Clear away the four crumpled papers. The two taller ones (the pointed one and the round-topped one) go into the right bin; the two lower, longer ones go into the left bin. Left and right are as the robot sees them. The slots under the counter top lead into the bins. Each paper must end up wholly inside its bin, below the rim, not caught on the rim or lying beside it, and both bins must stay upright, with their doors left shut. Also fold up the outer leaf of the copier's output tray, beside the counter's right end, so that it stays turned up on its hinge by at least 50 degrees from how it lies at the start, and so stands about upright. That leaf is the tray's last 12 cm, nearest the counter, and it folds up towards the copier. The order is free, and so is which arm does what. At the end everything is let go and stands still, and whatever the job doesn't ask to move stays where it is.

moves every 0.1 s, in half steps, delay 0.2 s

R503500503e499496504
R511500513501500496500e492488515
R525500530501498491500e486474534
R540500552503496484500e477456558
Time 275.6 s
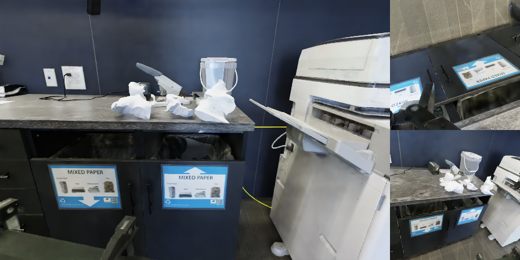C519 R448485333474595519405472514088e435413205

R558502571503494478500e468438587
R571508592502490474500e465424617
R577516611501486470500e468416645
R579528630501480470500e477414672
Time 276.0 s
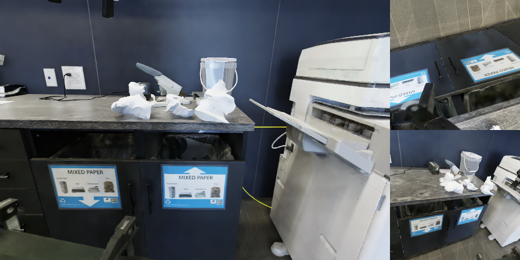C519 R453486339481596521403478513088e433409211

R576544645499476473500e494418696
R571562657499470477500e512428713
R565580670500466481500e534444727
R556598680502462487500e556462732
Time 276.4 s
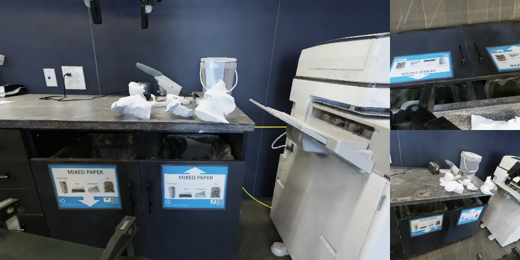C519 R464490355496597522400495504088e429399231

R545612685506458492500e581484730
R531624688511458501500e606506722
R518628688515460508500e626528707
R509626685521462512500e639550690
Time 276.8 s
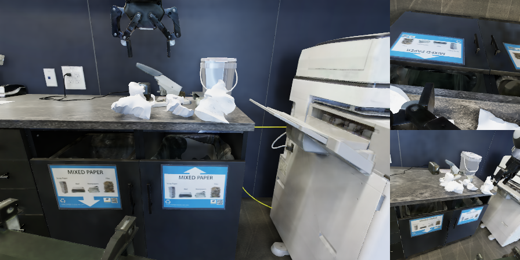C519 R471504378501597523401505486088e435393260

R503618680528468516500e649568668
R501602679534472520500e657584642
R503580674541480522500e665596616
R513558664544488523500e663606591
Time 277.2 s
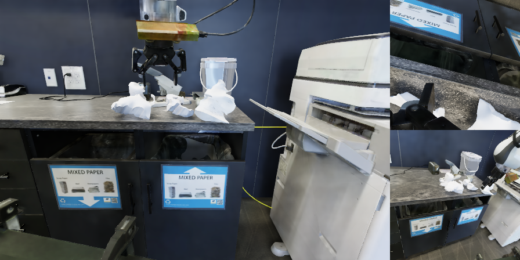C519 R472522401493595531405503468088e452399286

R522538653546496523500e654610569
R532520639545502521500e640610548
R541504623542506520500e625604532
R547494604539508516500e606596520
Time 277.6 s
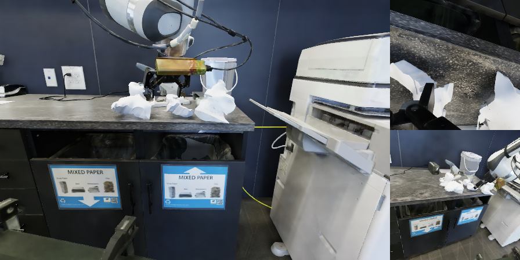C519 R473532421482586548407501462088e473411299

R550488587534510514500e586584511
R544486568527510510500e567568505
R531486549519508506500e546550504
R520488534513504502500e526530502
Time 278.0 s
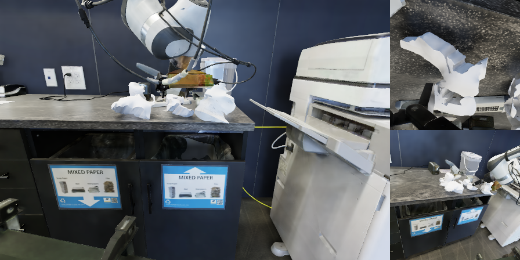C519 R479533434478574563406500467088e487423302

R509490522508500499500
R505490515506500498500
R506490511
R505490509
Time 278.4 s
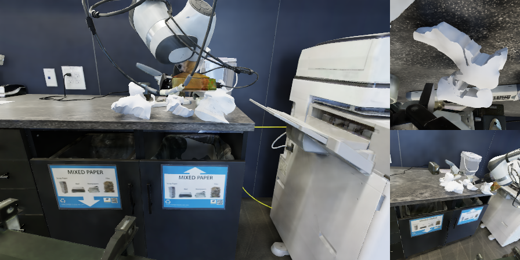C519 R482532438478571567405499469088e492428302

R505492509
R504494507
R504496505
hold
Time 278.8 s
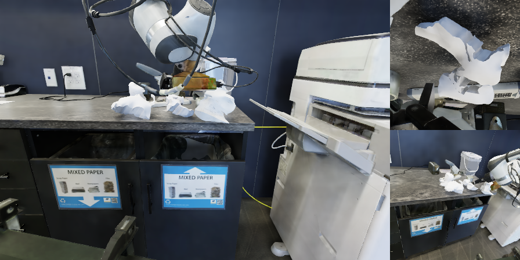C519 R482531439478570568405500469088e492428302

hold
hold
hold
R494520521
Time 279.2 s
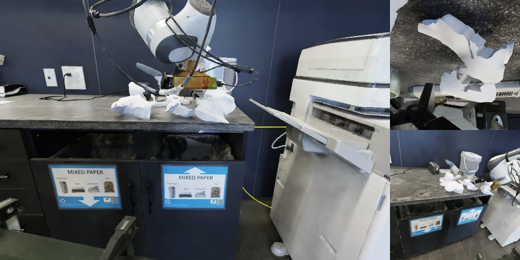C519 R483531440478570569405501469088e492429303

R489542542
R490540539
R487554551499498498500
R488560559
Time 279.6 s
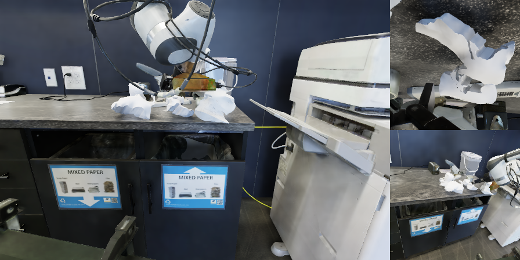C519 R482533442478569569405500469088e492431305

R495548548
R495546548
R494544546
R499538540
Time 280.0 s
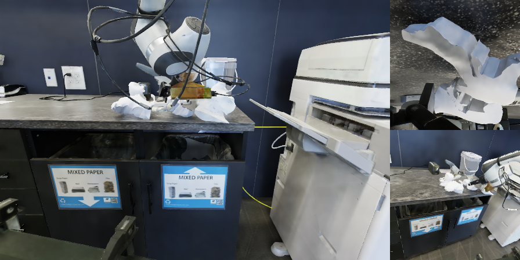C519 R479540448477569568405499469088e490437312

R497534537
R500524525
R504516518
R506510511
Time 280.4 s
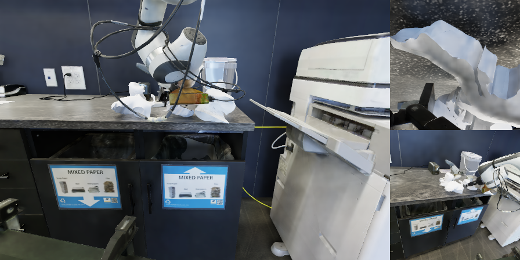C519 R477545453477569569405499469088e489442316

R506508506
R506506504499498496460
R503506503499498496460
R503506501499498496460
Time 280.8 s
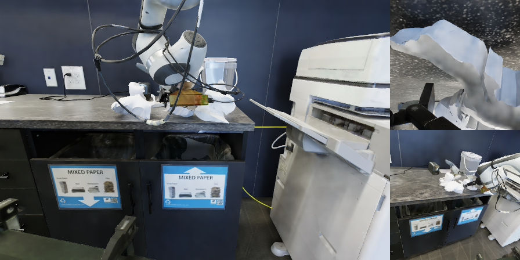C519 R477546455477569569405499469087e489444317

R501506502499498496460
R500506500499498498460
R500504500497500499460
R500502500498500501460
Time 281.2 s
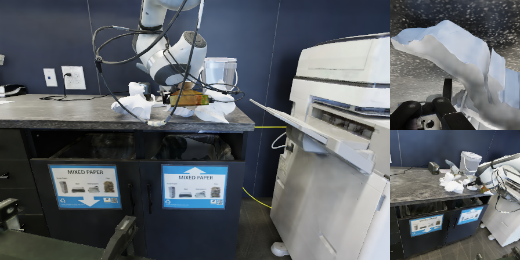C519 R478547455478569569405501468052e488444318

R500500500498502501462
R499500498498500501462
R499500498498500501462
hold
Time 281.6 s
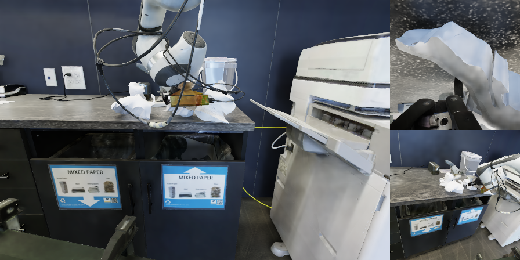C519 R478547456478569569405501468038e488445318

hold
R499500496
R499500496
R499486490
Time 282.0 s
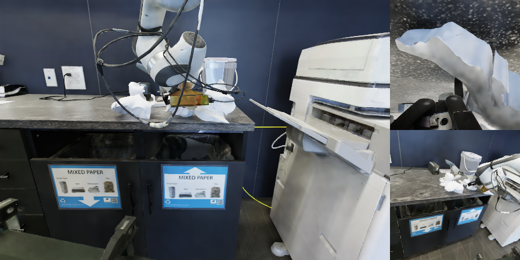C519 R478547456478569569405501469038e488444318

R499472485
R500446475
R499424465
R497436465
R493454466
R491476472
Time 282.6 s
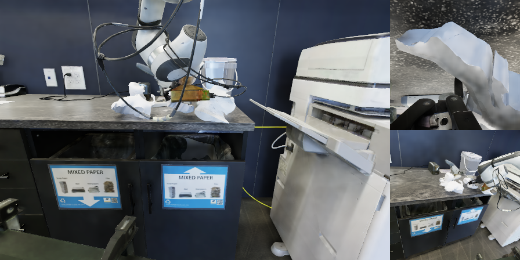C519 R479541455479569569405502469038e487441317

R490490476
R490494482
R492492484
R494490487
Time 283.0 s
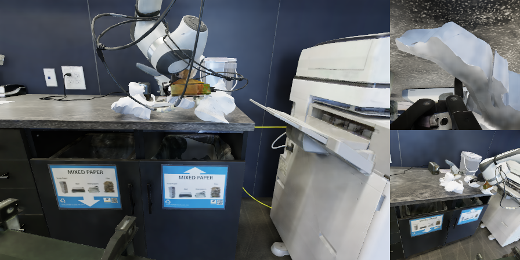C519 R479538453479570568405502468038e487437314

R497490492
R499494496
hold
hold
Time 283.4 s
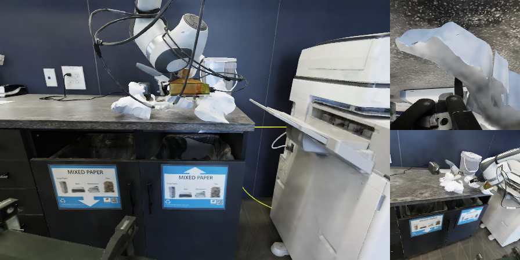C519 R478537451478570568405500469038e488436313

hold
hold
R501500504
R501500504
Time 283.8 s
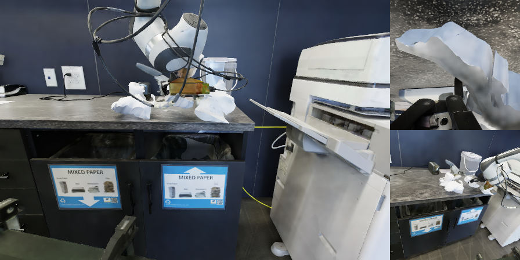C519 R478537451478570568405501468038e487435313

R501500504
R501500504
R501500504
R501500504
R494498475493504498490
R484496446486506496490
R477492417478506492490
R480490422478506492490
R477488413476510491490
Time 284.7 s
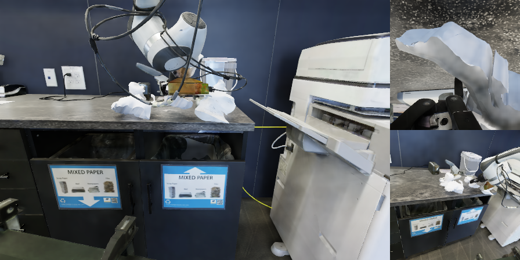C519 R476537448478571567405500468038e486433312

R473492406474512492490
R466496393470512491490
R472494410475510494490
R466496412475512494490
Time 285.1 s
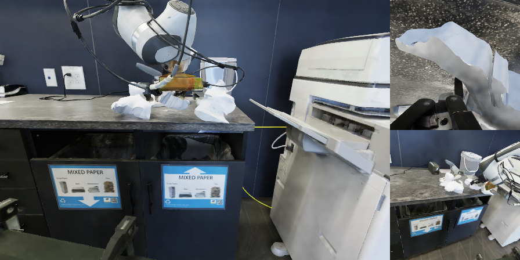C519 R472537438483578560404501471038e478423310

R460500410475516496490
R451506405473518494490
R456504420478516497490
R449506424480516498490
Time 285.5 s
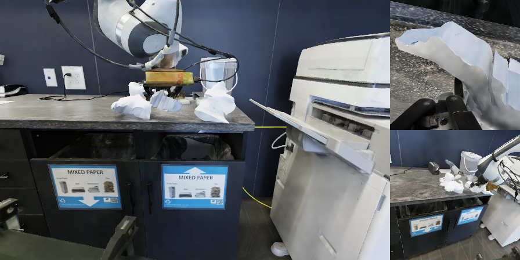C519 R467538427488585552403501476038e466415308

R446512425480518498490
R441522423480522498490
R447520437482516497490
R441524444487516498490
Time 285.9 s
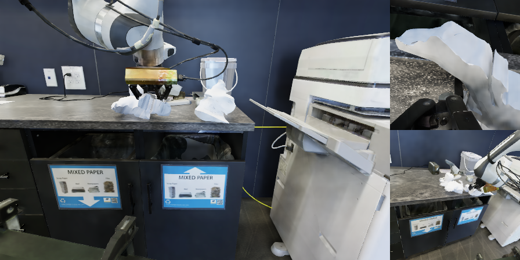C519 R460540418493589545401501484038e455410306

R439530449491516499490
R434538448491518499490
R446530459496514499490
R443536468501510497490
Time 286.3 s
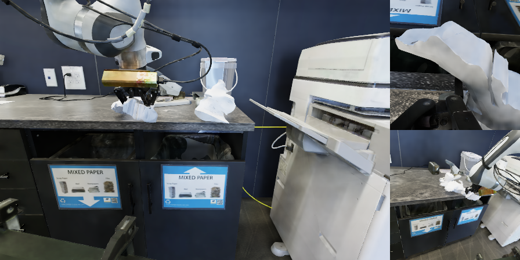C519 R450544411497592539400500493038e446408306

R442542477506510498490
R435556482508510499490
R445552487508508499490
R444560496512506498490
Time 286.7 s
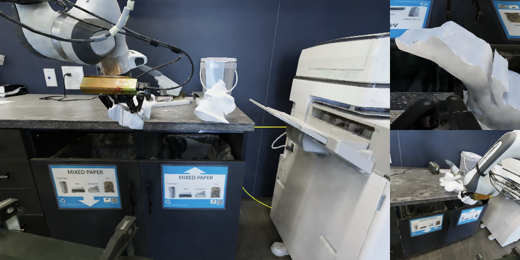C519 R441548406499592540400500498038e440409307

R441564505516504499490
R432570510521502499490
R442562509517502501490
R440566516520500502490
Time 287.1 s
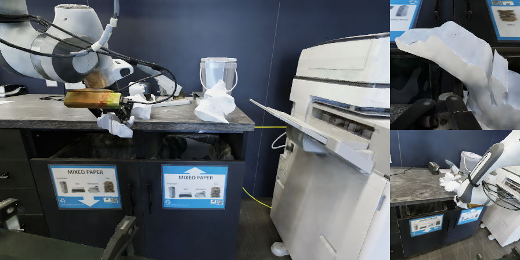C519 R433555405501589546400501500038e435413313

R439568525522498503490
R430574536527496504490
R439566533520496504490
R441570543523490505490
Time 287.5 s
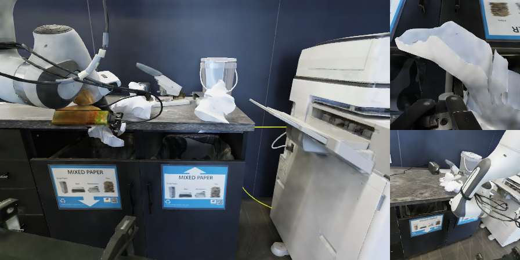C519 R425562406501584555400502499038e433422321

R440570554527486506490
R441568558530484507490
R447574568530482509490
R452576577530480509490
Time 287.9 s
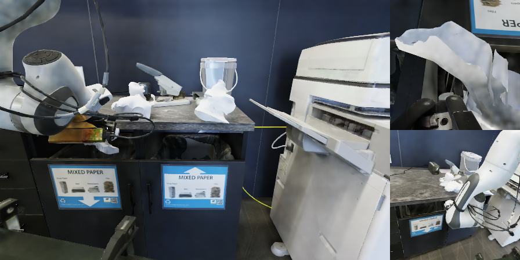C519 R417570411498577564400503494038e431434329

R463560567524484509490
R468556576520490508490
R466550583520492508490
R466536570517494507490
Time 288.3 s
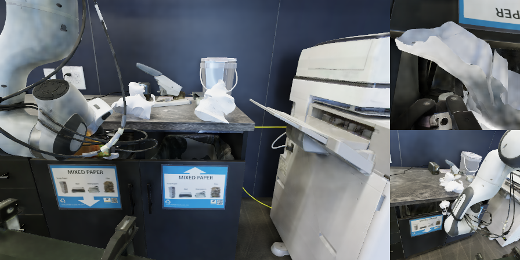C519 R413578419491569572401503485038e433449336

R467534578522494508490
R469532584528494508490
R475528570526496508490
R475528576532496508490
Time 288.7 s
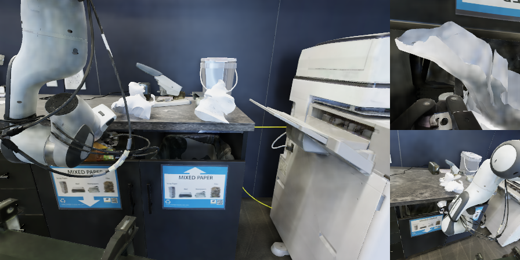C519 R410582429489563577401502484038e433460339

R473526583539496510490
R476522567532496508490
R477530569528498508490
R478532566522498508490
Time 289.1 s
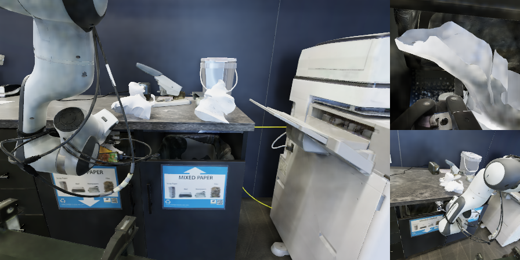C519 R408583440486552585401502483038e433472340

R476528567519498506490
R481526551514498504490
R481530544509498503490
R480532536505496503490
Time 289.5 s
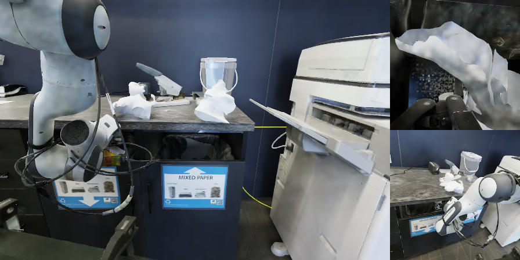C519 R406585449486543589401501484038e433485340

R477532533503494501490
R478530528
R479528524
R477528520
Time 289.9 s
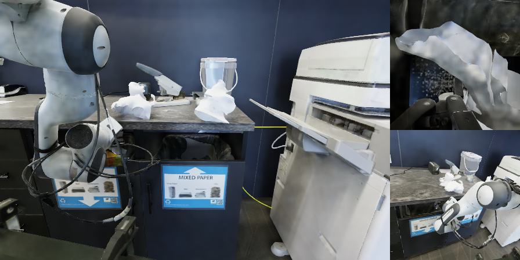C519 R406587454486540590401501484038e433491338

R477528518
R478528518
R479526513
R482524508500496500540e485538486
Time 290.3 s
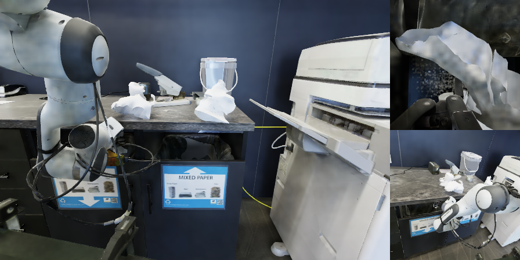C519 R406588458486540590401501484038e432495337

R482522502500496500540e487532487
R483522499500496500540
R484522497499496503540
R489522497499498503533
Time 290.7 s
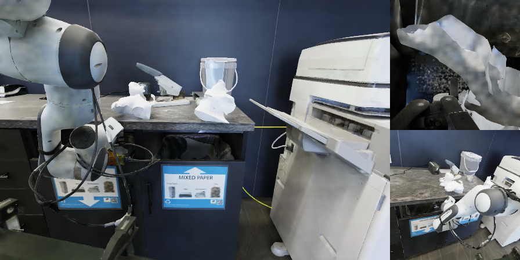C519 R405589459486540591401501484050e432498337

R491518497499498503524
R491512497501498502516
R494506500500498500506
hold
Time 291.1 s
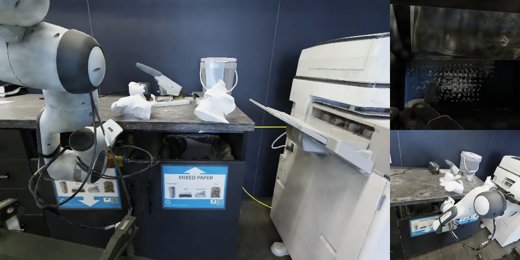C519 R404591459485540590401501483085e431500336

hold
hold
hold
hold
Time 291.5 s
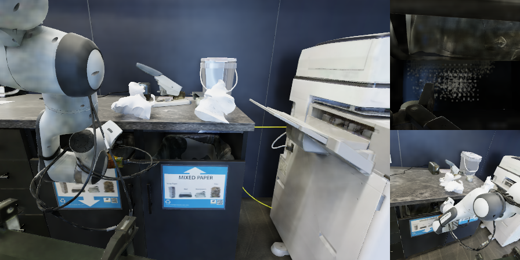C519 R403592459484540590402501483088e430501335

hold
hold
hold
hold
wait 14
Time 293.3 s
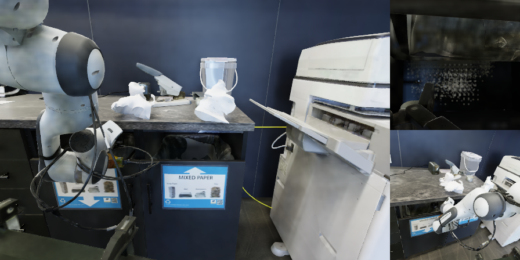C519 R403592459484540590402501483088e430501336

hold
hold
R505494471496500499500
R512488441489500499500
R512484441491500499500
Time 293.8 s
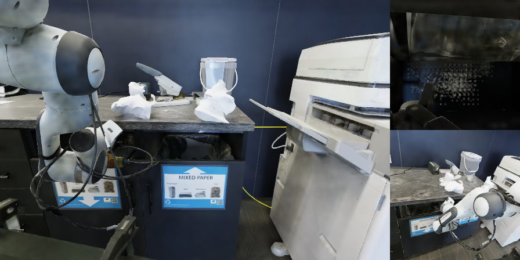C519 R403592459484540590402501482088e431499336

R516474427487500498500
R516468417484500497500
R514470428486500496500
R518466420486502496500
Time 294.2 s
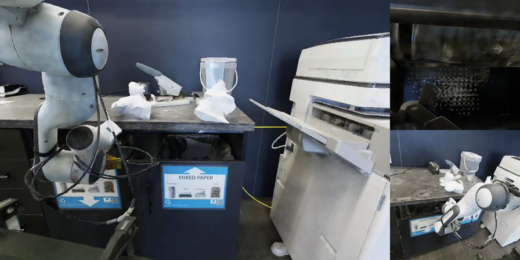C519 R404591451484545588402500482088e432491338

R520462413485502494500
R518468427488502496500
R518464422487502494500
R521458419485502494500
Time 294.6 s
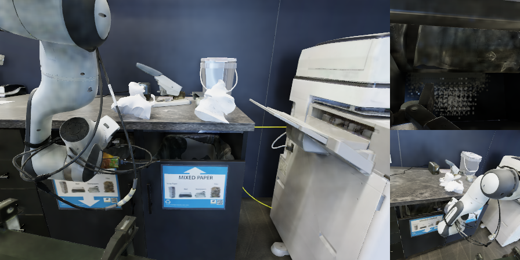C519 R406588441483551584402499481088e434478340

R518462435489502493500
R521452430487502494500
R524444427483500493500e518394484
R530430425476496491500e528366472
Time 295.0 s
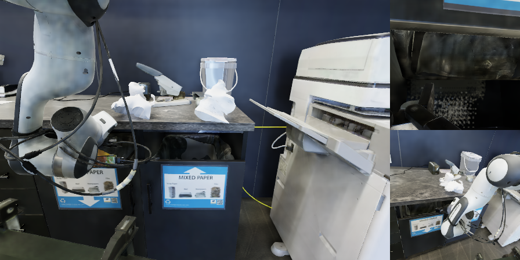C519 R407584431484557580402499481088e435466340

R532418424471492489500
R533406434462486487500
R533396441458482487500
R533390453455478485500
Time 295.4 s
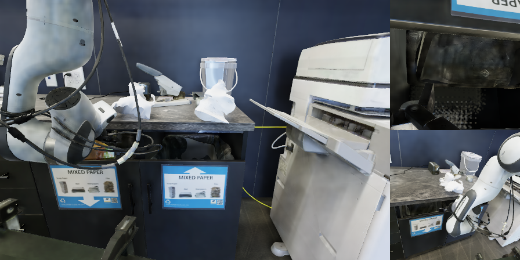C519 R412577421484566573402500479088e439450337

R535386461455474485500
R535380473453480484500
R537376484454488482500
R526380502460508486500
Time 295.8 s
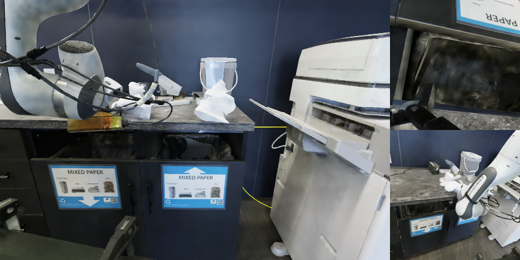C519 R417563415482583554405500469088e444427325

R510384518467522490500
R494402534477538495500
R485420545484548497500e434476472
R479438551492554501500
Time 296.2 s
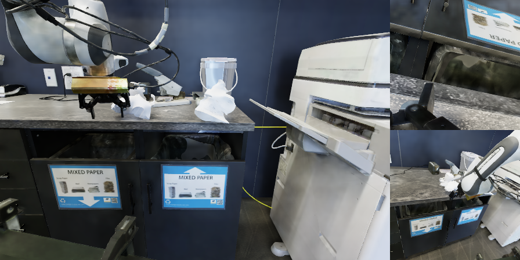C519 R424548412491594534404501472088e444411310

R479450556494554502500
R477458558499556503500
R480460561501556502500
R479462562502556499500
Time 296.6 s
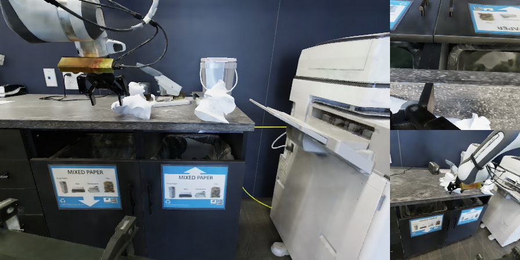C519 R424539415500596529400501498088e436407306

R477466563504554499500
R475470565506554498500
R476474567508554497500
R476478567507554496500
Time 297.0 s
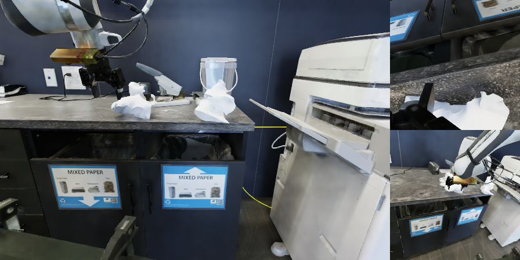C519 R423534418508596527404501526088e432407305

R475480570509554495500
R475482570510552492500
R473482570512552492500
R473484570513552489500
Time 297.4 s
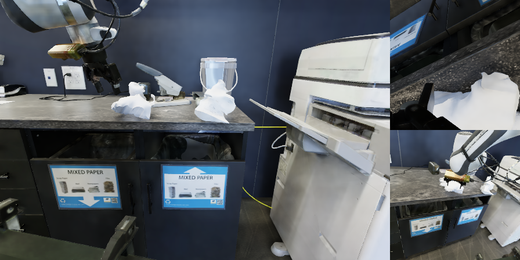C519 R423530423516595525415501553088e427409306

R473484570515552487500
R473486570516550484500
R473488570515550482500
R472490568516548480500
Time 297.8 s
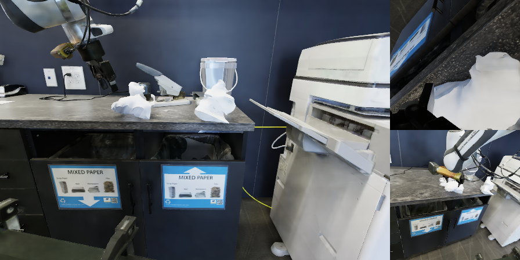C519 R423528427527594523433501574088e422412308

R471490571516548478500
R470494563513532481500
R468496561513528481500
R470498556512526479500
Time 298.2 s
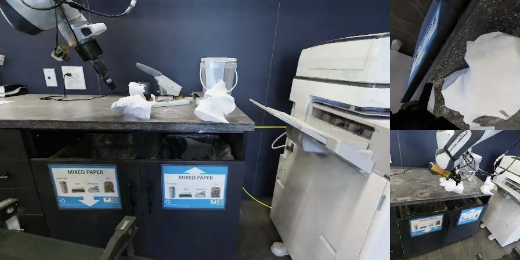C519 R423527431540590518454502589088e415417312

R470496554512526479500
R468498555511524477500
R465500554511524477500
R463502554511524475500
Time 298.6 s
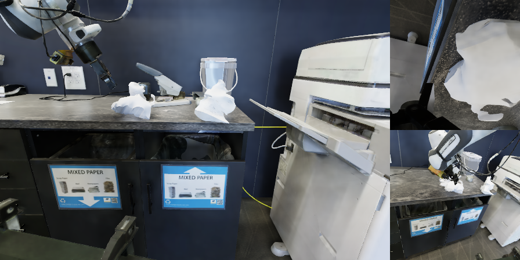C519 R424526434550586514469503595088e410424315

R461502549509516482500
R460504543507506489500
R460504537506500494500
R460504530505498496500
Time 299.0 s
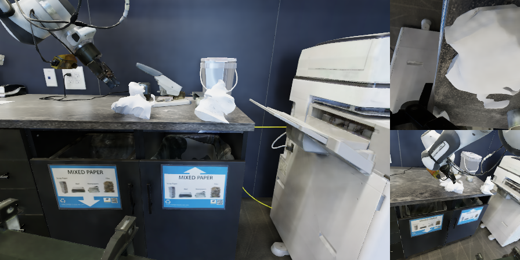C519 R425526437559580509482503598088e406431319

R460502524
R459502522
R461502522
R468500517
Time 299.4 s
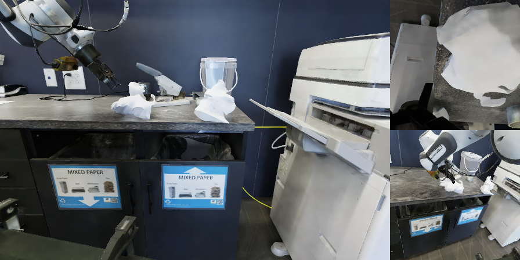C519 R425527439561579509483502599088e405434321

R479496513
R492494509
R501494504
R504496499
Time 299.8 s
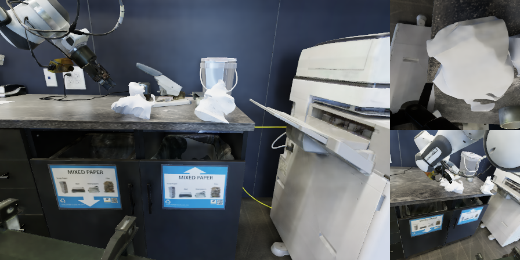C519 R420527441562578511482501598088e403437322

R503500497
R501502496
R501502496
R501502496
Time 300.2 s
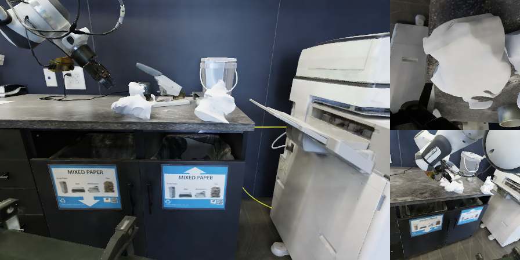C519 R420527442562578511482500598088e403437322

R501502496
R501502496
R501502496
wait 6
R517520501499496503500
R536544501499492503500
R535544503501492502500
R544556506501492502500
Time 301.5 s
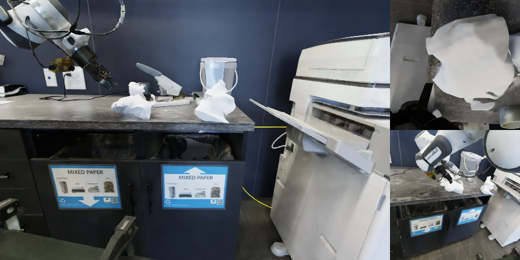C519 R421528441561578510482502598088e403437322

R547560509503492501500
R535546511502494499500
R534544514504496499500
R532544519503496497500
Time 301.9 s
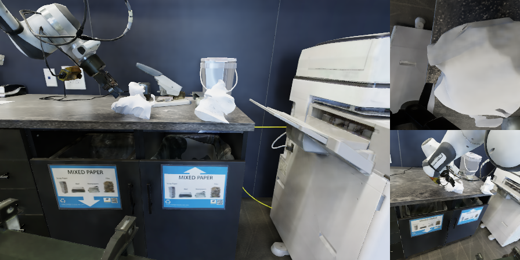C519 R428536441560580511479502598088e405437323

R528542522503496497500
R525538523503496497500
R518528522505496496500
R511520522505496496500
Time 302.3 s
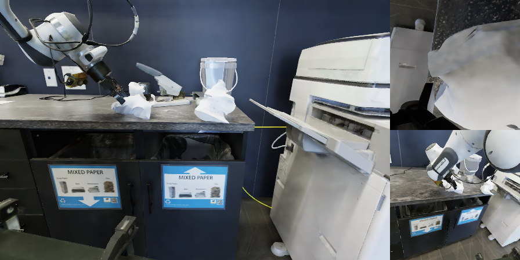C519 R432541441559580511479502598088e406439324

R506512519505496496500
R504508518503496497500
R504508518503496497460
R506508517503496497460
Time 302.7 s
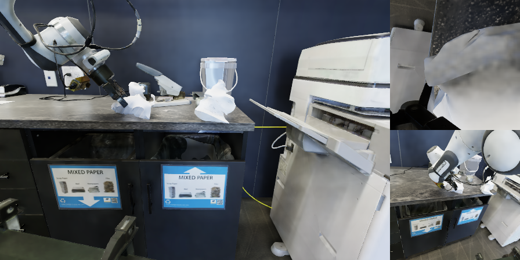C519 R434544441559580511479502598088e406440325

R506508517503496497460
R506506517503496497460
R504504513503498497460
R501502510503498497460
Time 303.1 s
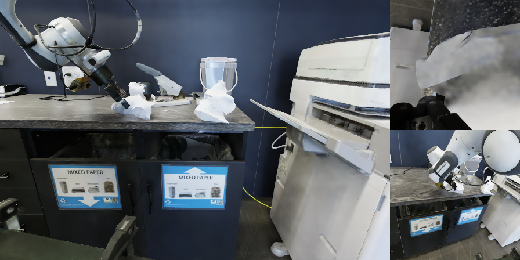C519 R434544442559580512478502598062e406440325

R501504508501500497460
R502504506502500499460
R501504504502502499460
R501504502
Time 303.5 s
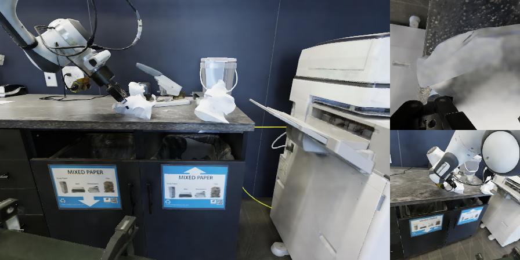C519 R434544443560579513477502597054e406441325

hold
hold
hold
R500488494
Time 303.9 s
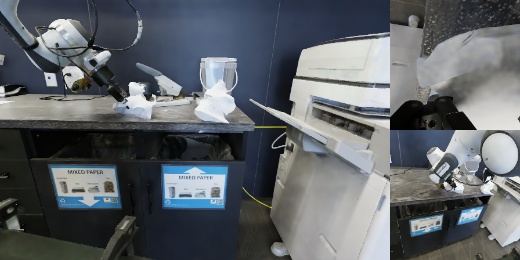C519 R434544443560579513477501597054e406441326

R501474489
R501448478
R500422468
R500426468
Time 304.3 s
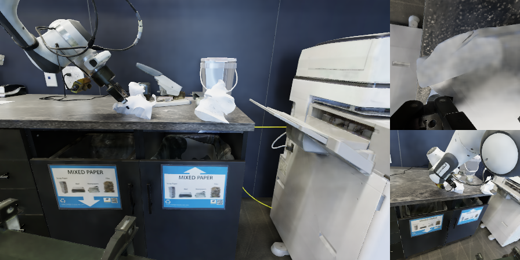C519 R434544444560579513477501597054e406441326

R498440463
R500460462
R502472461494500500490
R503478465494500500490
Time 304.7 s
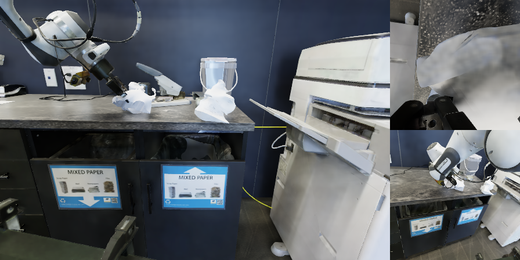C519 R434538444560578516477498597054e406438324

R501476466494500500490
R501478470
R501482477
R503490484
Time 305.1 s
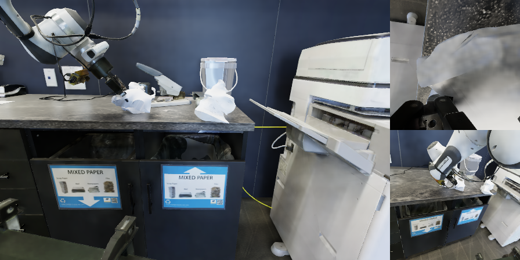C519 R434536442560579515477499597054e406436323

R504496492
R504502499
R501504504
R500504506
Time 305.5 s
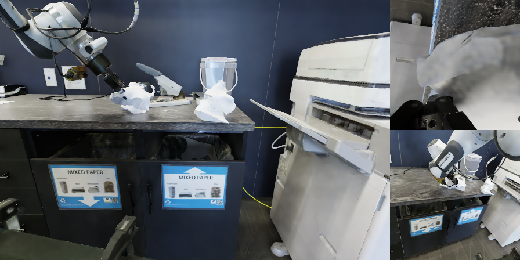C519 R434534439560579513478501597054e407433321

R498502507
R498502507
R498502507
R498502507
R498502507
R498502507
R493496492498486507490
R487490475497472516490
R484486459495460523490
R482480439492454528490
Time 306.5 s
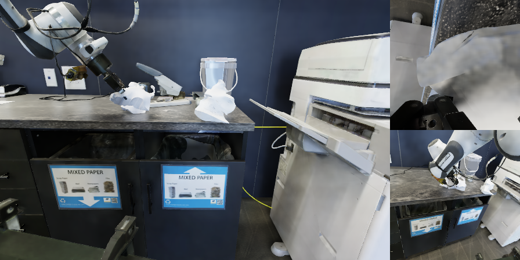C519 R434534439559579514474502597054e407431320

R477480425489452529490
R473482420487450532490
R473488418489448529490
R475492420488446527490
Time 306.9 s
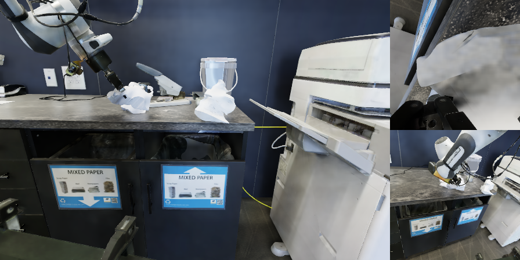C519 R433533436548585522454503589054e412423316

R478498421489446523490
R478500423490446520490
R479502425492446520490
R480504427491446518490
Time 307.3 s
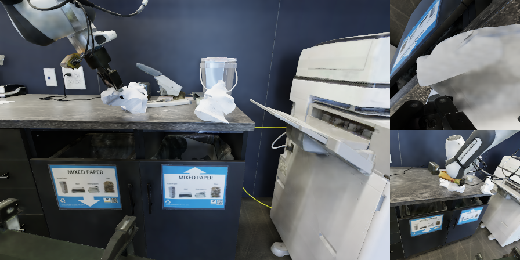C519 R430533427534591526432505573054e420414310

R482508428493446517490
R483508430492446515490
R484512432494446513490
R484514434496446512490
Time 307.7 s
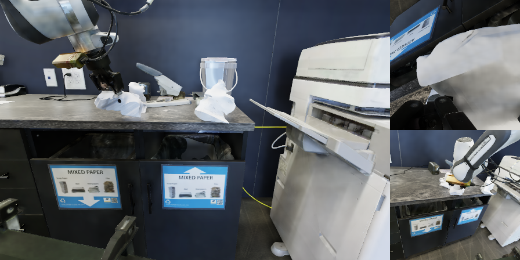C519 R429535419521594527414505551054e427409306

R483516436497446511490
R485520437499446509490
R485524442503448508490
R484530446506448506490
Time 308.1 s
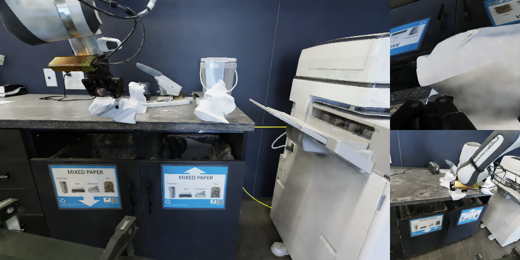C519 R427540412510596526403504524054e432407304

R482540453510448505490
R482550458515448506490
R480566473522456508490
R478580486528462508490
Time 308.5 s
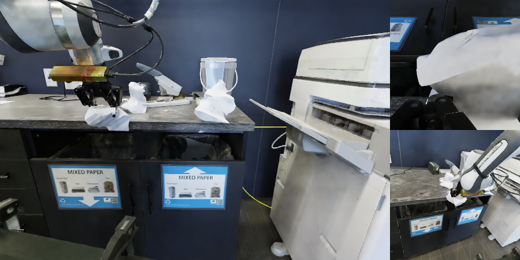C519 R424546405501596529400502496054e436407305

R482572496526474508490
R477576508530482509490
R475574519533486510490
R475574525535488511490
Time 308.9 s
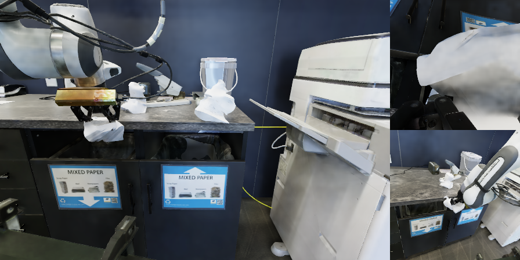C519 R422557403492592538403501476053e439413313

R475578534537494511490
R477578546540498512490
R477576552539500510490
R475572565539508510490
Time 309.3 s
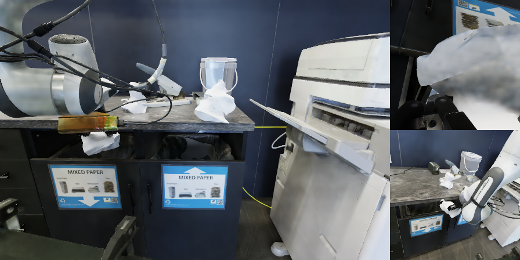C519 R417568405485585551404500471053e439426324

R473566577541516509490
R477548571536516507490
R476538580534516506490
R479528589534516506490
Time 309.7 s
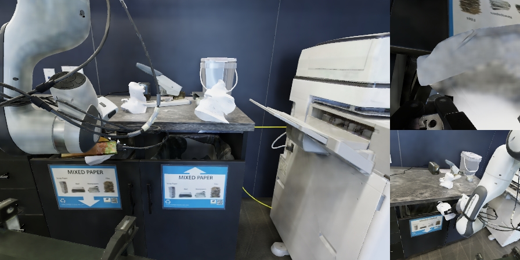C519 R413579412482574565404500474053e436444334

R490514577528514503490
R492504583527512504490
R492496589527508506490e500576513
R497490575525506504490e507560508
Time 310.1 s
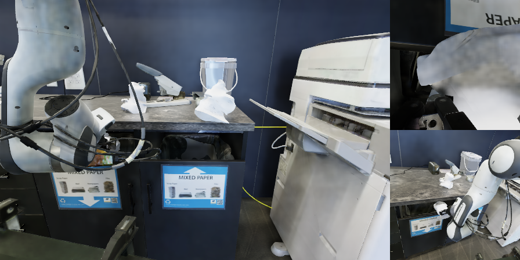C519 R409585422484566574402500479053e431458338

R497490581532506506490
R497494587538506506490
R498496570534506506490
R496508571530504507490
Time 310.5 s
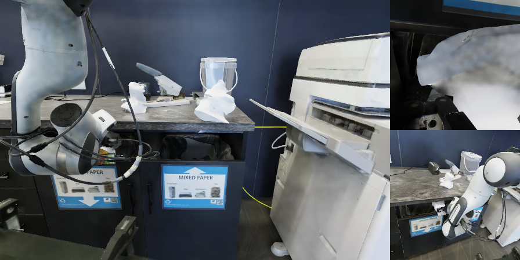C519 R407585433484558580402500480053e430467340

R495512567527504506490
R495516567523502505490
R497516549518502503490
R497516543513502502490
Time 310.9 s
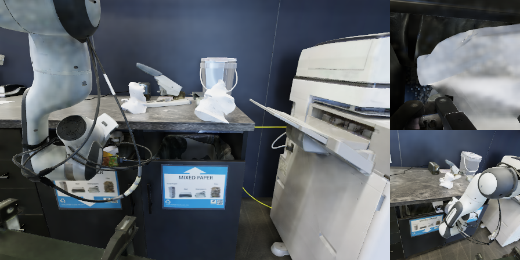C519 R405586442484548586402501481053e430478340

R496512539509502503490
R494508538507500502490
R492506534507500502490
R493506530507500502490
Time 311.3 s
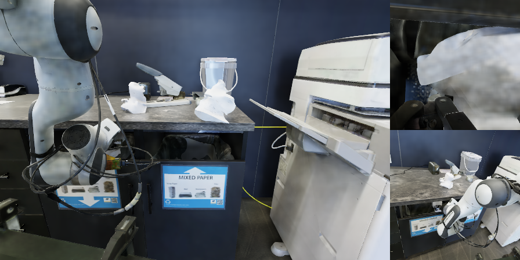C519 R405589448484544588402501482053e429487339

R494506525505500503490
R494508521
R494506521
R496504518
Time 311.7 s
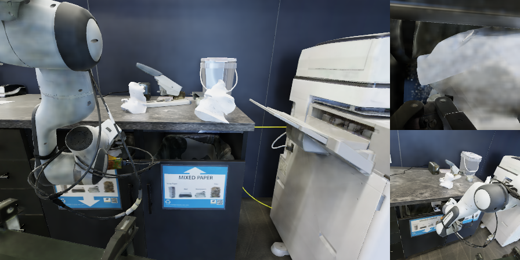C519 R405591452484543589402501482053e429491338

R496500514505502503535
R496498508505502503535
R497498505505502503535
R499496503503502503527
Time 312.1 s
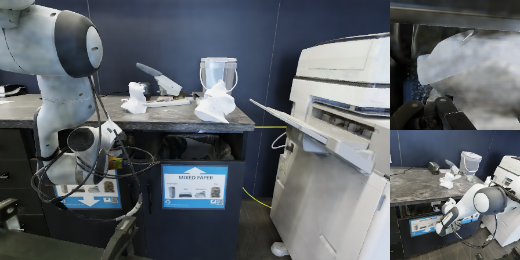C519 R404592454484543589402501482057e429494337

R501496502503502501518
R501496502503502501509
R503496501
hold
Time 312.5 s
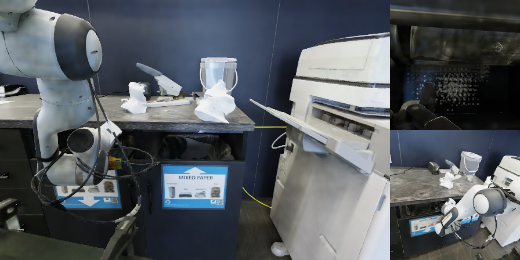C519 R404592454484542589402501482088e429495337

hold
hold
hold
hold
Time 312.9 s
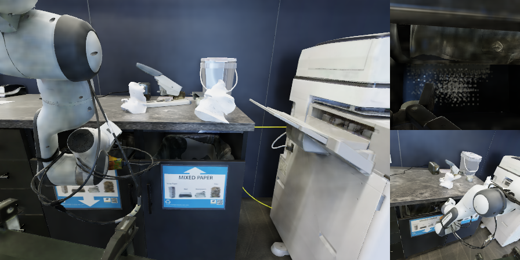C519 R404592454484542589402501482088e429496337

hold
hold
hold
hold
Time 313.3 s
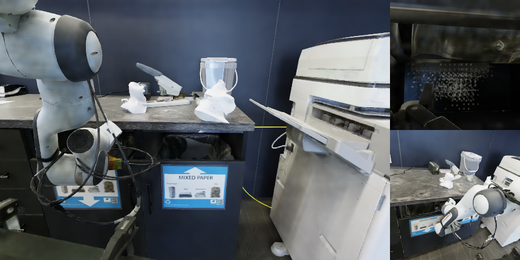C519 R404591454484541590402501483088e429496337

hold
R503492470494498500500
R508486441489498497500
R509486440487498498500
R513476426482500496500
R521466417477500495500
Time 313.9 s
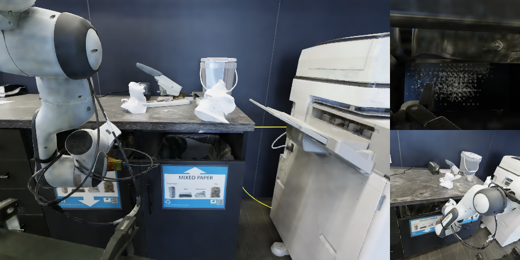C519 R404591451484541590402500482088e429493337

R518468429480500496500
R521462417475498496500
R524456408473498494500
R522462421477498495500
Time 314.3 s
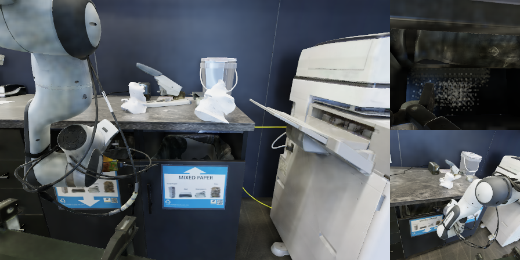C519 R405589443485547587402500483088e429483339

R524452414475498494500e522372497
R526446407473498494500
R528434400468500494500
R532424399464498493500
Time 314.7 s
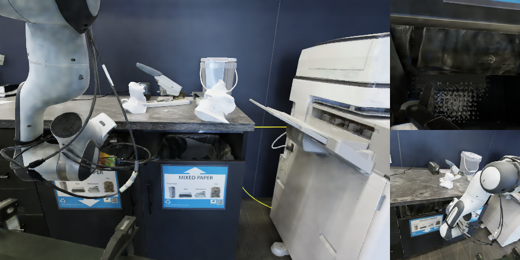C519 R407585434485554583402500482088e430470340

R534412404460498492500
R537404410458498493500
R547382421455498492500
R556366427451498491500
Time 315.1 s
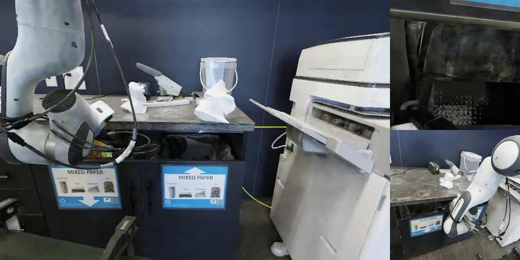C519 R410576425487563576402501483088e432452337

R561354454446498491500
R563348479444500489500
R559356512446502491500
R554368537448502490500
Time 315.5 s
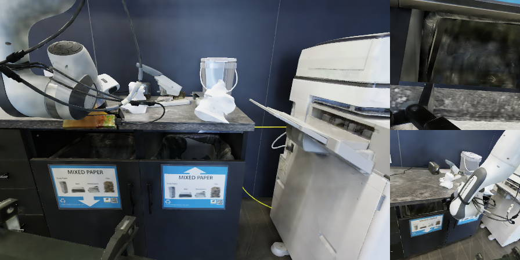C519 R416559422489578561402500482088e436428326

R547388565453504491500
R542404587455506492500e481500500
R539420605462508494500e480534534
R535430619468510494500
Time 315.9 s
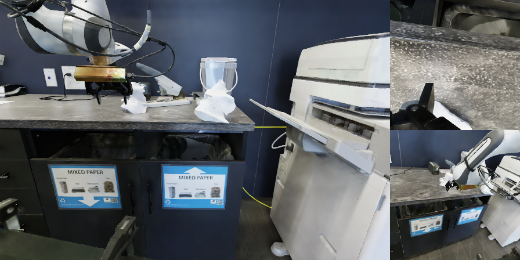C519 R423538430493591540401500483088e437414314

R532448616475510496500
R533466611482512496500
R531478599484512495500
R527488575488512496500
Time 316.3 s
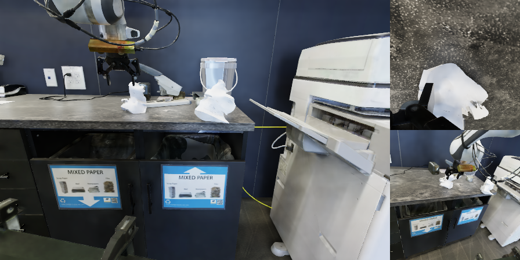C519 R427525445495596528401499485088e435418318

R524488566491512497500
R525488555492512496500
R527486548492512496500
R528486541492510496500
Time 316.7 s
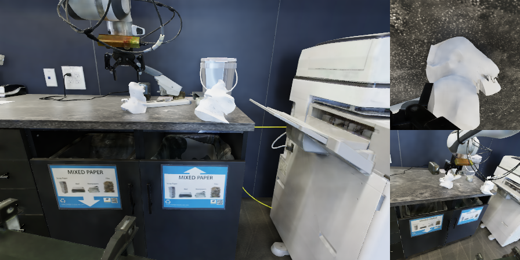C519 R428521456497597524401499488088e435427325

R528490533493510498500
R528492527493510498500
R527494523495510497500
R525494519495510497500
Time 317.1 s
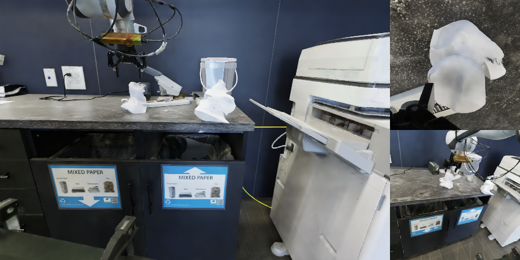C519 R428519462497597523401499490088e435433329

R525494517495510497500
R526494515492510496500
R526496508492508496500
R525498504494508496500
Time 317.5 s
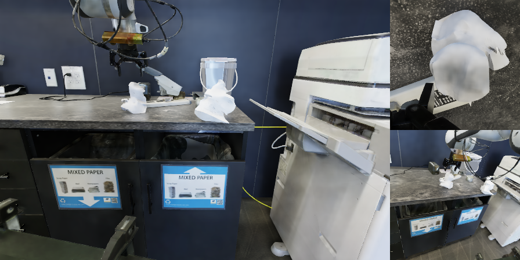C519 R429518466497597524400499491088e435437332

R525500500495508497500
R526500496495508497500
R525498494495508497500
R525498492495508497500
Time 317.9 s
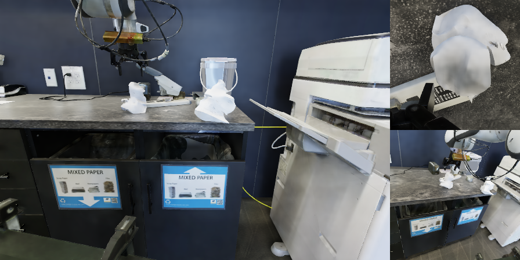C519 R429518468497597523400499492088e435440333

R521498493495506497500
R513500496
R508502497
hold
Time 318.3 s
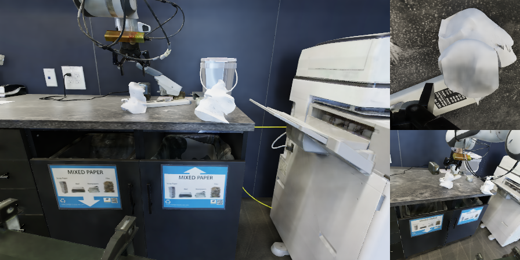C519 R431517467499598522400500494088e436441333

hold
hold
hold
hold
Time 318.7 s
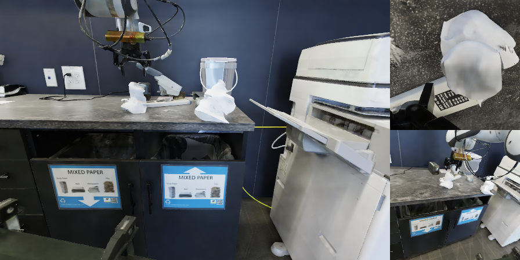C519 R432518467499598521400500495088e436441334

hold
R503528503499502498500
R504556507499504498500
R504582513
R504596520502504499500
R503590528506504498500
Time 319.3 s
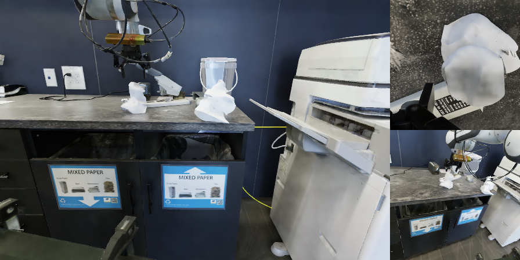C519 R432522466499598519400500496088e436443334

R502578531506502500500
R501556529506502500500
R501538527506502500500
R502520525506500500500
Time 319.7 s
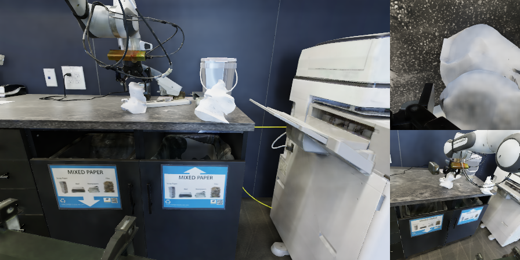C519 R433536467500598518400501497088e435450337

R501510523506500500500
R502504518506500500500
R503502514506500500500
R504500511504500501460
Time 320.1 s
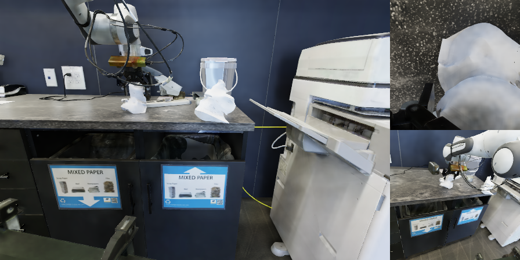C519 R432540469501598518400501498088e435455338

R504500511504500501460
R504500511504500501460
R503502509504500501460
R503502508504500501460
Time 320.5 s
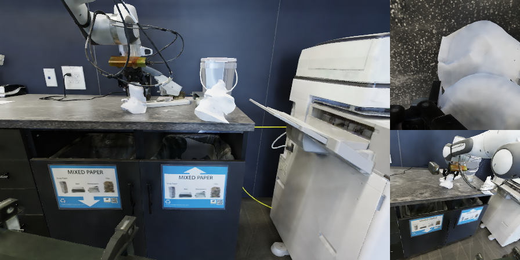C519 R432539469501598519400501498071e435456338

R500502506503500501460
R499504503503500501460
R498504501503500501460
R498504501501500502460
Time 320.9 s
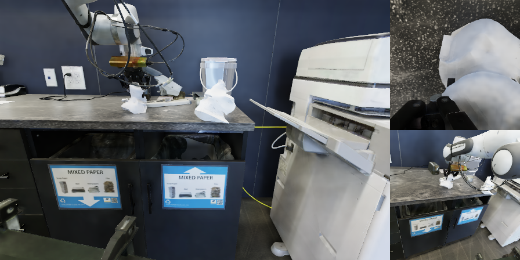C519 R433539470501598520400501498050e436456338

R499504496500500500460
R499504496
R499502496
R499502496
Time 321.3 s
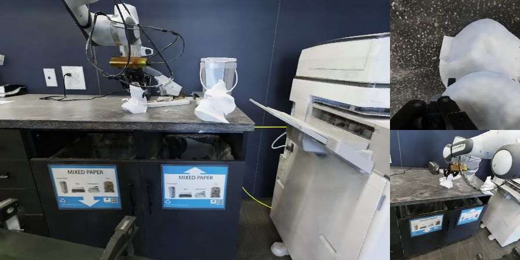C519 R433539471501598521400501498050e436456338

R499502496
R499488490
R499474485
R498448475
R499424466
R497428467
R497442472
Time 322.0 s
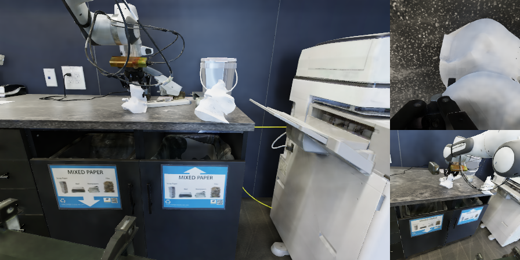C519 R433538471501598522400501498050e436453338

R498464475
R498480482
R499486485
R499484490
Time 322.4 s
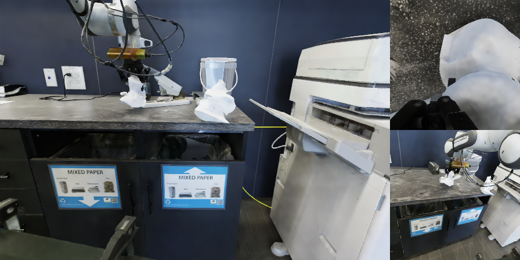C519 R433531468500598522400501498050e435447336

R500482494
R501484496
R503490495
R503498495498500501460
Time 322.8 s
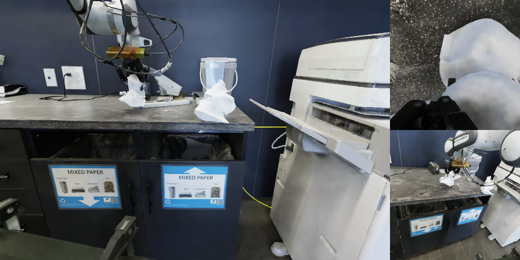C519 R432530467500598522400501498048e435445335

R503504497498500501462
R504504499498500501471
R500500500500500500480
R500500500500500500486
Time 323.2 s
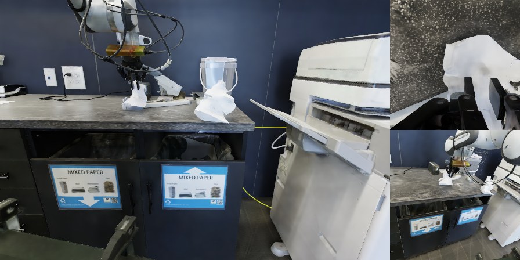C519 R433529467500598522400501498017e435444335

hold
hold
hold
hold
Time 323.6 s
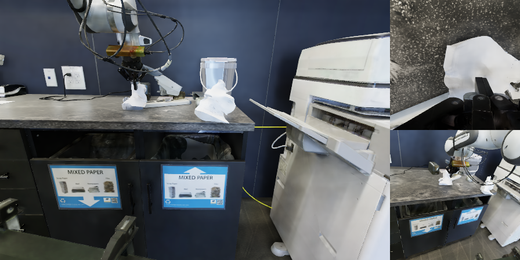C519 R433530467500598521400501498000e435444335

R498498501500500500540
R498498501500500500540
R498498501500500500540
R500500500500500500540
R500500500500500500540
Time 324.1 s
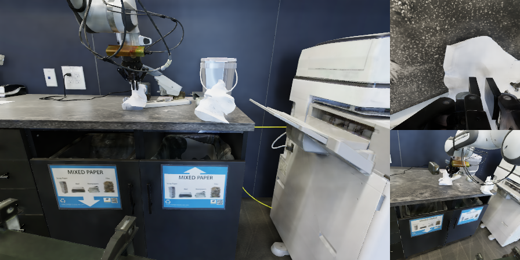C519 R433530467501598521400501498016e435444335

R500500500500500500540
R500500500500500500540
R500500500500500500540
R500500500500500500531
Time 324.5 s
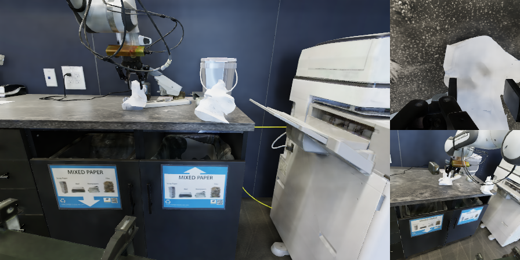C519 R433529467501598521400501498052e435444335

R500500500500500500523
R500500500500500500514
R500500500500500500505
hold
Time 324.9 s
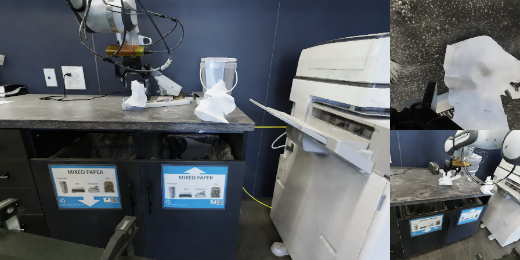C519 R433529467501598521400501498086e435444335

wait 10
R498498520511498503500
R496496539524496503500
R496498556535496503500
R493504561539494504500
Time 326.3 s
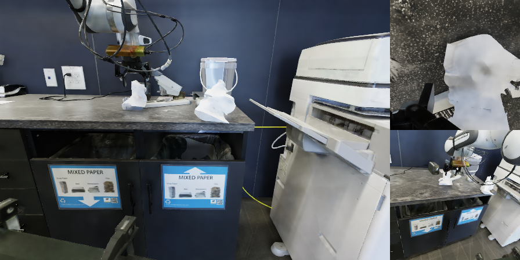C519 R433529468501597524400501498088e435444334

R491520566537494504500
R488534571535494505500
R488546565525496504500
R491554556516496505500
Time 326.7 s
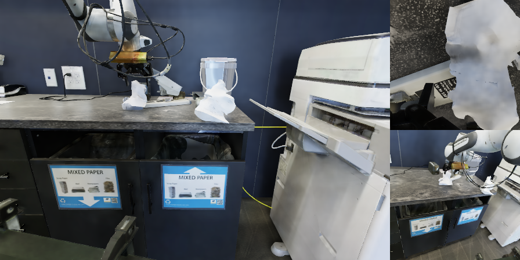C519 R433529477500591541400502496088e435444335

R493546549510498505500
R495534548510498505500
R495520542508500506500
R497512537508500506500
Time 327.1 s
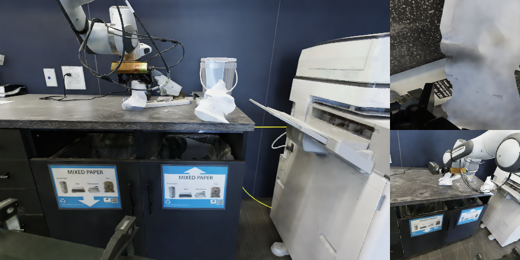C519 R432536481500589545400503494088e435450337

R497508530506500506500
R497506524506500506500
R497506522504500507460
R498506520504500507460
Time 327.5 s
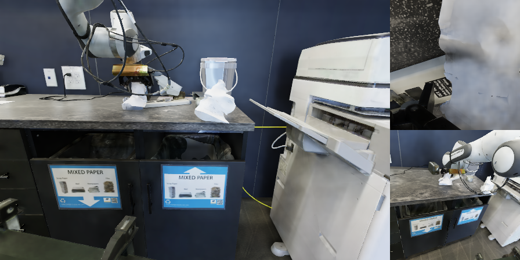C519 R432538483500588547400503494088e435455338

R499504517504500505460
R501500515503498503460
R497496509503498501460
R496494506502498499460
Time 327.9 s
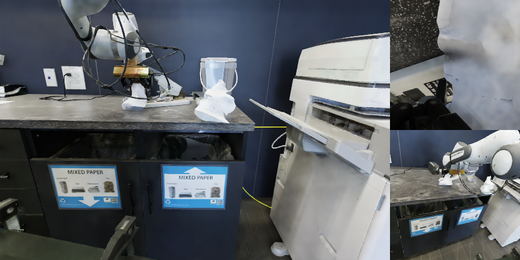C519 R432539485498588548400501495062e436457339

R496496501500500500460
R497498499500500500460
R499500496499500498460
R499500496499500498460
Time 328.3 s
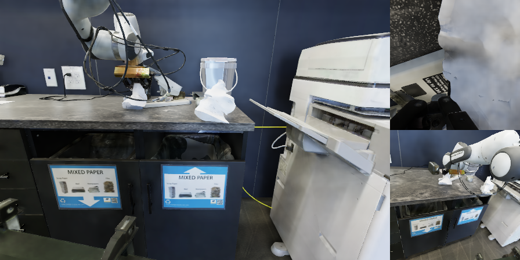C519 R431538486497587549400500494049e436459339

R499500496
R501500496
R501500496
R503500495
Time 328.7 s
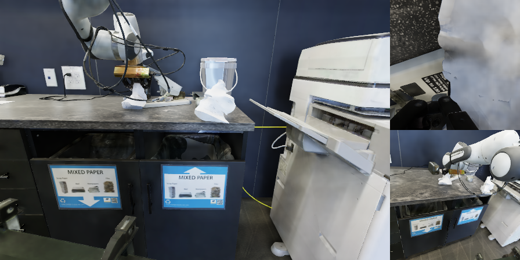C519 R431538486497587549400500494049e436459339

R504482482511500501490
R505478477515502499490
R504456454526502502490
R501454441534500501490
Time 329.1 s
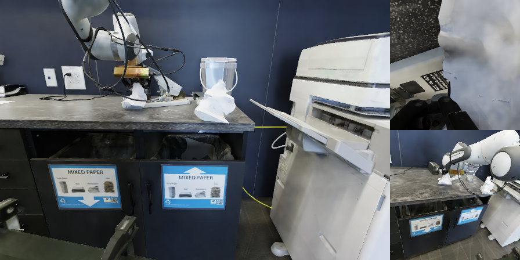C519 R431538487497586552400501494049e436457339

R499458427541500503490
R496472417541498503490
R496482417537498504490
R497486427528498503490
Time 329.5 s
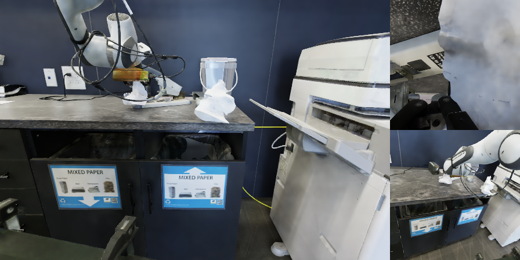C519 R432533485498573568400501495048e436447336

R499486439524498503490
R498484450520498502490
R494484458518498503490
R494484462515498501490
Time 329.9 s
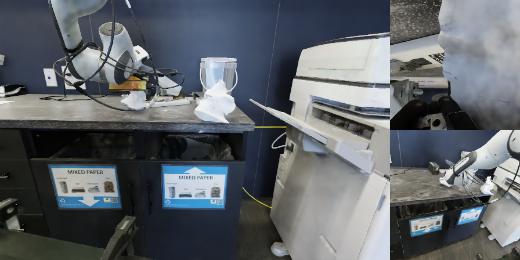C519 R432533477497561579400501495048e439442334

R493484466515498501490
R494484468517496501490
R494486475513496500490
R494488481509496501490
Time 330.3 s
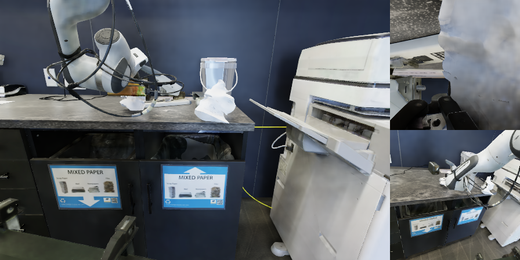C519 R432533473497554584400501496048e441442334

R494488489
R494486494
R492486494
R492486494
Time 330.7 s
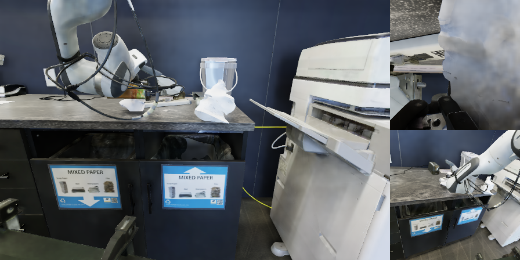C519 R433533471497551586400501495048e442442334

R494490494
R498492494
R501494496
R501496497
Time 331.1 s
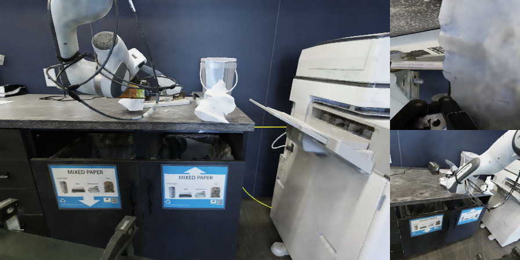C519 R432532471496550586400501494048e443442334

hold
hold
hold
hold
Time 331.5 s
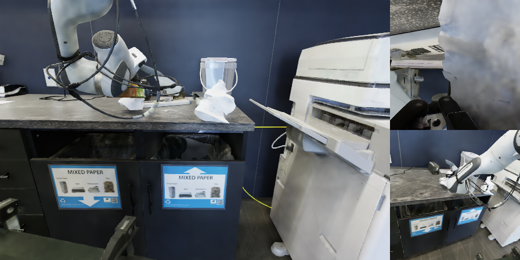C519 R432531470495550587400501494048e443441333

hold
R500508500
R499514498
R499520498
R500518500
R501520502
R501522504
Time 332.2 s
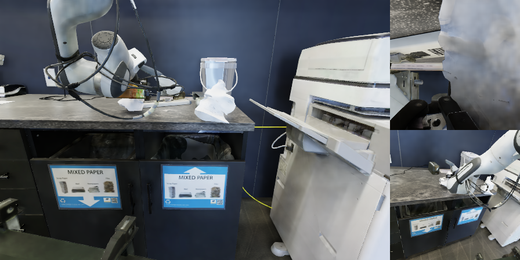C519 R432532469495551586400500494048e443441333

R501520504
R502518506
R502514506502502499540
R503510508502502499540
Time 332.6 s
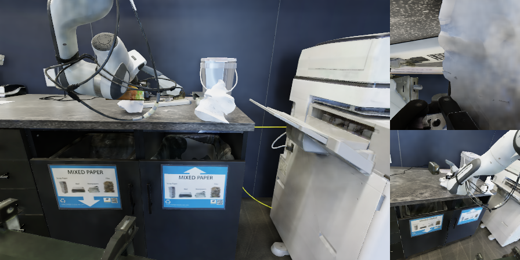C519 R431534469495551586400500494048e443441334

R503508508502502499540
R503508508502502499533
R503508508502502499523
R503506508502502499514
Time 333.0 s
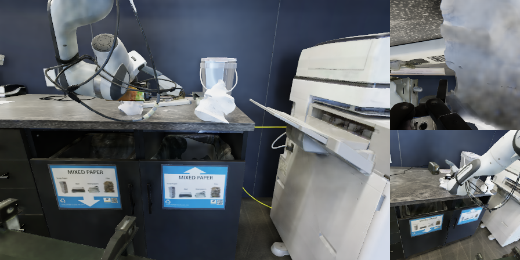C519 R431534468495551586400500494069e443442334

R503504509502502499505
R501502510
R501500510
R500498506
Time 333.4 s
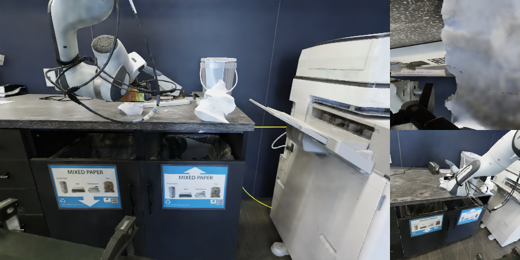C519 R432535468495551586400501494088e443442334

hold
hold
hold
hold
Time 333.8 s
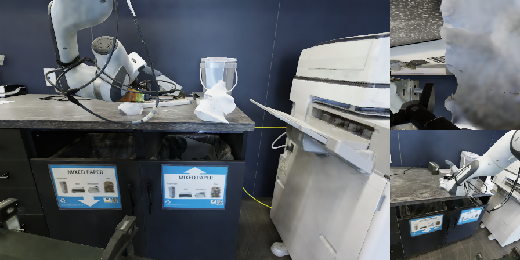C519 R432535470496551586400501495088e442443334

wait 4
R500502494487500500500
R499502490472498499500
R497500486459498497500
R497490484453496497500
R496484480450496496500
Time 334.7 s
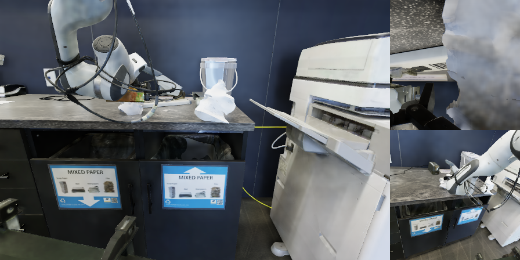C519 R432537469496556583400500495088e442442334

R494486477448496496500
R497492473448496496500
R497496473448498496500
R501500477448498496500
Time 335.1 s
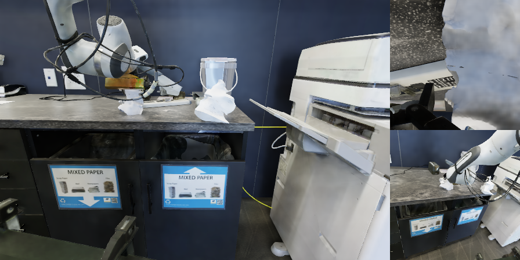C519 R431536468496574567400501494088e438435331

R501504478448500496500
R503506482448500496500
R504508488450500496500
R507512496451500493500
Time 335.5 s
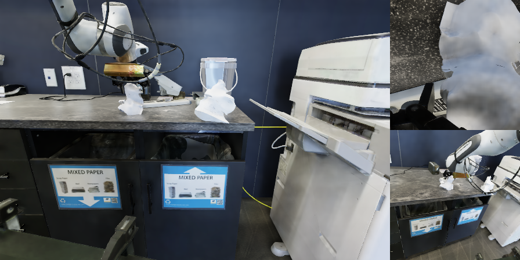C519 R430536465496588547400500492088e435433329

R511518501451500493500
R511526509466500492500
R513532515481502494500
R517532513490502495500
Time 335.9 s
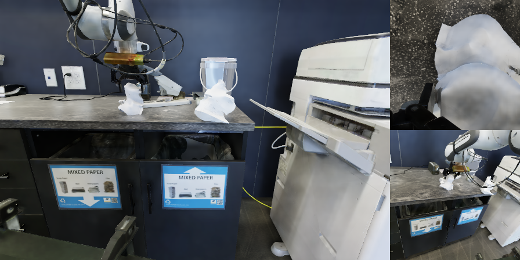C519 R429535462496597524400498491088e434438332

R519528506492502494500
R520516502494502496500
R518506498494502496500
R520502496494502496460
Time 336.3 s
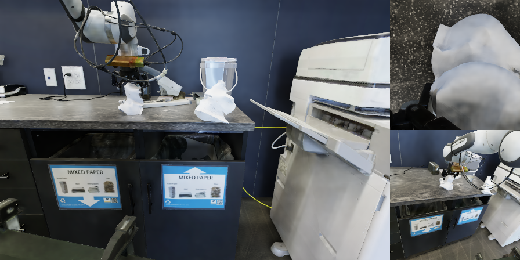C519 R429539464497598520400499491088e434446335

R519500494494502496460
R520502491494502496460
R520504491492502496460
R516504492495502497460
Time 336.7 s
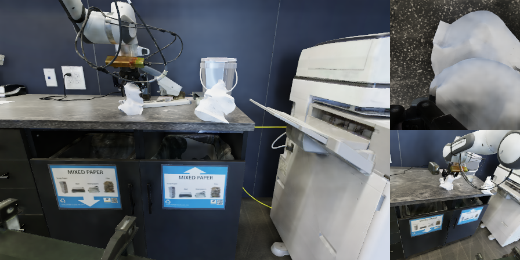C519 R429539465497598520400499491071e434447336

R509502497497502499460
R503506497497502499460
R499504498498500501460
R497504499498500501460
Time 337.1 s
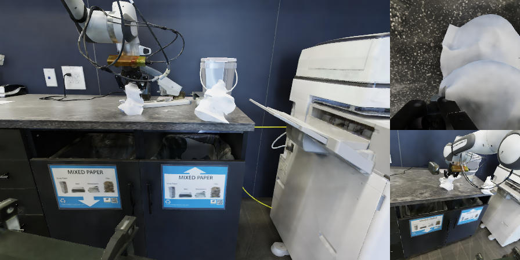C519 R431539464499598518400501492049e434447336

R497504499498500501460
R497504497
R497504497
R497504497
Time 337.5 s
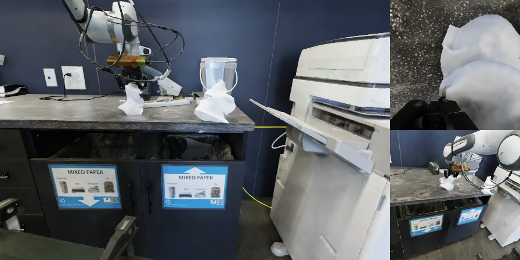C519 R432539464500598517400501492049e435448336

R497504497
R497490492
R497474486
R499450477
R497424467
R500428468
R501440470
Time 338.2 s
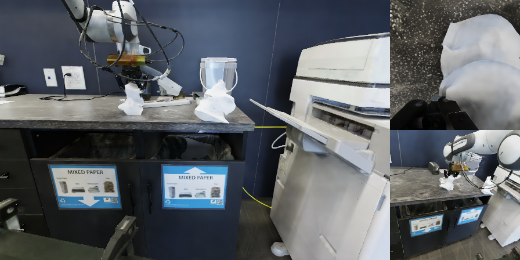C519 R431538464499599517400501492049e435447336

R500462475
R499478479
R501484483
R501486485
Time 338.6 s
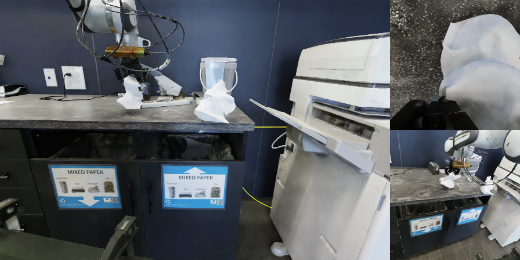C519 R431531462499599517400500493049e435442334

R503492489
R504500492
R504504499
R503506503
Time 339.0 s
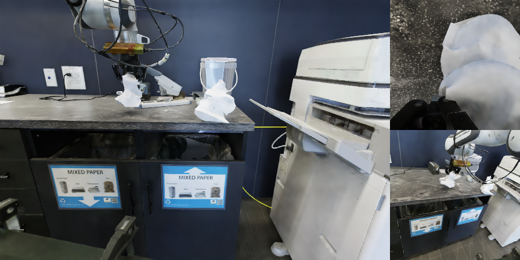C519 R431529460499599516400500492049e435439332

R503504508
R503502508
R500500506
R500500506
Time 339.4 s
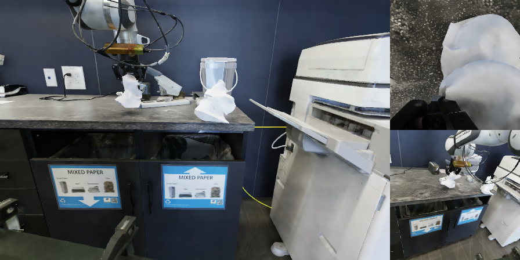C519 R431530459499599516400500492049e435438332

R499500504
R499502504
R499502504
R499502504
R506500475503502501490
R514498447
R520496415501506502490
R515490417
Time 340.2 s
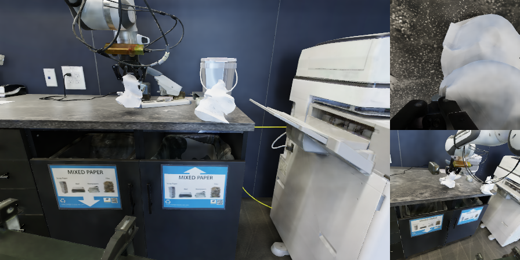C519 R432530460500598518400501493049e435437331

R515486404
R513486394499506503490
R518490382501508502490
R512492403501506502490
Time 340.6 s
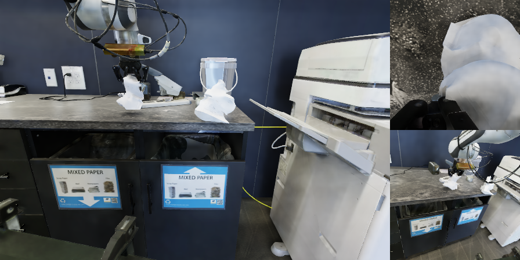C519 R435530452500598519400501495049e435428326

R515494398501508502490
R518496395503508501490
R521500387504510501490
R515498406503506501490
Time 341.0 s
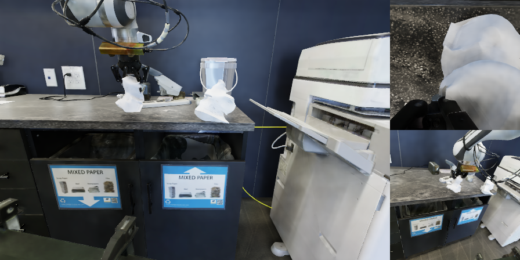C519 R438530441501598520400501498049e436419319

R517502406505508503490
R521506406507510502490
R529512398511512501490
R521508417507508502490
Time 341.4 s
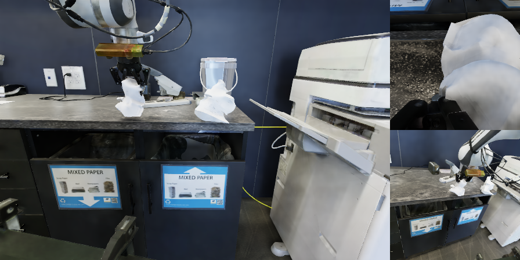C519 R442531430502597522400501502049e437412312

R522518421511510501490
R527526428515512499490
R536538425519514500490
R526530439513510500490
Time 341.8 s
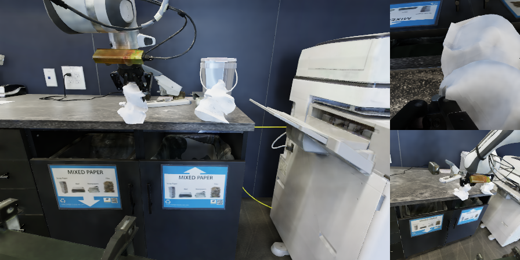C519 R447535420503596528400501508048e438408307

R530536444513510500490
R535538454517512501490
R545550458521514499490
R533542466515510501490
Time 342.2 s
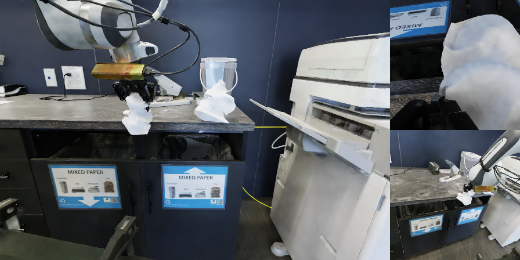C519 R453542412506593535401502513048e439407306

R534554476515508499490
R538560487518506498490
R546572493522506497490
R536560494514504497490
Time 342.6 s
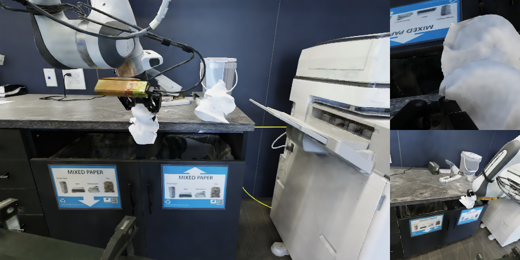C519 R459548407510590543402501519048e442410309

R537566503514502497490
R537566515518502496490
R542574524522500497490
R533562523516500499490
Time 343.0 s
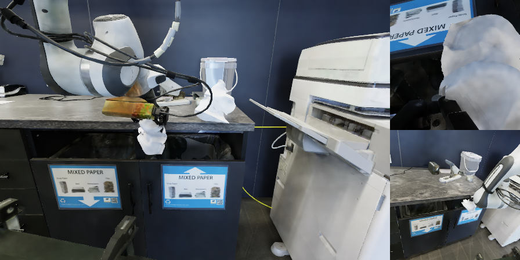C519 R466557405513585551403501523048e447417317

R534568533516500499490
R535568547520502497490
R537574559527502497490
R527560548521502499490
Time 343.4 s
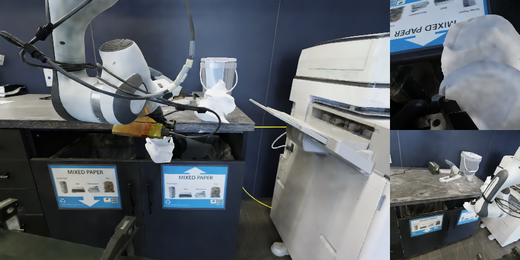C519 R472566407516580558403502524048e452427325

R524562559523500499490
R523556575527500497490
R518544574525500498490
R520544584528500497490
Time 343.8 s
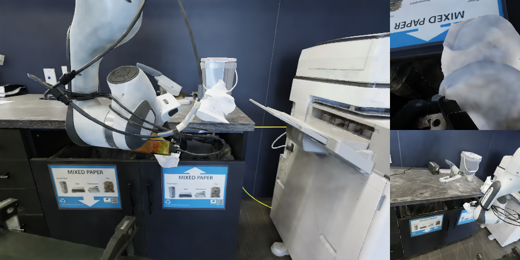C519 R476574412518573566403502524048e455441332

R522542592532498496490
R518532574527500497490
R522532579528500497490
R523530587530500496490
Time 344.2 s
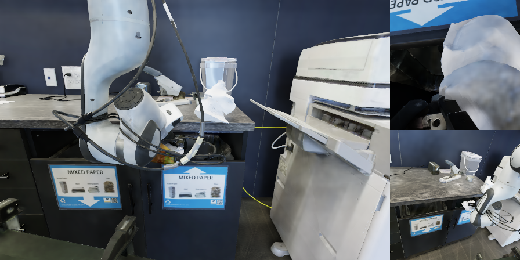C519 R479579422519564574403502523048e457454336

R518522574525500498490
R520528580523502499490e526602502
R524534585521502499490e525610498
R521528569517502501490
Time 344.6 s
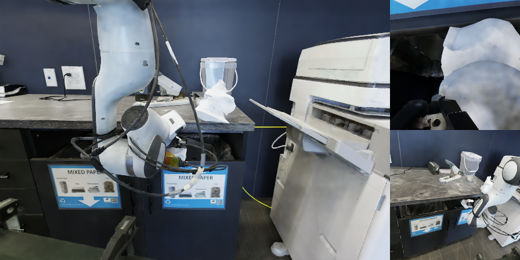C519 R481582432520555581403502523048e458467338

R525532570516500497490
R525532568514500497490
R525530570512500498490
R521524556508502497490
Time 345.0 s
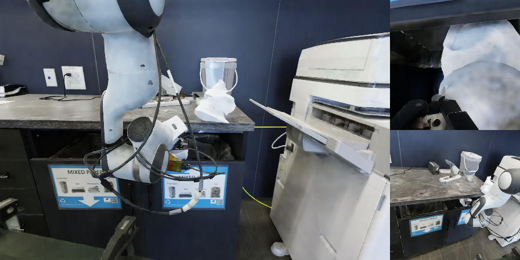C519 R482585441521548585403500523048e459477338

R521520550508502497490
R519518544508502497490
R518518542506502498490
R519518538
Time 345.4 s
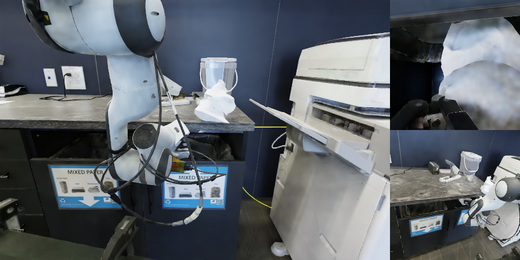C519 R484587447521543588403500523048e459486338

R518518534504502499490
R516516530
R518516528504502499490
R518516528
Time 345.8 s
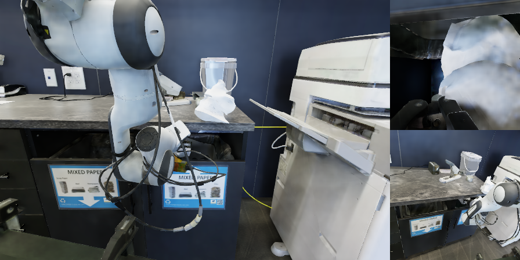C519 R485588452521540589403500523048e459491337

R516514522
R515512518500502500540
R515512512500502500540
R513510508500502500540
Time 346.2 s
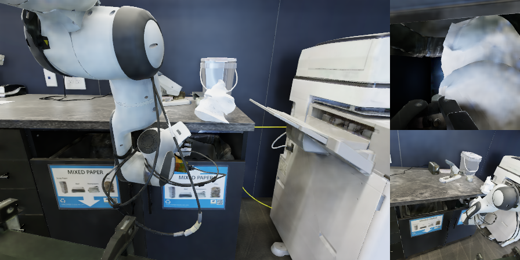C519 R485588454521539590403500523048e458495336

R513512506498502501532
R513510506498502501523
R512508504498502501514
R509506503497500499505
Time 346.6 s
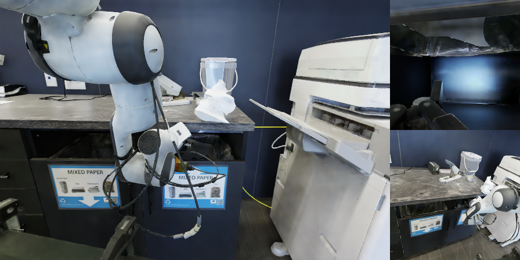C519 R486589455522538590403500523078e458497335

R504504501
hold
hold
hold
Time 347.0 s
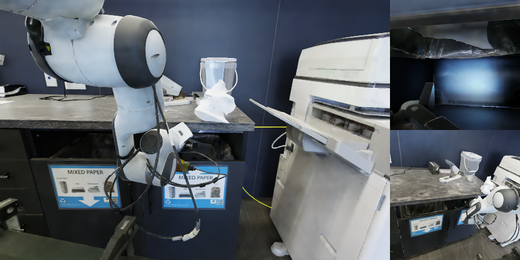C519 R487590456522539589403501524088e459498335

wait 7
R492494471494500502500
R485488442489500504500
R485484442491500503500
R484468425487500504500
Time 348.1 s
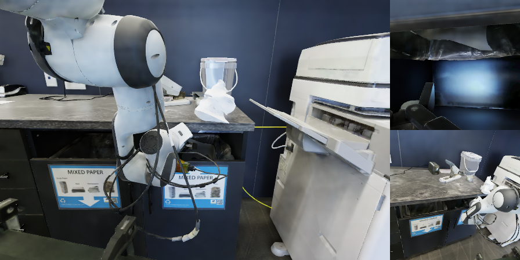C519 R487591455522540589403501524088e460497335

R482460413484502503500
R487462422484502503500
R485458412482502504500
R487452403480502504500
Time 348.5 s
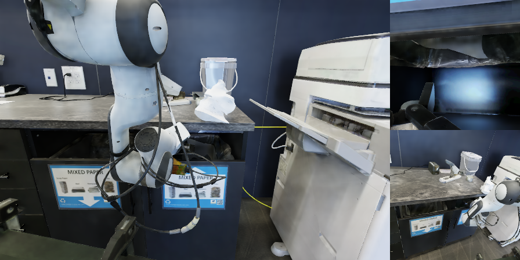C519 R484590447521545587403500523088e460488337

R490456415482502504500
R493448410478502505500
R496442404477502506500
R498448418478502505500e517382482
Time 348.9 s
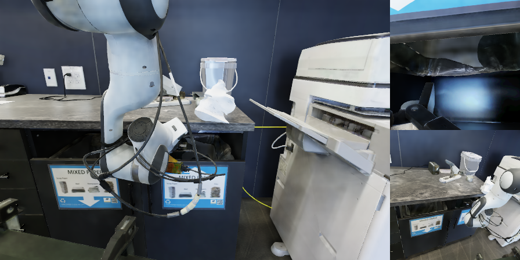C519 R481587438519552583403500522088e461475338

R508436417470500506500e525358468
R516426417465496508500
R531408422457494510500
R540394425454490509500
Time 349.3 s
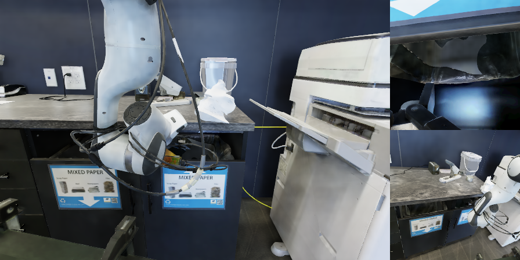C519 R481581428518561577402500522088e463460336

R553378432451494510500
R559368436446496509500
R557366449449510511500
R555366463453524511500
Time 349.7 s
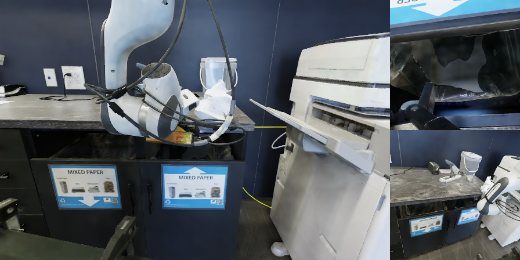C519 R488570422512577562401501517088e468438326

R541382478462538513500
R532396494468546513500
R528414508475552513500
R527424518480556511500
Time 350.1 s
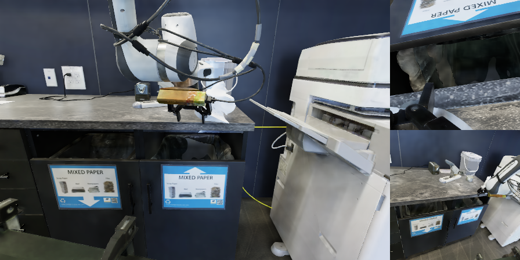C519 R497552418512590541403502525088e466420314

R528432527485560511500
R531436530489560510500
R530440532491562509500
R530442534492562509500
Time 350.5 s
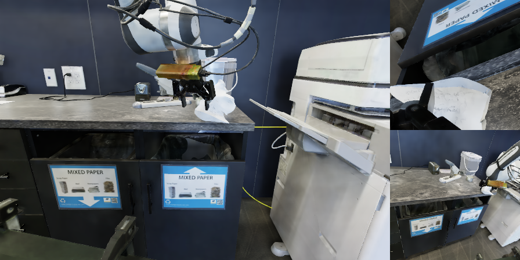C519 R501541420516595526412501548088e459415312

R527446537494562508500
R527450542496562508500
R526458546498562507500
R525462549499562504500
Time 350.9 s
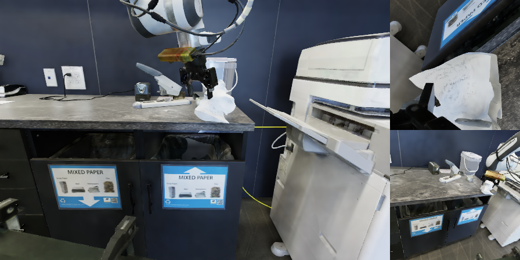C519 R505531423519597516429502571088e456415313

R523466549501562504500
R521466550501562502500
R521468550503562501500
R522468552502562499500
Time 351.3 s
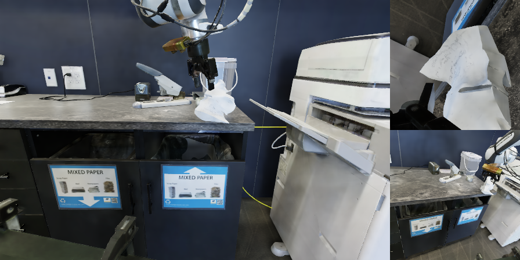C519 R508525427520597509452502588088e455418317

R515480544502546499500
R509490535503530501500
R504498524503518501500
R501500516503512501500
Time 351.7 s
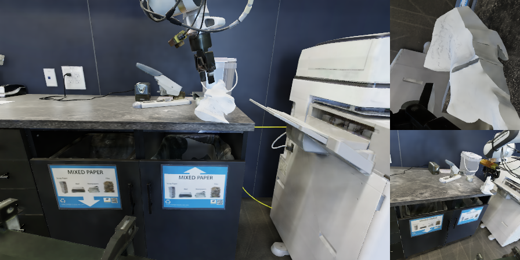C519 R511520432522597504475502597088e454423321

R500500513503510501500
R497498511503508501500
R497498509503506501500
R498498507
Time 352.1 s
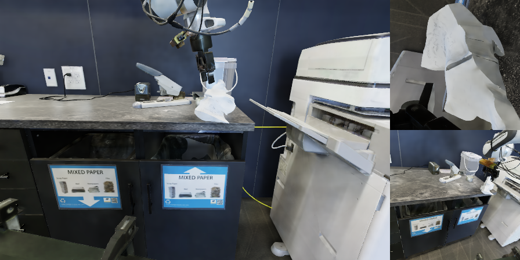C519 R512520433522597504479501598088e454425322

hold
hold
hold
hold
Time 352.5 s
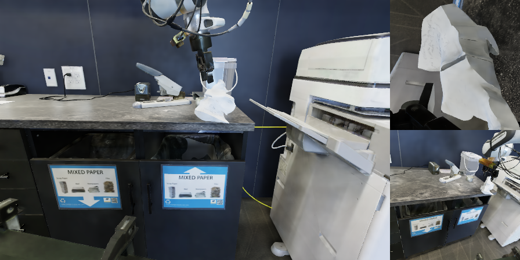C519 R511520435522597504481500598088e454426323

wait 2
R506530494
R515558487500502500500
R516566486
R522580491
R524586496
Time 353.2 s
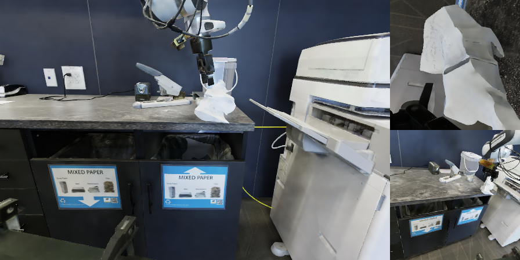C519 R512524433522598502482502598088e454427324

R521574499
R520568502
R516562505
R513548506
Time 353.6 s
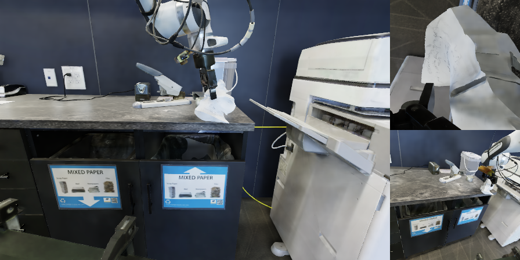C519 R515536432522597501483503598088e456431327

R511540507
R508524510
R506514511
R504506511504498501500
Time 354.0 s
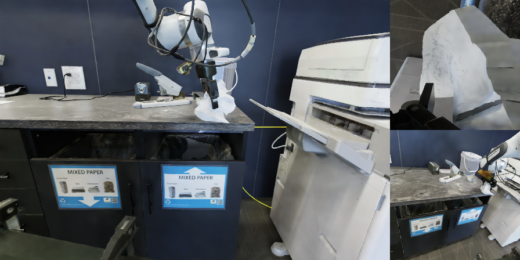C519 R517543431523597501483503599088e456435329

R504504511504498501500
R502502512504498501460
R503502509504498501460
R503502508504498501460
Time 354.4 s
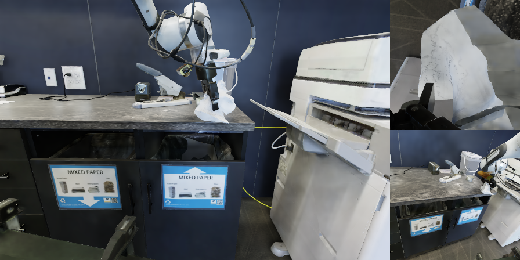C519 R517544431523597501483503599087e457435329

R503502508504498501460
R503504508504498501460
R500504506504498501460
R499502504503498501460
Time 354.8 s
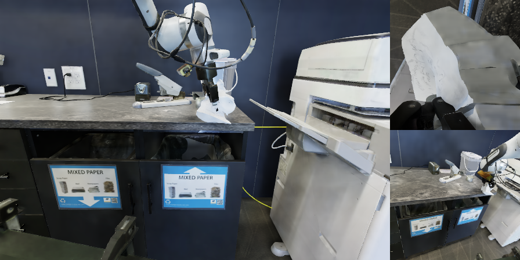C519 R517544432523597502483502599052e457436329

R497504503503498501460
R496504501500498500460
R496502501500498500460
R496502501
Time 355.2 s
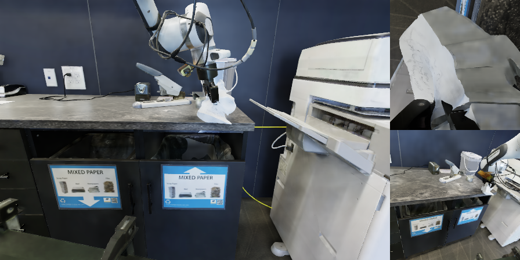C519 R518544433522597503483501599045e457436329

R496502501
hold
hold
R499488496
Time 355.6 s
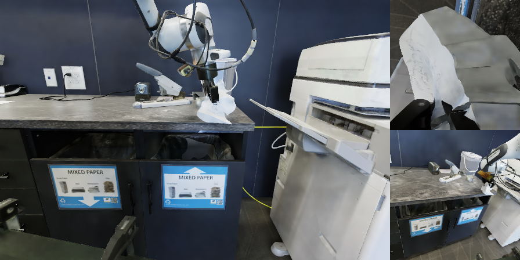C519 R518544433522597503483501598045e457436329

R499474496
R499450496
R501424496
R502428493
R502442487
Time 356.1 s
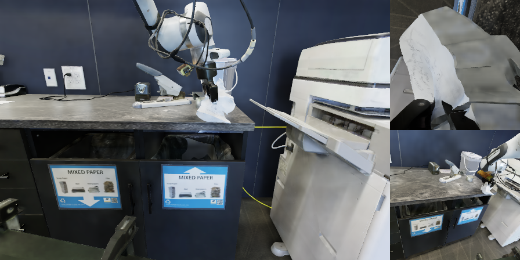C519 R517543434522597504482500598045e457435329

R502462480494500500490
R501476478494500500490
R502484480494502500490
R503490484
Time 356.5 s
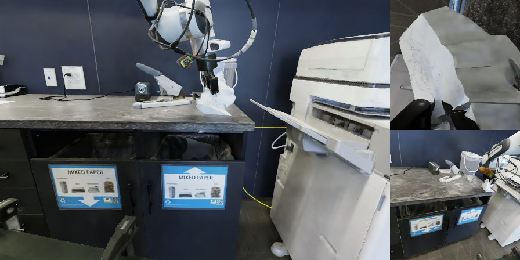C519 R517536435522597506482498598045e457433327

R504494488
R504498494
hold
hold
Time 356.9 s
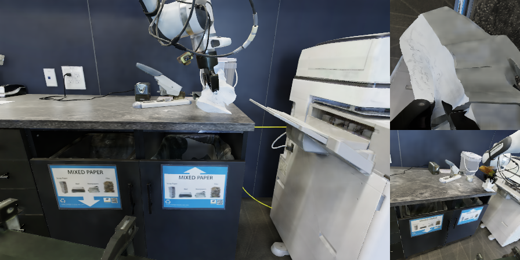C519 R517534433522598503482501598045e457431326

hold
hold
hold
hold
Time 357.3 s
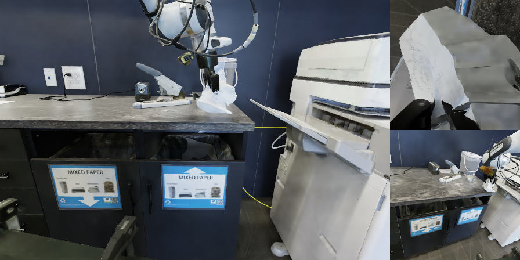C519 R517535433522597503482501598045e457431326

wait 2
R493500485502484499490
R484498472501468497490
R476498460503454497490
R469496451504446499490
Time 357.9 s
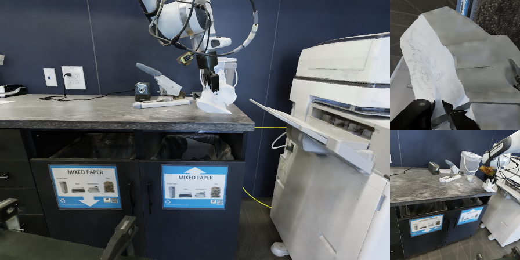C519 R517535432523597503480502598044e457430326

R463496445504442499490
R460496444506442498490
R458500444508442497490
R458502444508442497490
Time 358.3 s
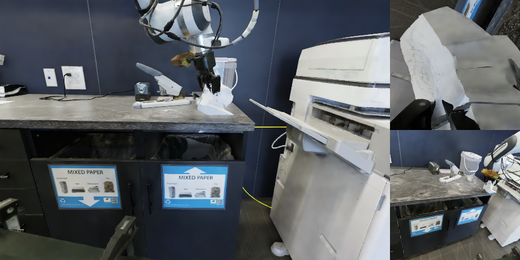C519 R514536426524597508457503590044e455423321

R458508444509442497490
R458510444509442495490
R456516445511442494490
R455520448513442494490
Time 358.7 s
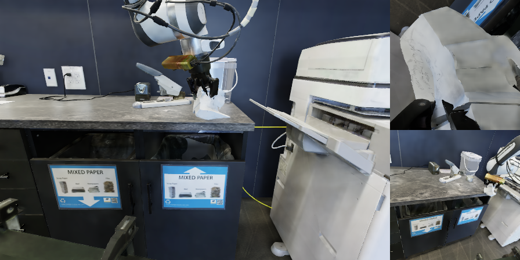C519 R509538418522596516434502575044e455416314

R452530451516442492490
R453538453518444492490
R451548461522448491490
R450556470524454490490
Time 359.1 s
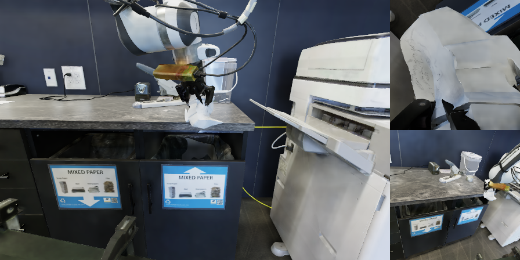C519 R501543410518595527416501554044e457412309

R460546482522464491490
R461556498523472492490
R464564512525476492490
R463574521527478491490
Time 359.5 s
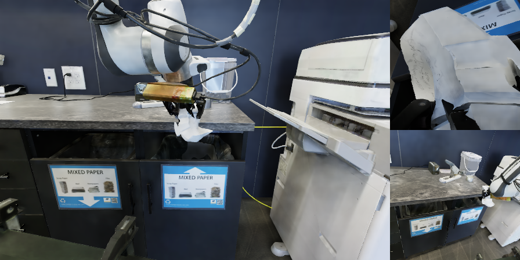C519 R493552403515591539406500535044e460413309

R475560521521484493490
R479564530523486492490
R482566540527490491490
R482574546530490488490
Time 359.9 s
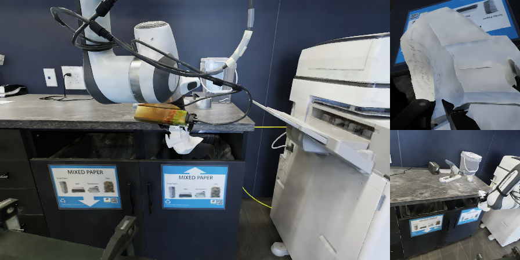C519 R485561403512586549403499526044e461420316

R491564543524494490490
R497568556524496490490
R504568570528500489490
R506572582532502487490
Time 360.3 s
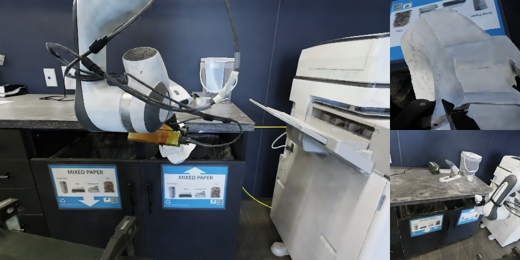C519 R479570405511581558402498522044e461431325

R508560569526502489490
R511558578530502488490
R520550590534504487490
R525534580528504489490
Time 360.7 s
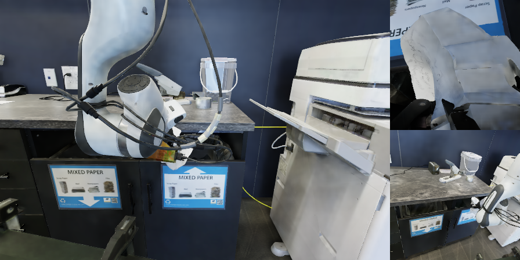C519 R477579412513574566402498521044e460445332

R528522590532504487490
R531506599537504485490
R532500582532504487490e513594513
R534506588534504487490e515604508
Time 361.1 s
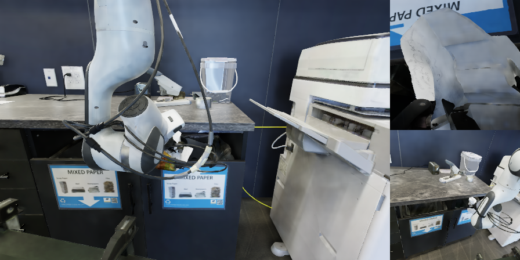C519 R478583422516565574402498522044e459457337

R535510594534504489490
R536508577528504491490
R541520579527506491490
R542530583526506489490
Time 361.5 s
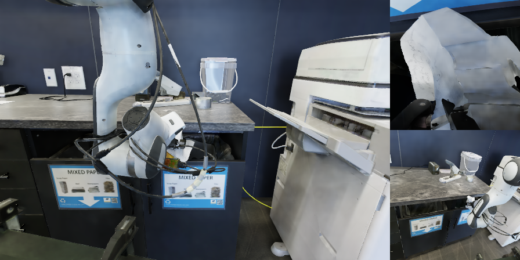C519 R479583433517555582402499521044e459467338

R538526570522506491490
R538530570518506492490
R539530567515506493490
R540528569513506494490
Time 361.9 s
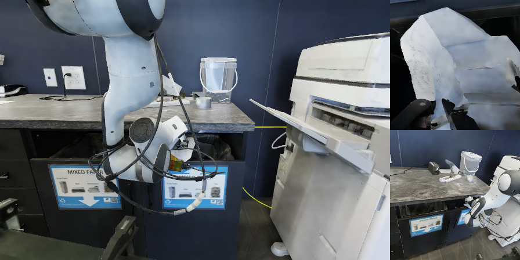C519 R481585442519547586402499521044e459479338

R537520553511506494490
R535518547509506495490
R534518539507506496490
R534518537507506496490
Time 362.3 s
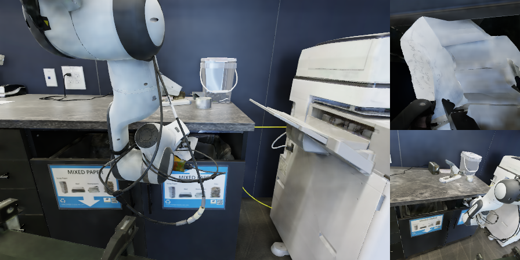C519 R483588450519544588402500521044e459488337

R532516534507506496490
R530516528507506496490
R530514526505506496490
R531514523505506496490
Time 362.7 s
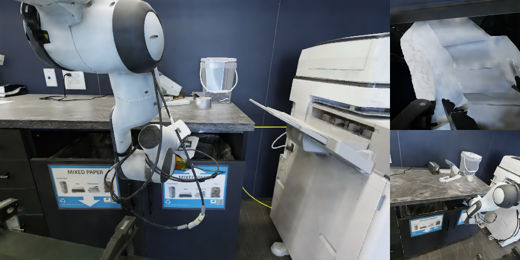C519 R484589455519543588402500521044e458493336

R530512521505506496490
R529510518506506498490
R527510510506506498540
R527510506506506498540
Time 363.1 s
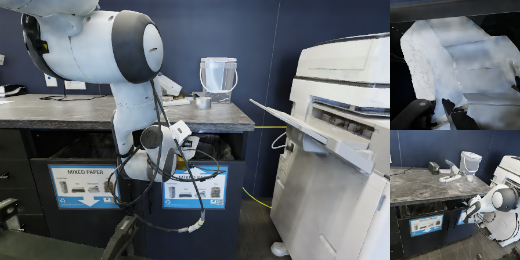C519 R485590458519542589402500521044e458497335

R526508502503506497540
R528508501503506497537
R527506499503506497528
R523504501503506497519
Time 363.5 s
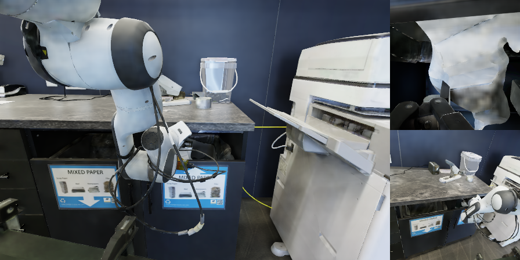C519 R485591459520541589402500522064e458500334

R515502501502504499510
R508500504
R501498504
R499496503
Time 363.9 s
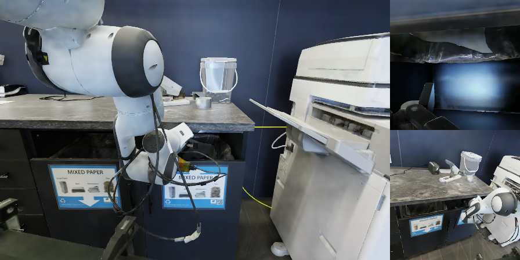C519 R488592459522540589403500524088e459502333

hold
hold
hold
hold
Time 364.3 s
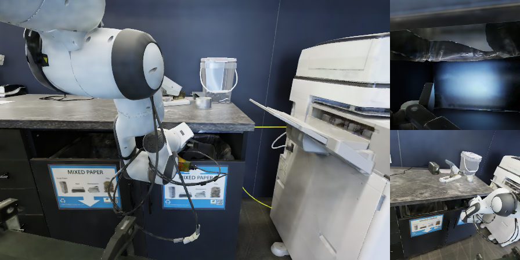C519 R488591460522540589403500524088e459503333

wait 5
R492496469496500499500
R485490442494500500500
R478480417490500501500
R476470403488498502500
R480462395484500503500
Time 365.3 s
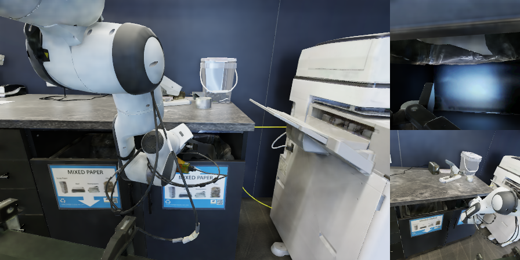C519 R487592456522541588403500524088e459499334

R485456391480502504500
R509450394480508504500
R533446396482512504500
R555444406484516503500e534382493
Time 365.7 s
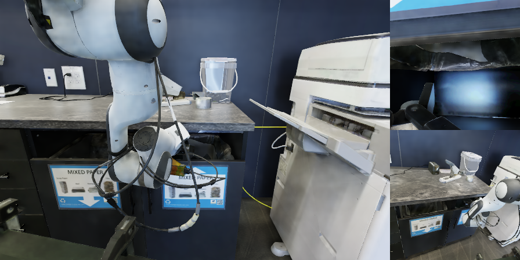C519 R484590444522547585403500525088e460485337

R570446413486518503500e536396488
R579448421491520503460
R578450430492520503460
R577452439493522504460
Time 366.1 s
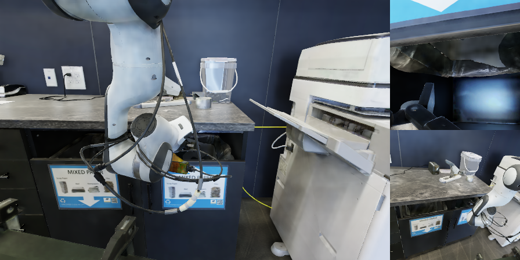C519 R492584432528554580405501532087e463471337

R578454444493522504460
R581456452491520505460
R584458455491520505460
R590458460491520505460
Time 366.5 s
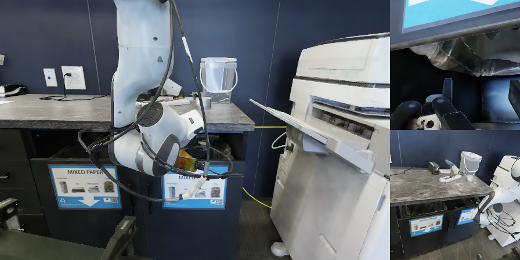C519 R504579424536557574410501543052e467462335

R591458463492520507463
R592460467492520507472
R594460471492520509482
R590460474492518509491
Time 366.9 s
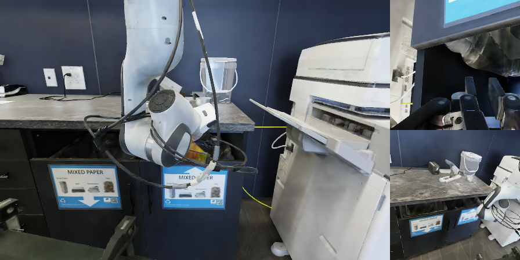C519 R517574418542561568414502551014e471455332

R592460478492518509500
R592460480492518509500
R594460484494518508500
R595460489496516508500
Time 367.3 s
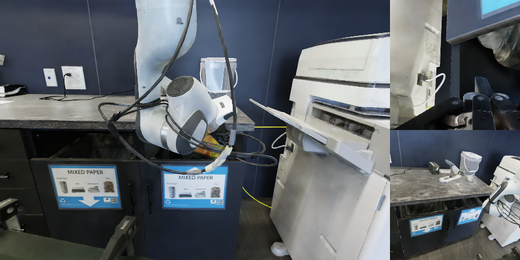C519 R531570415545565561419502558000e474449329

R599460492498514507500
R596464497498512507500
R574472501499510504500
R565474506501506504500
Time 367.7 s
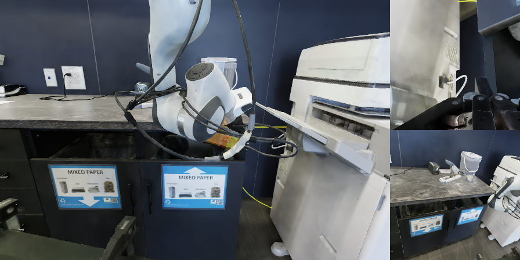C519 R544565411547569555423502564000e477444325

R553478508e525498485
R551480508501502502500
R547482509
R542482511
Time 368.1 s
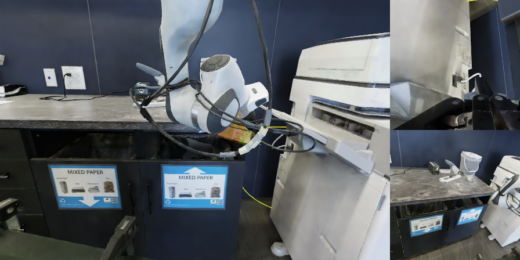C519 R553563410548570552425502567000e480443323

R535482511503500501500
R531484511
R529484511
R529484511501500502500
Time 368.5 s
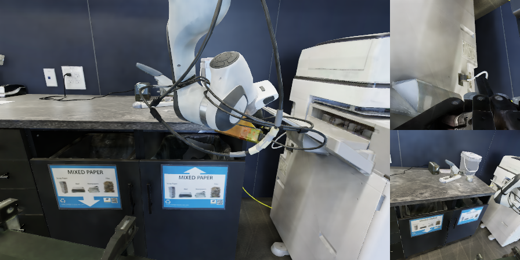C519 R558561410549571552426501568000e482443322

R529486511
R525486511
R518488511
R514490510
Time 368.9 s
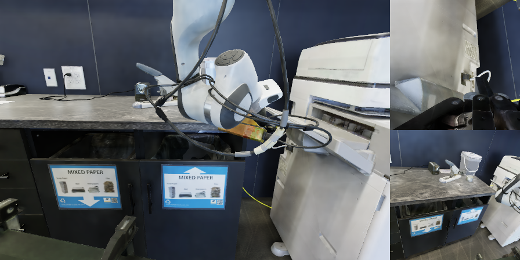C519 R560561410548571551427501568000e483443321

R511490509
R511490509
R511490509
R511492507
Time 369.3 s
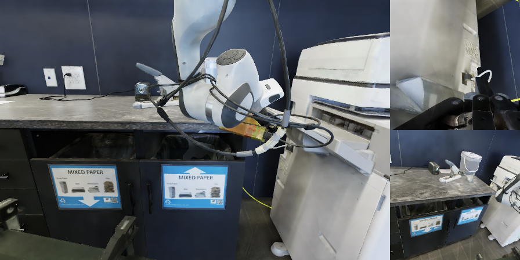C519 R561560410548571551427501568000e483443321

R508494506
R503498503
hold
hold
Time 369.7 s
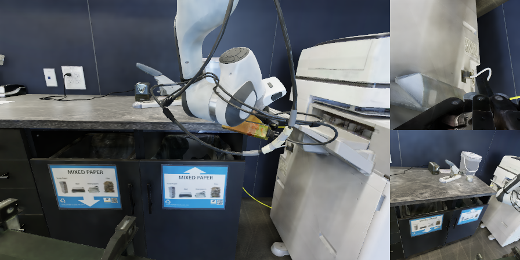C519 R563559411548571552426501567000e484443321

hold
R506486500
R513470500
R518454498
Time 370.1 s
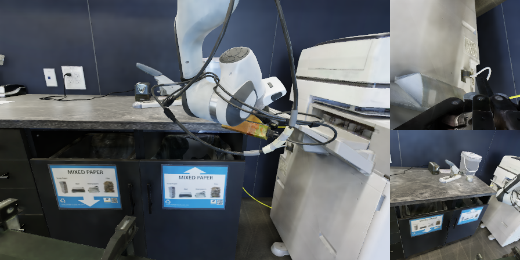C519 R562559411548571552426501568000e484443320

R518444498
R518436496
R518430496
R522420497
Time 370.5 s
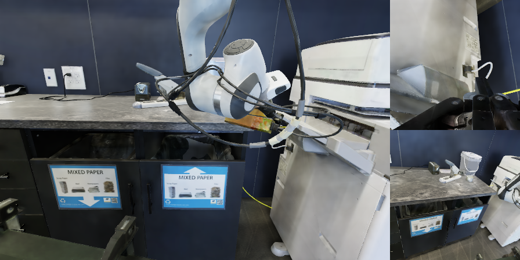C519 R565554412548571552426500568000e484440319

R527414497
R533414497
R540416499
R549422501
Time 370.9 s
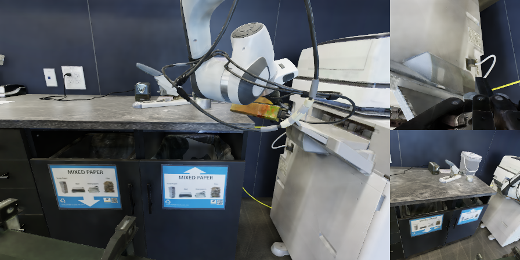C519 R569546412548572551427500568000e484435316

R558428502
R563440504
R561452505
R551466506
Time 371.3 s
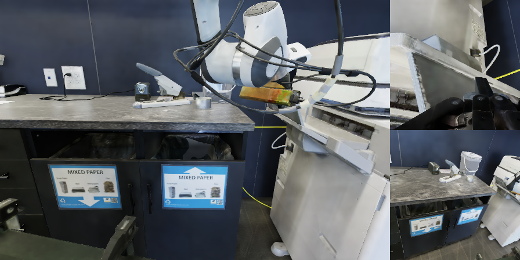C519 R575536411547572551427499569000e485431312

R544478506
R539488504
R537494504
R541492503
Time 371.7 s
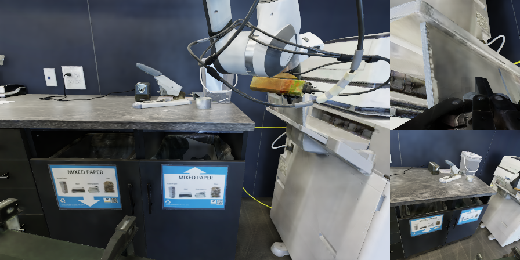C519 R581531411547572551427499568000e487430309

R537494504500500494500
R537496504502500493500
R537498504500498494500
R542498505500498494500
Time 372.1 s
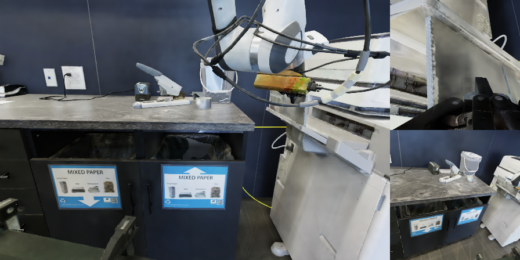C519 R583530411547572551427499568000e488431308

R540498506500498494500
R535500505500498494500
R529502505
R523502505
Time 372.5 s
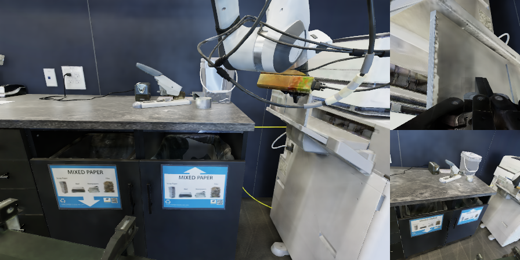C519 R585529411547572551427499568000e489431308

R521502506
R521502506
R518502504
R512502504
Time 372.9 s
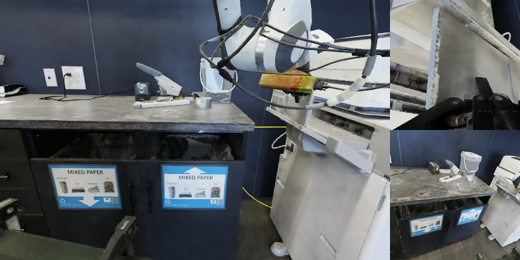C519 R587529411547572551427500568000e490432308

R506502504
hold
hold
hold
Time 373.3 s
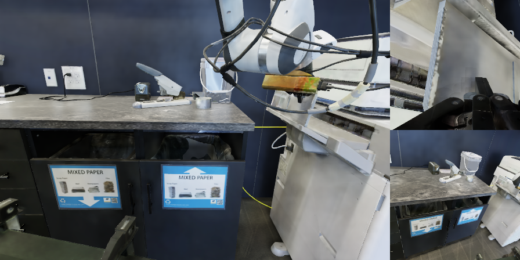C519 R589529412548571551426501568000e491434309

R496500499
R496500499
R496500499
R496500499
R496500499
R496500499
R496500499
R465478484
R435456471499500503500
R411430456496500506540
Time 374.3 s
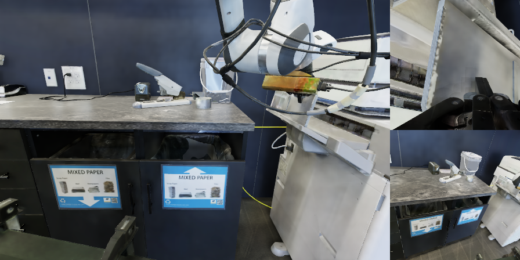C519 R589529412549570552426501568000e490433308

R398410441492500509540
R396394427489502510540
R394394417487502513540
R417426427487504513540
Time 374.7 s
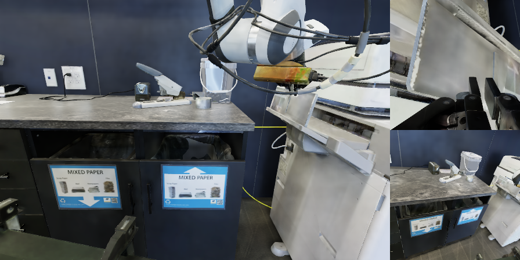C519 R580521411548570553426501567016e485425306

R440460440489504512540
R461488454491504511540
R476506466494504508540
R484508476494504508531
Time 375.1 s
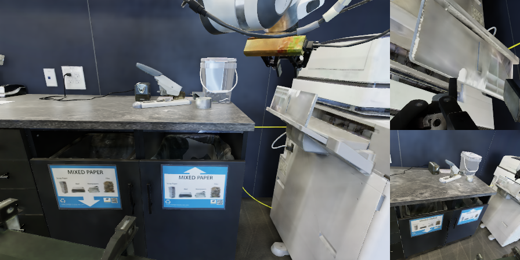C519 R571508405546573551425502566052e476413300

R487506479496504506523
R489498485497504505514
R491494491497502503505
R492494496
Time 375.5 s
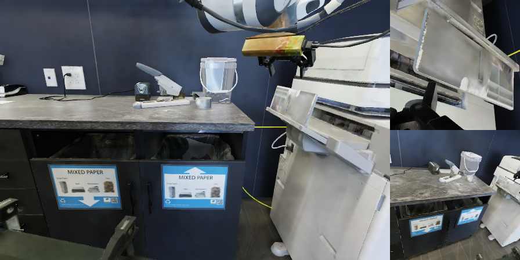C519 R570510402545574549426501567086e474412299

R497496499
hold
R503502501
R503504501
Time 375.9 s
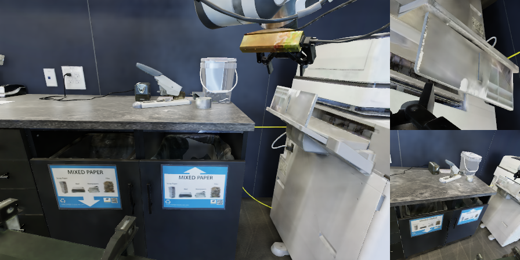C519 R568509401545576548427500568088e473410298

R503504503
R503502503
R503502503
R503502503
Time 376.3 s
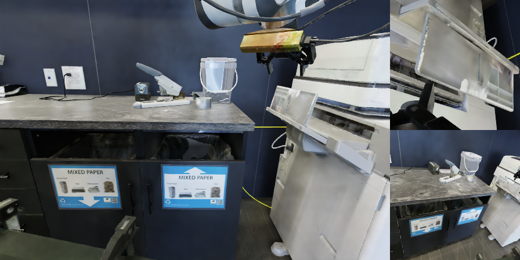C519 R568509401545576547427501568088e473410298

R503502503
R503502503
R503502503
R503502503
R503502503
R503500503
R503498503
R503498503
R503498503
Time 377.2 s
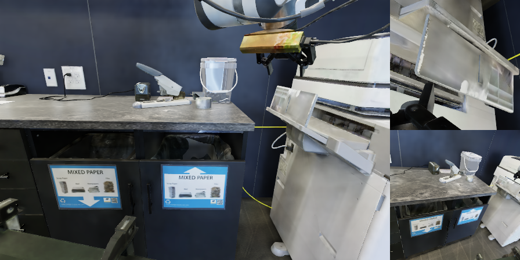C519 R568509401545576547427501568088e473410298

R503498503
R503498503
hold
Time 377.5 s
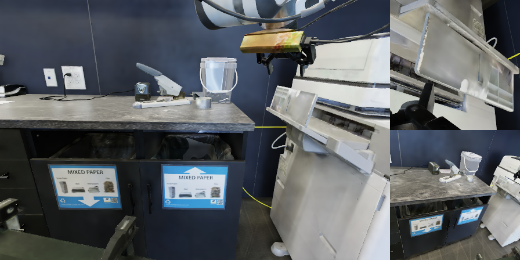C519 R568509401545576547427501568088e473410298

done
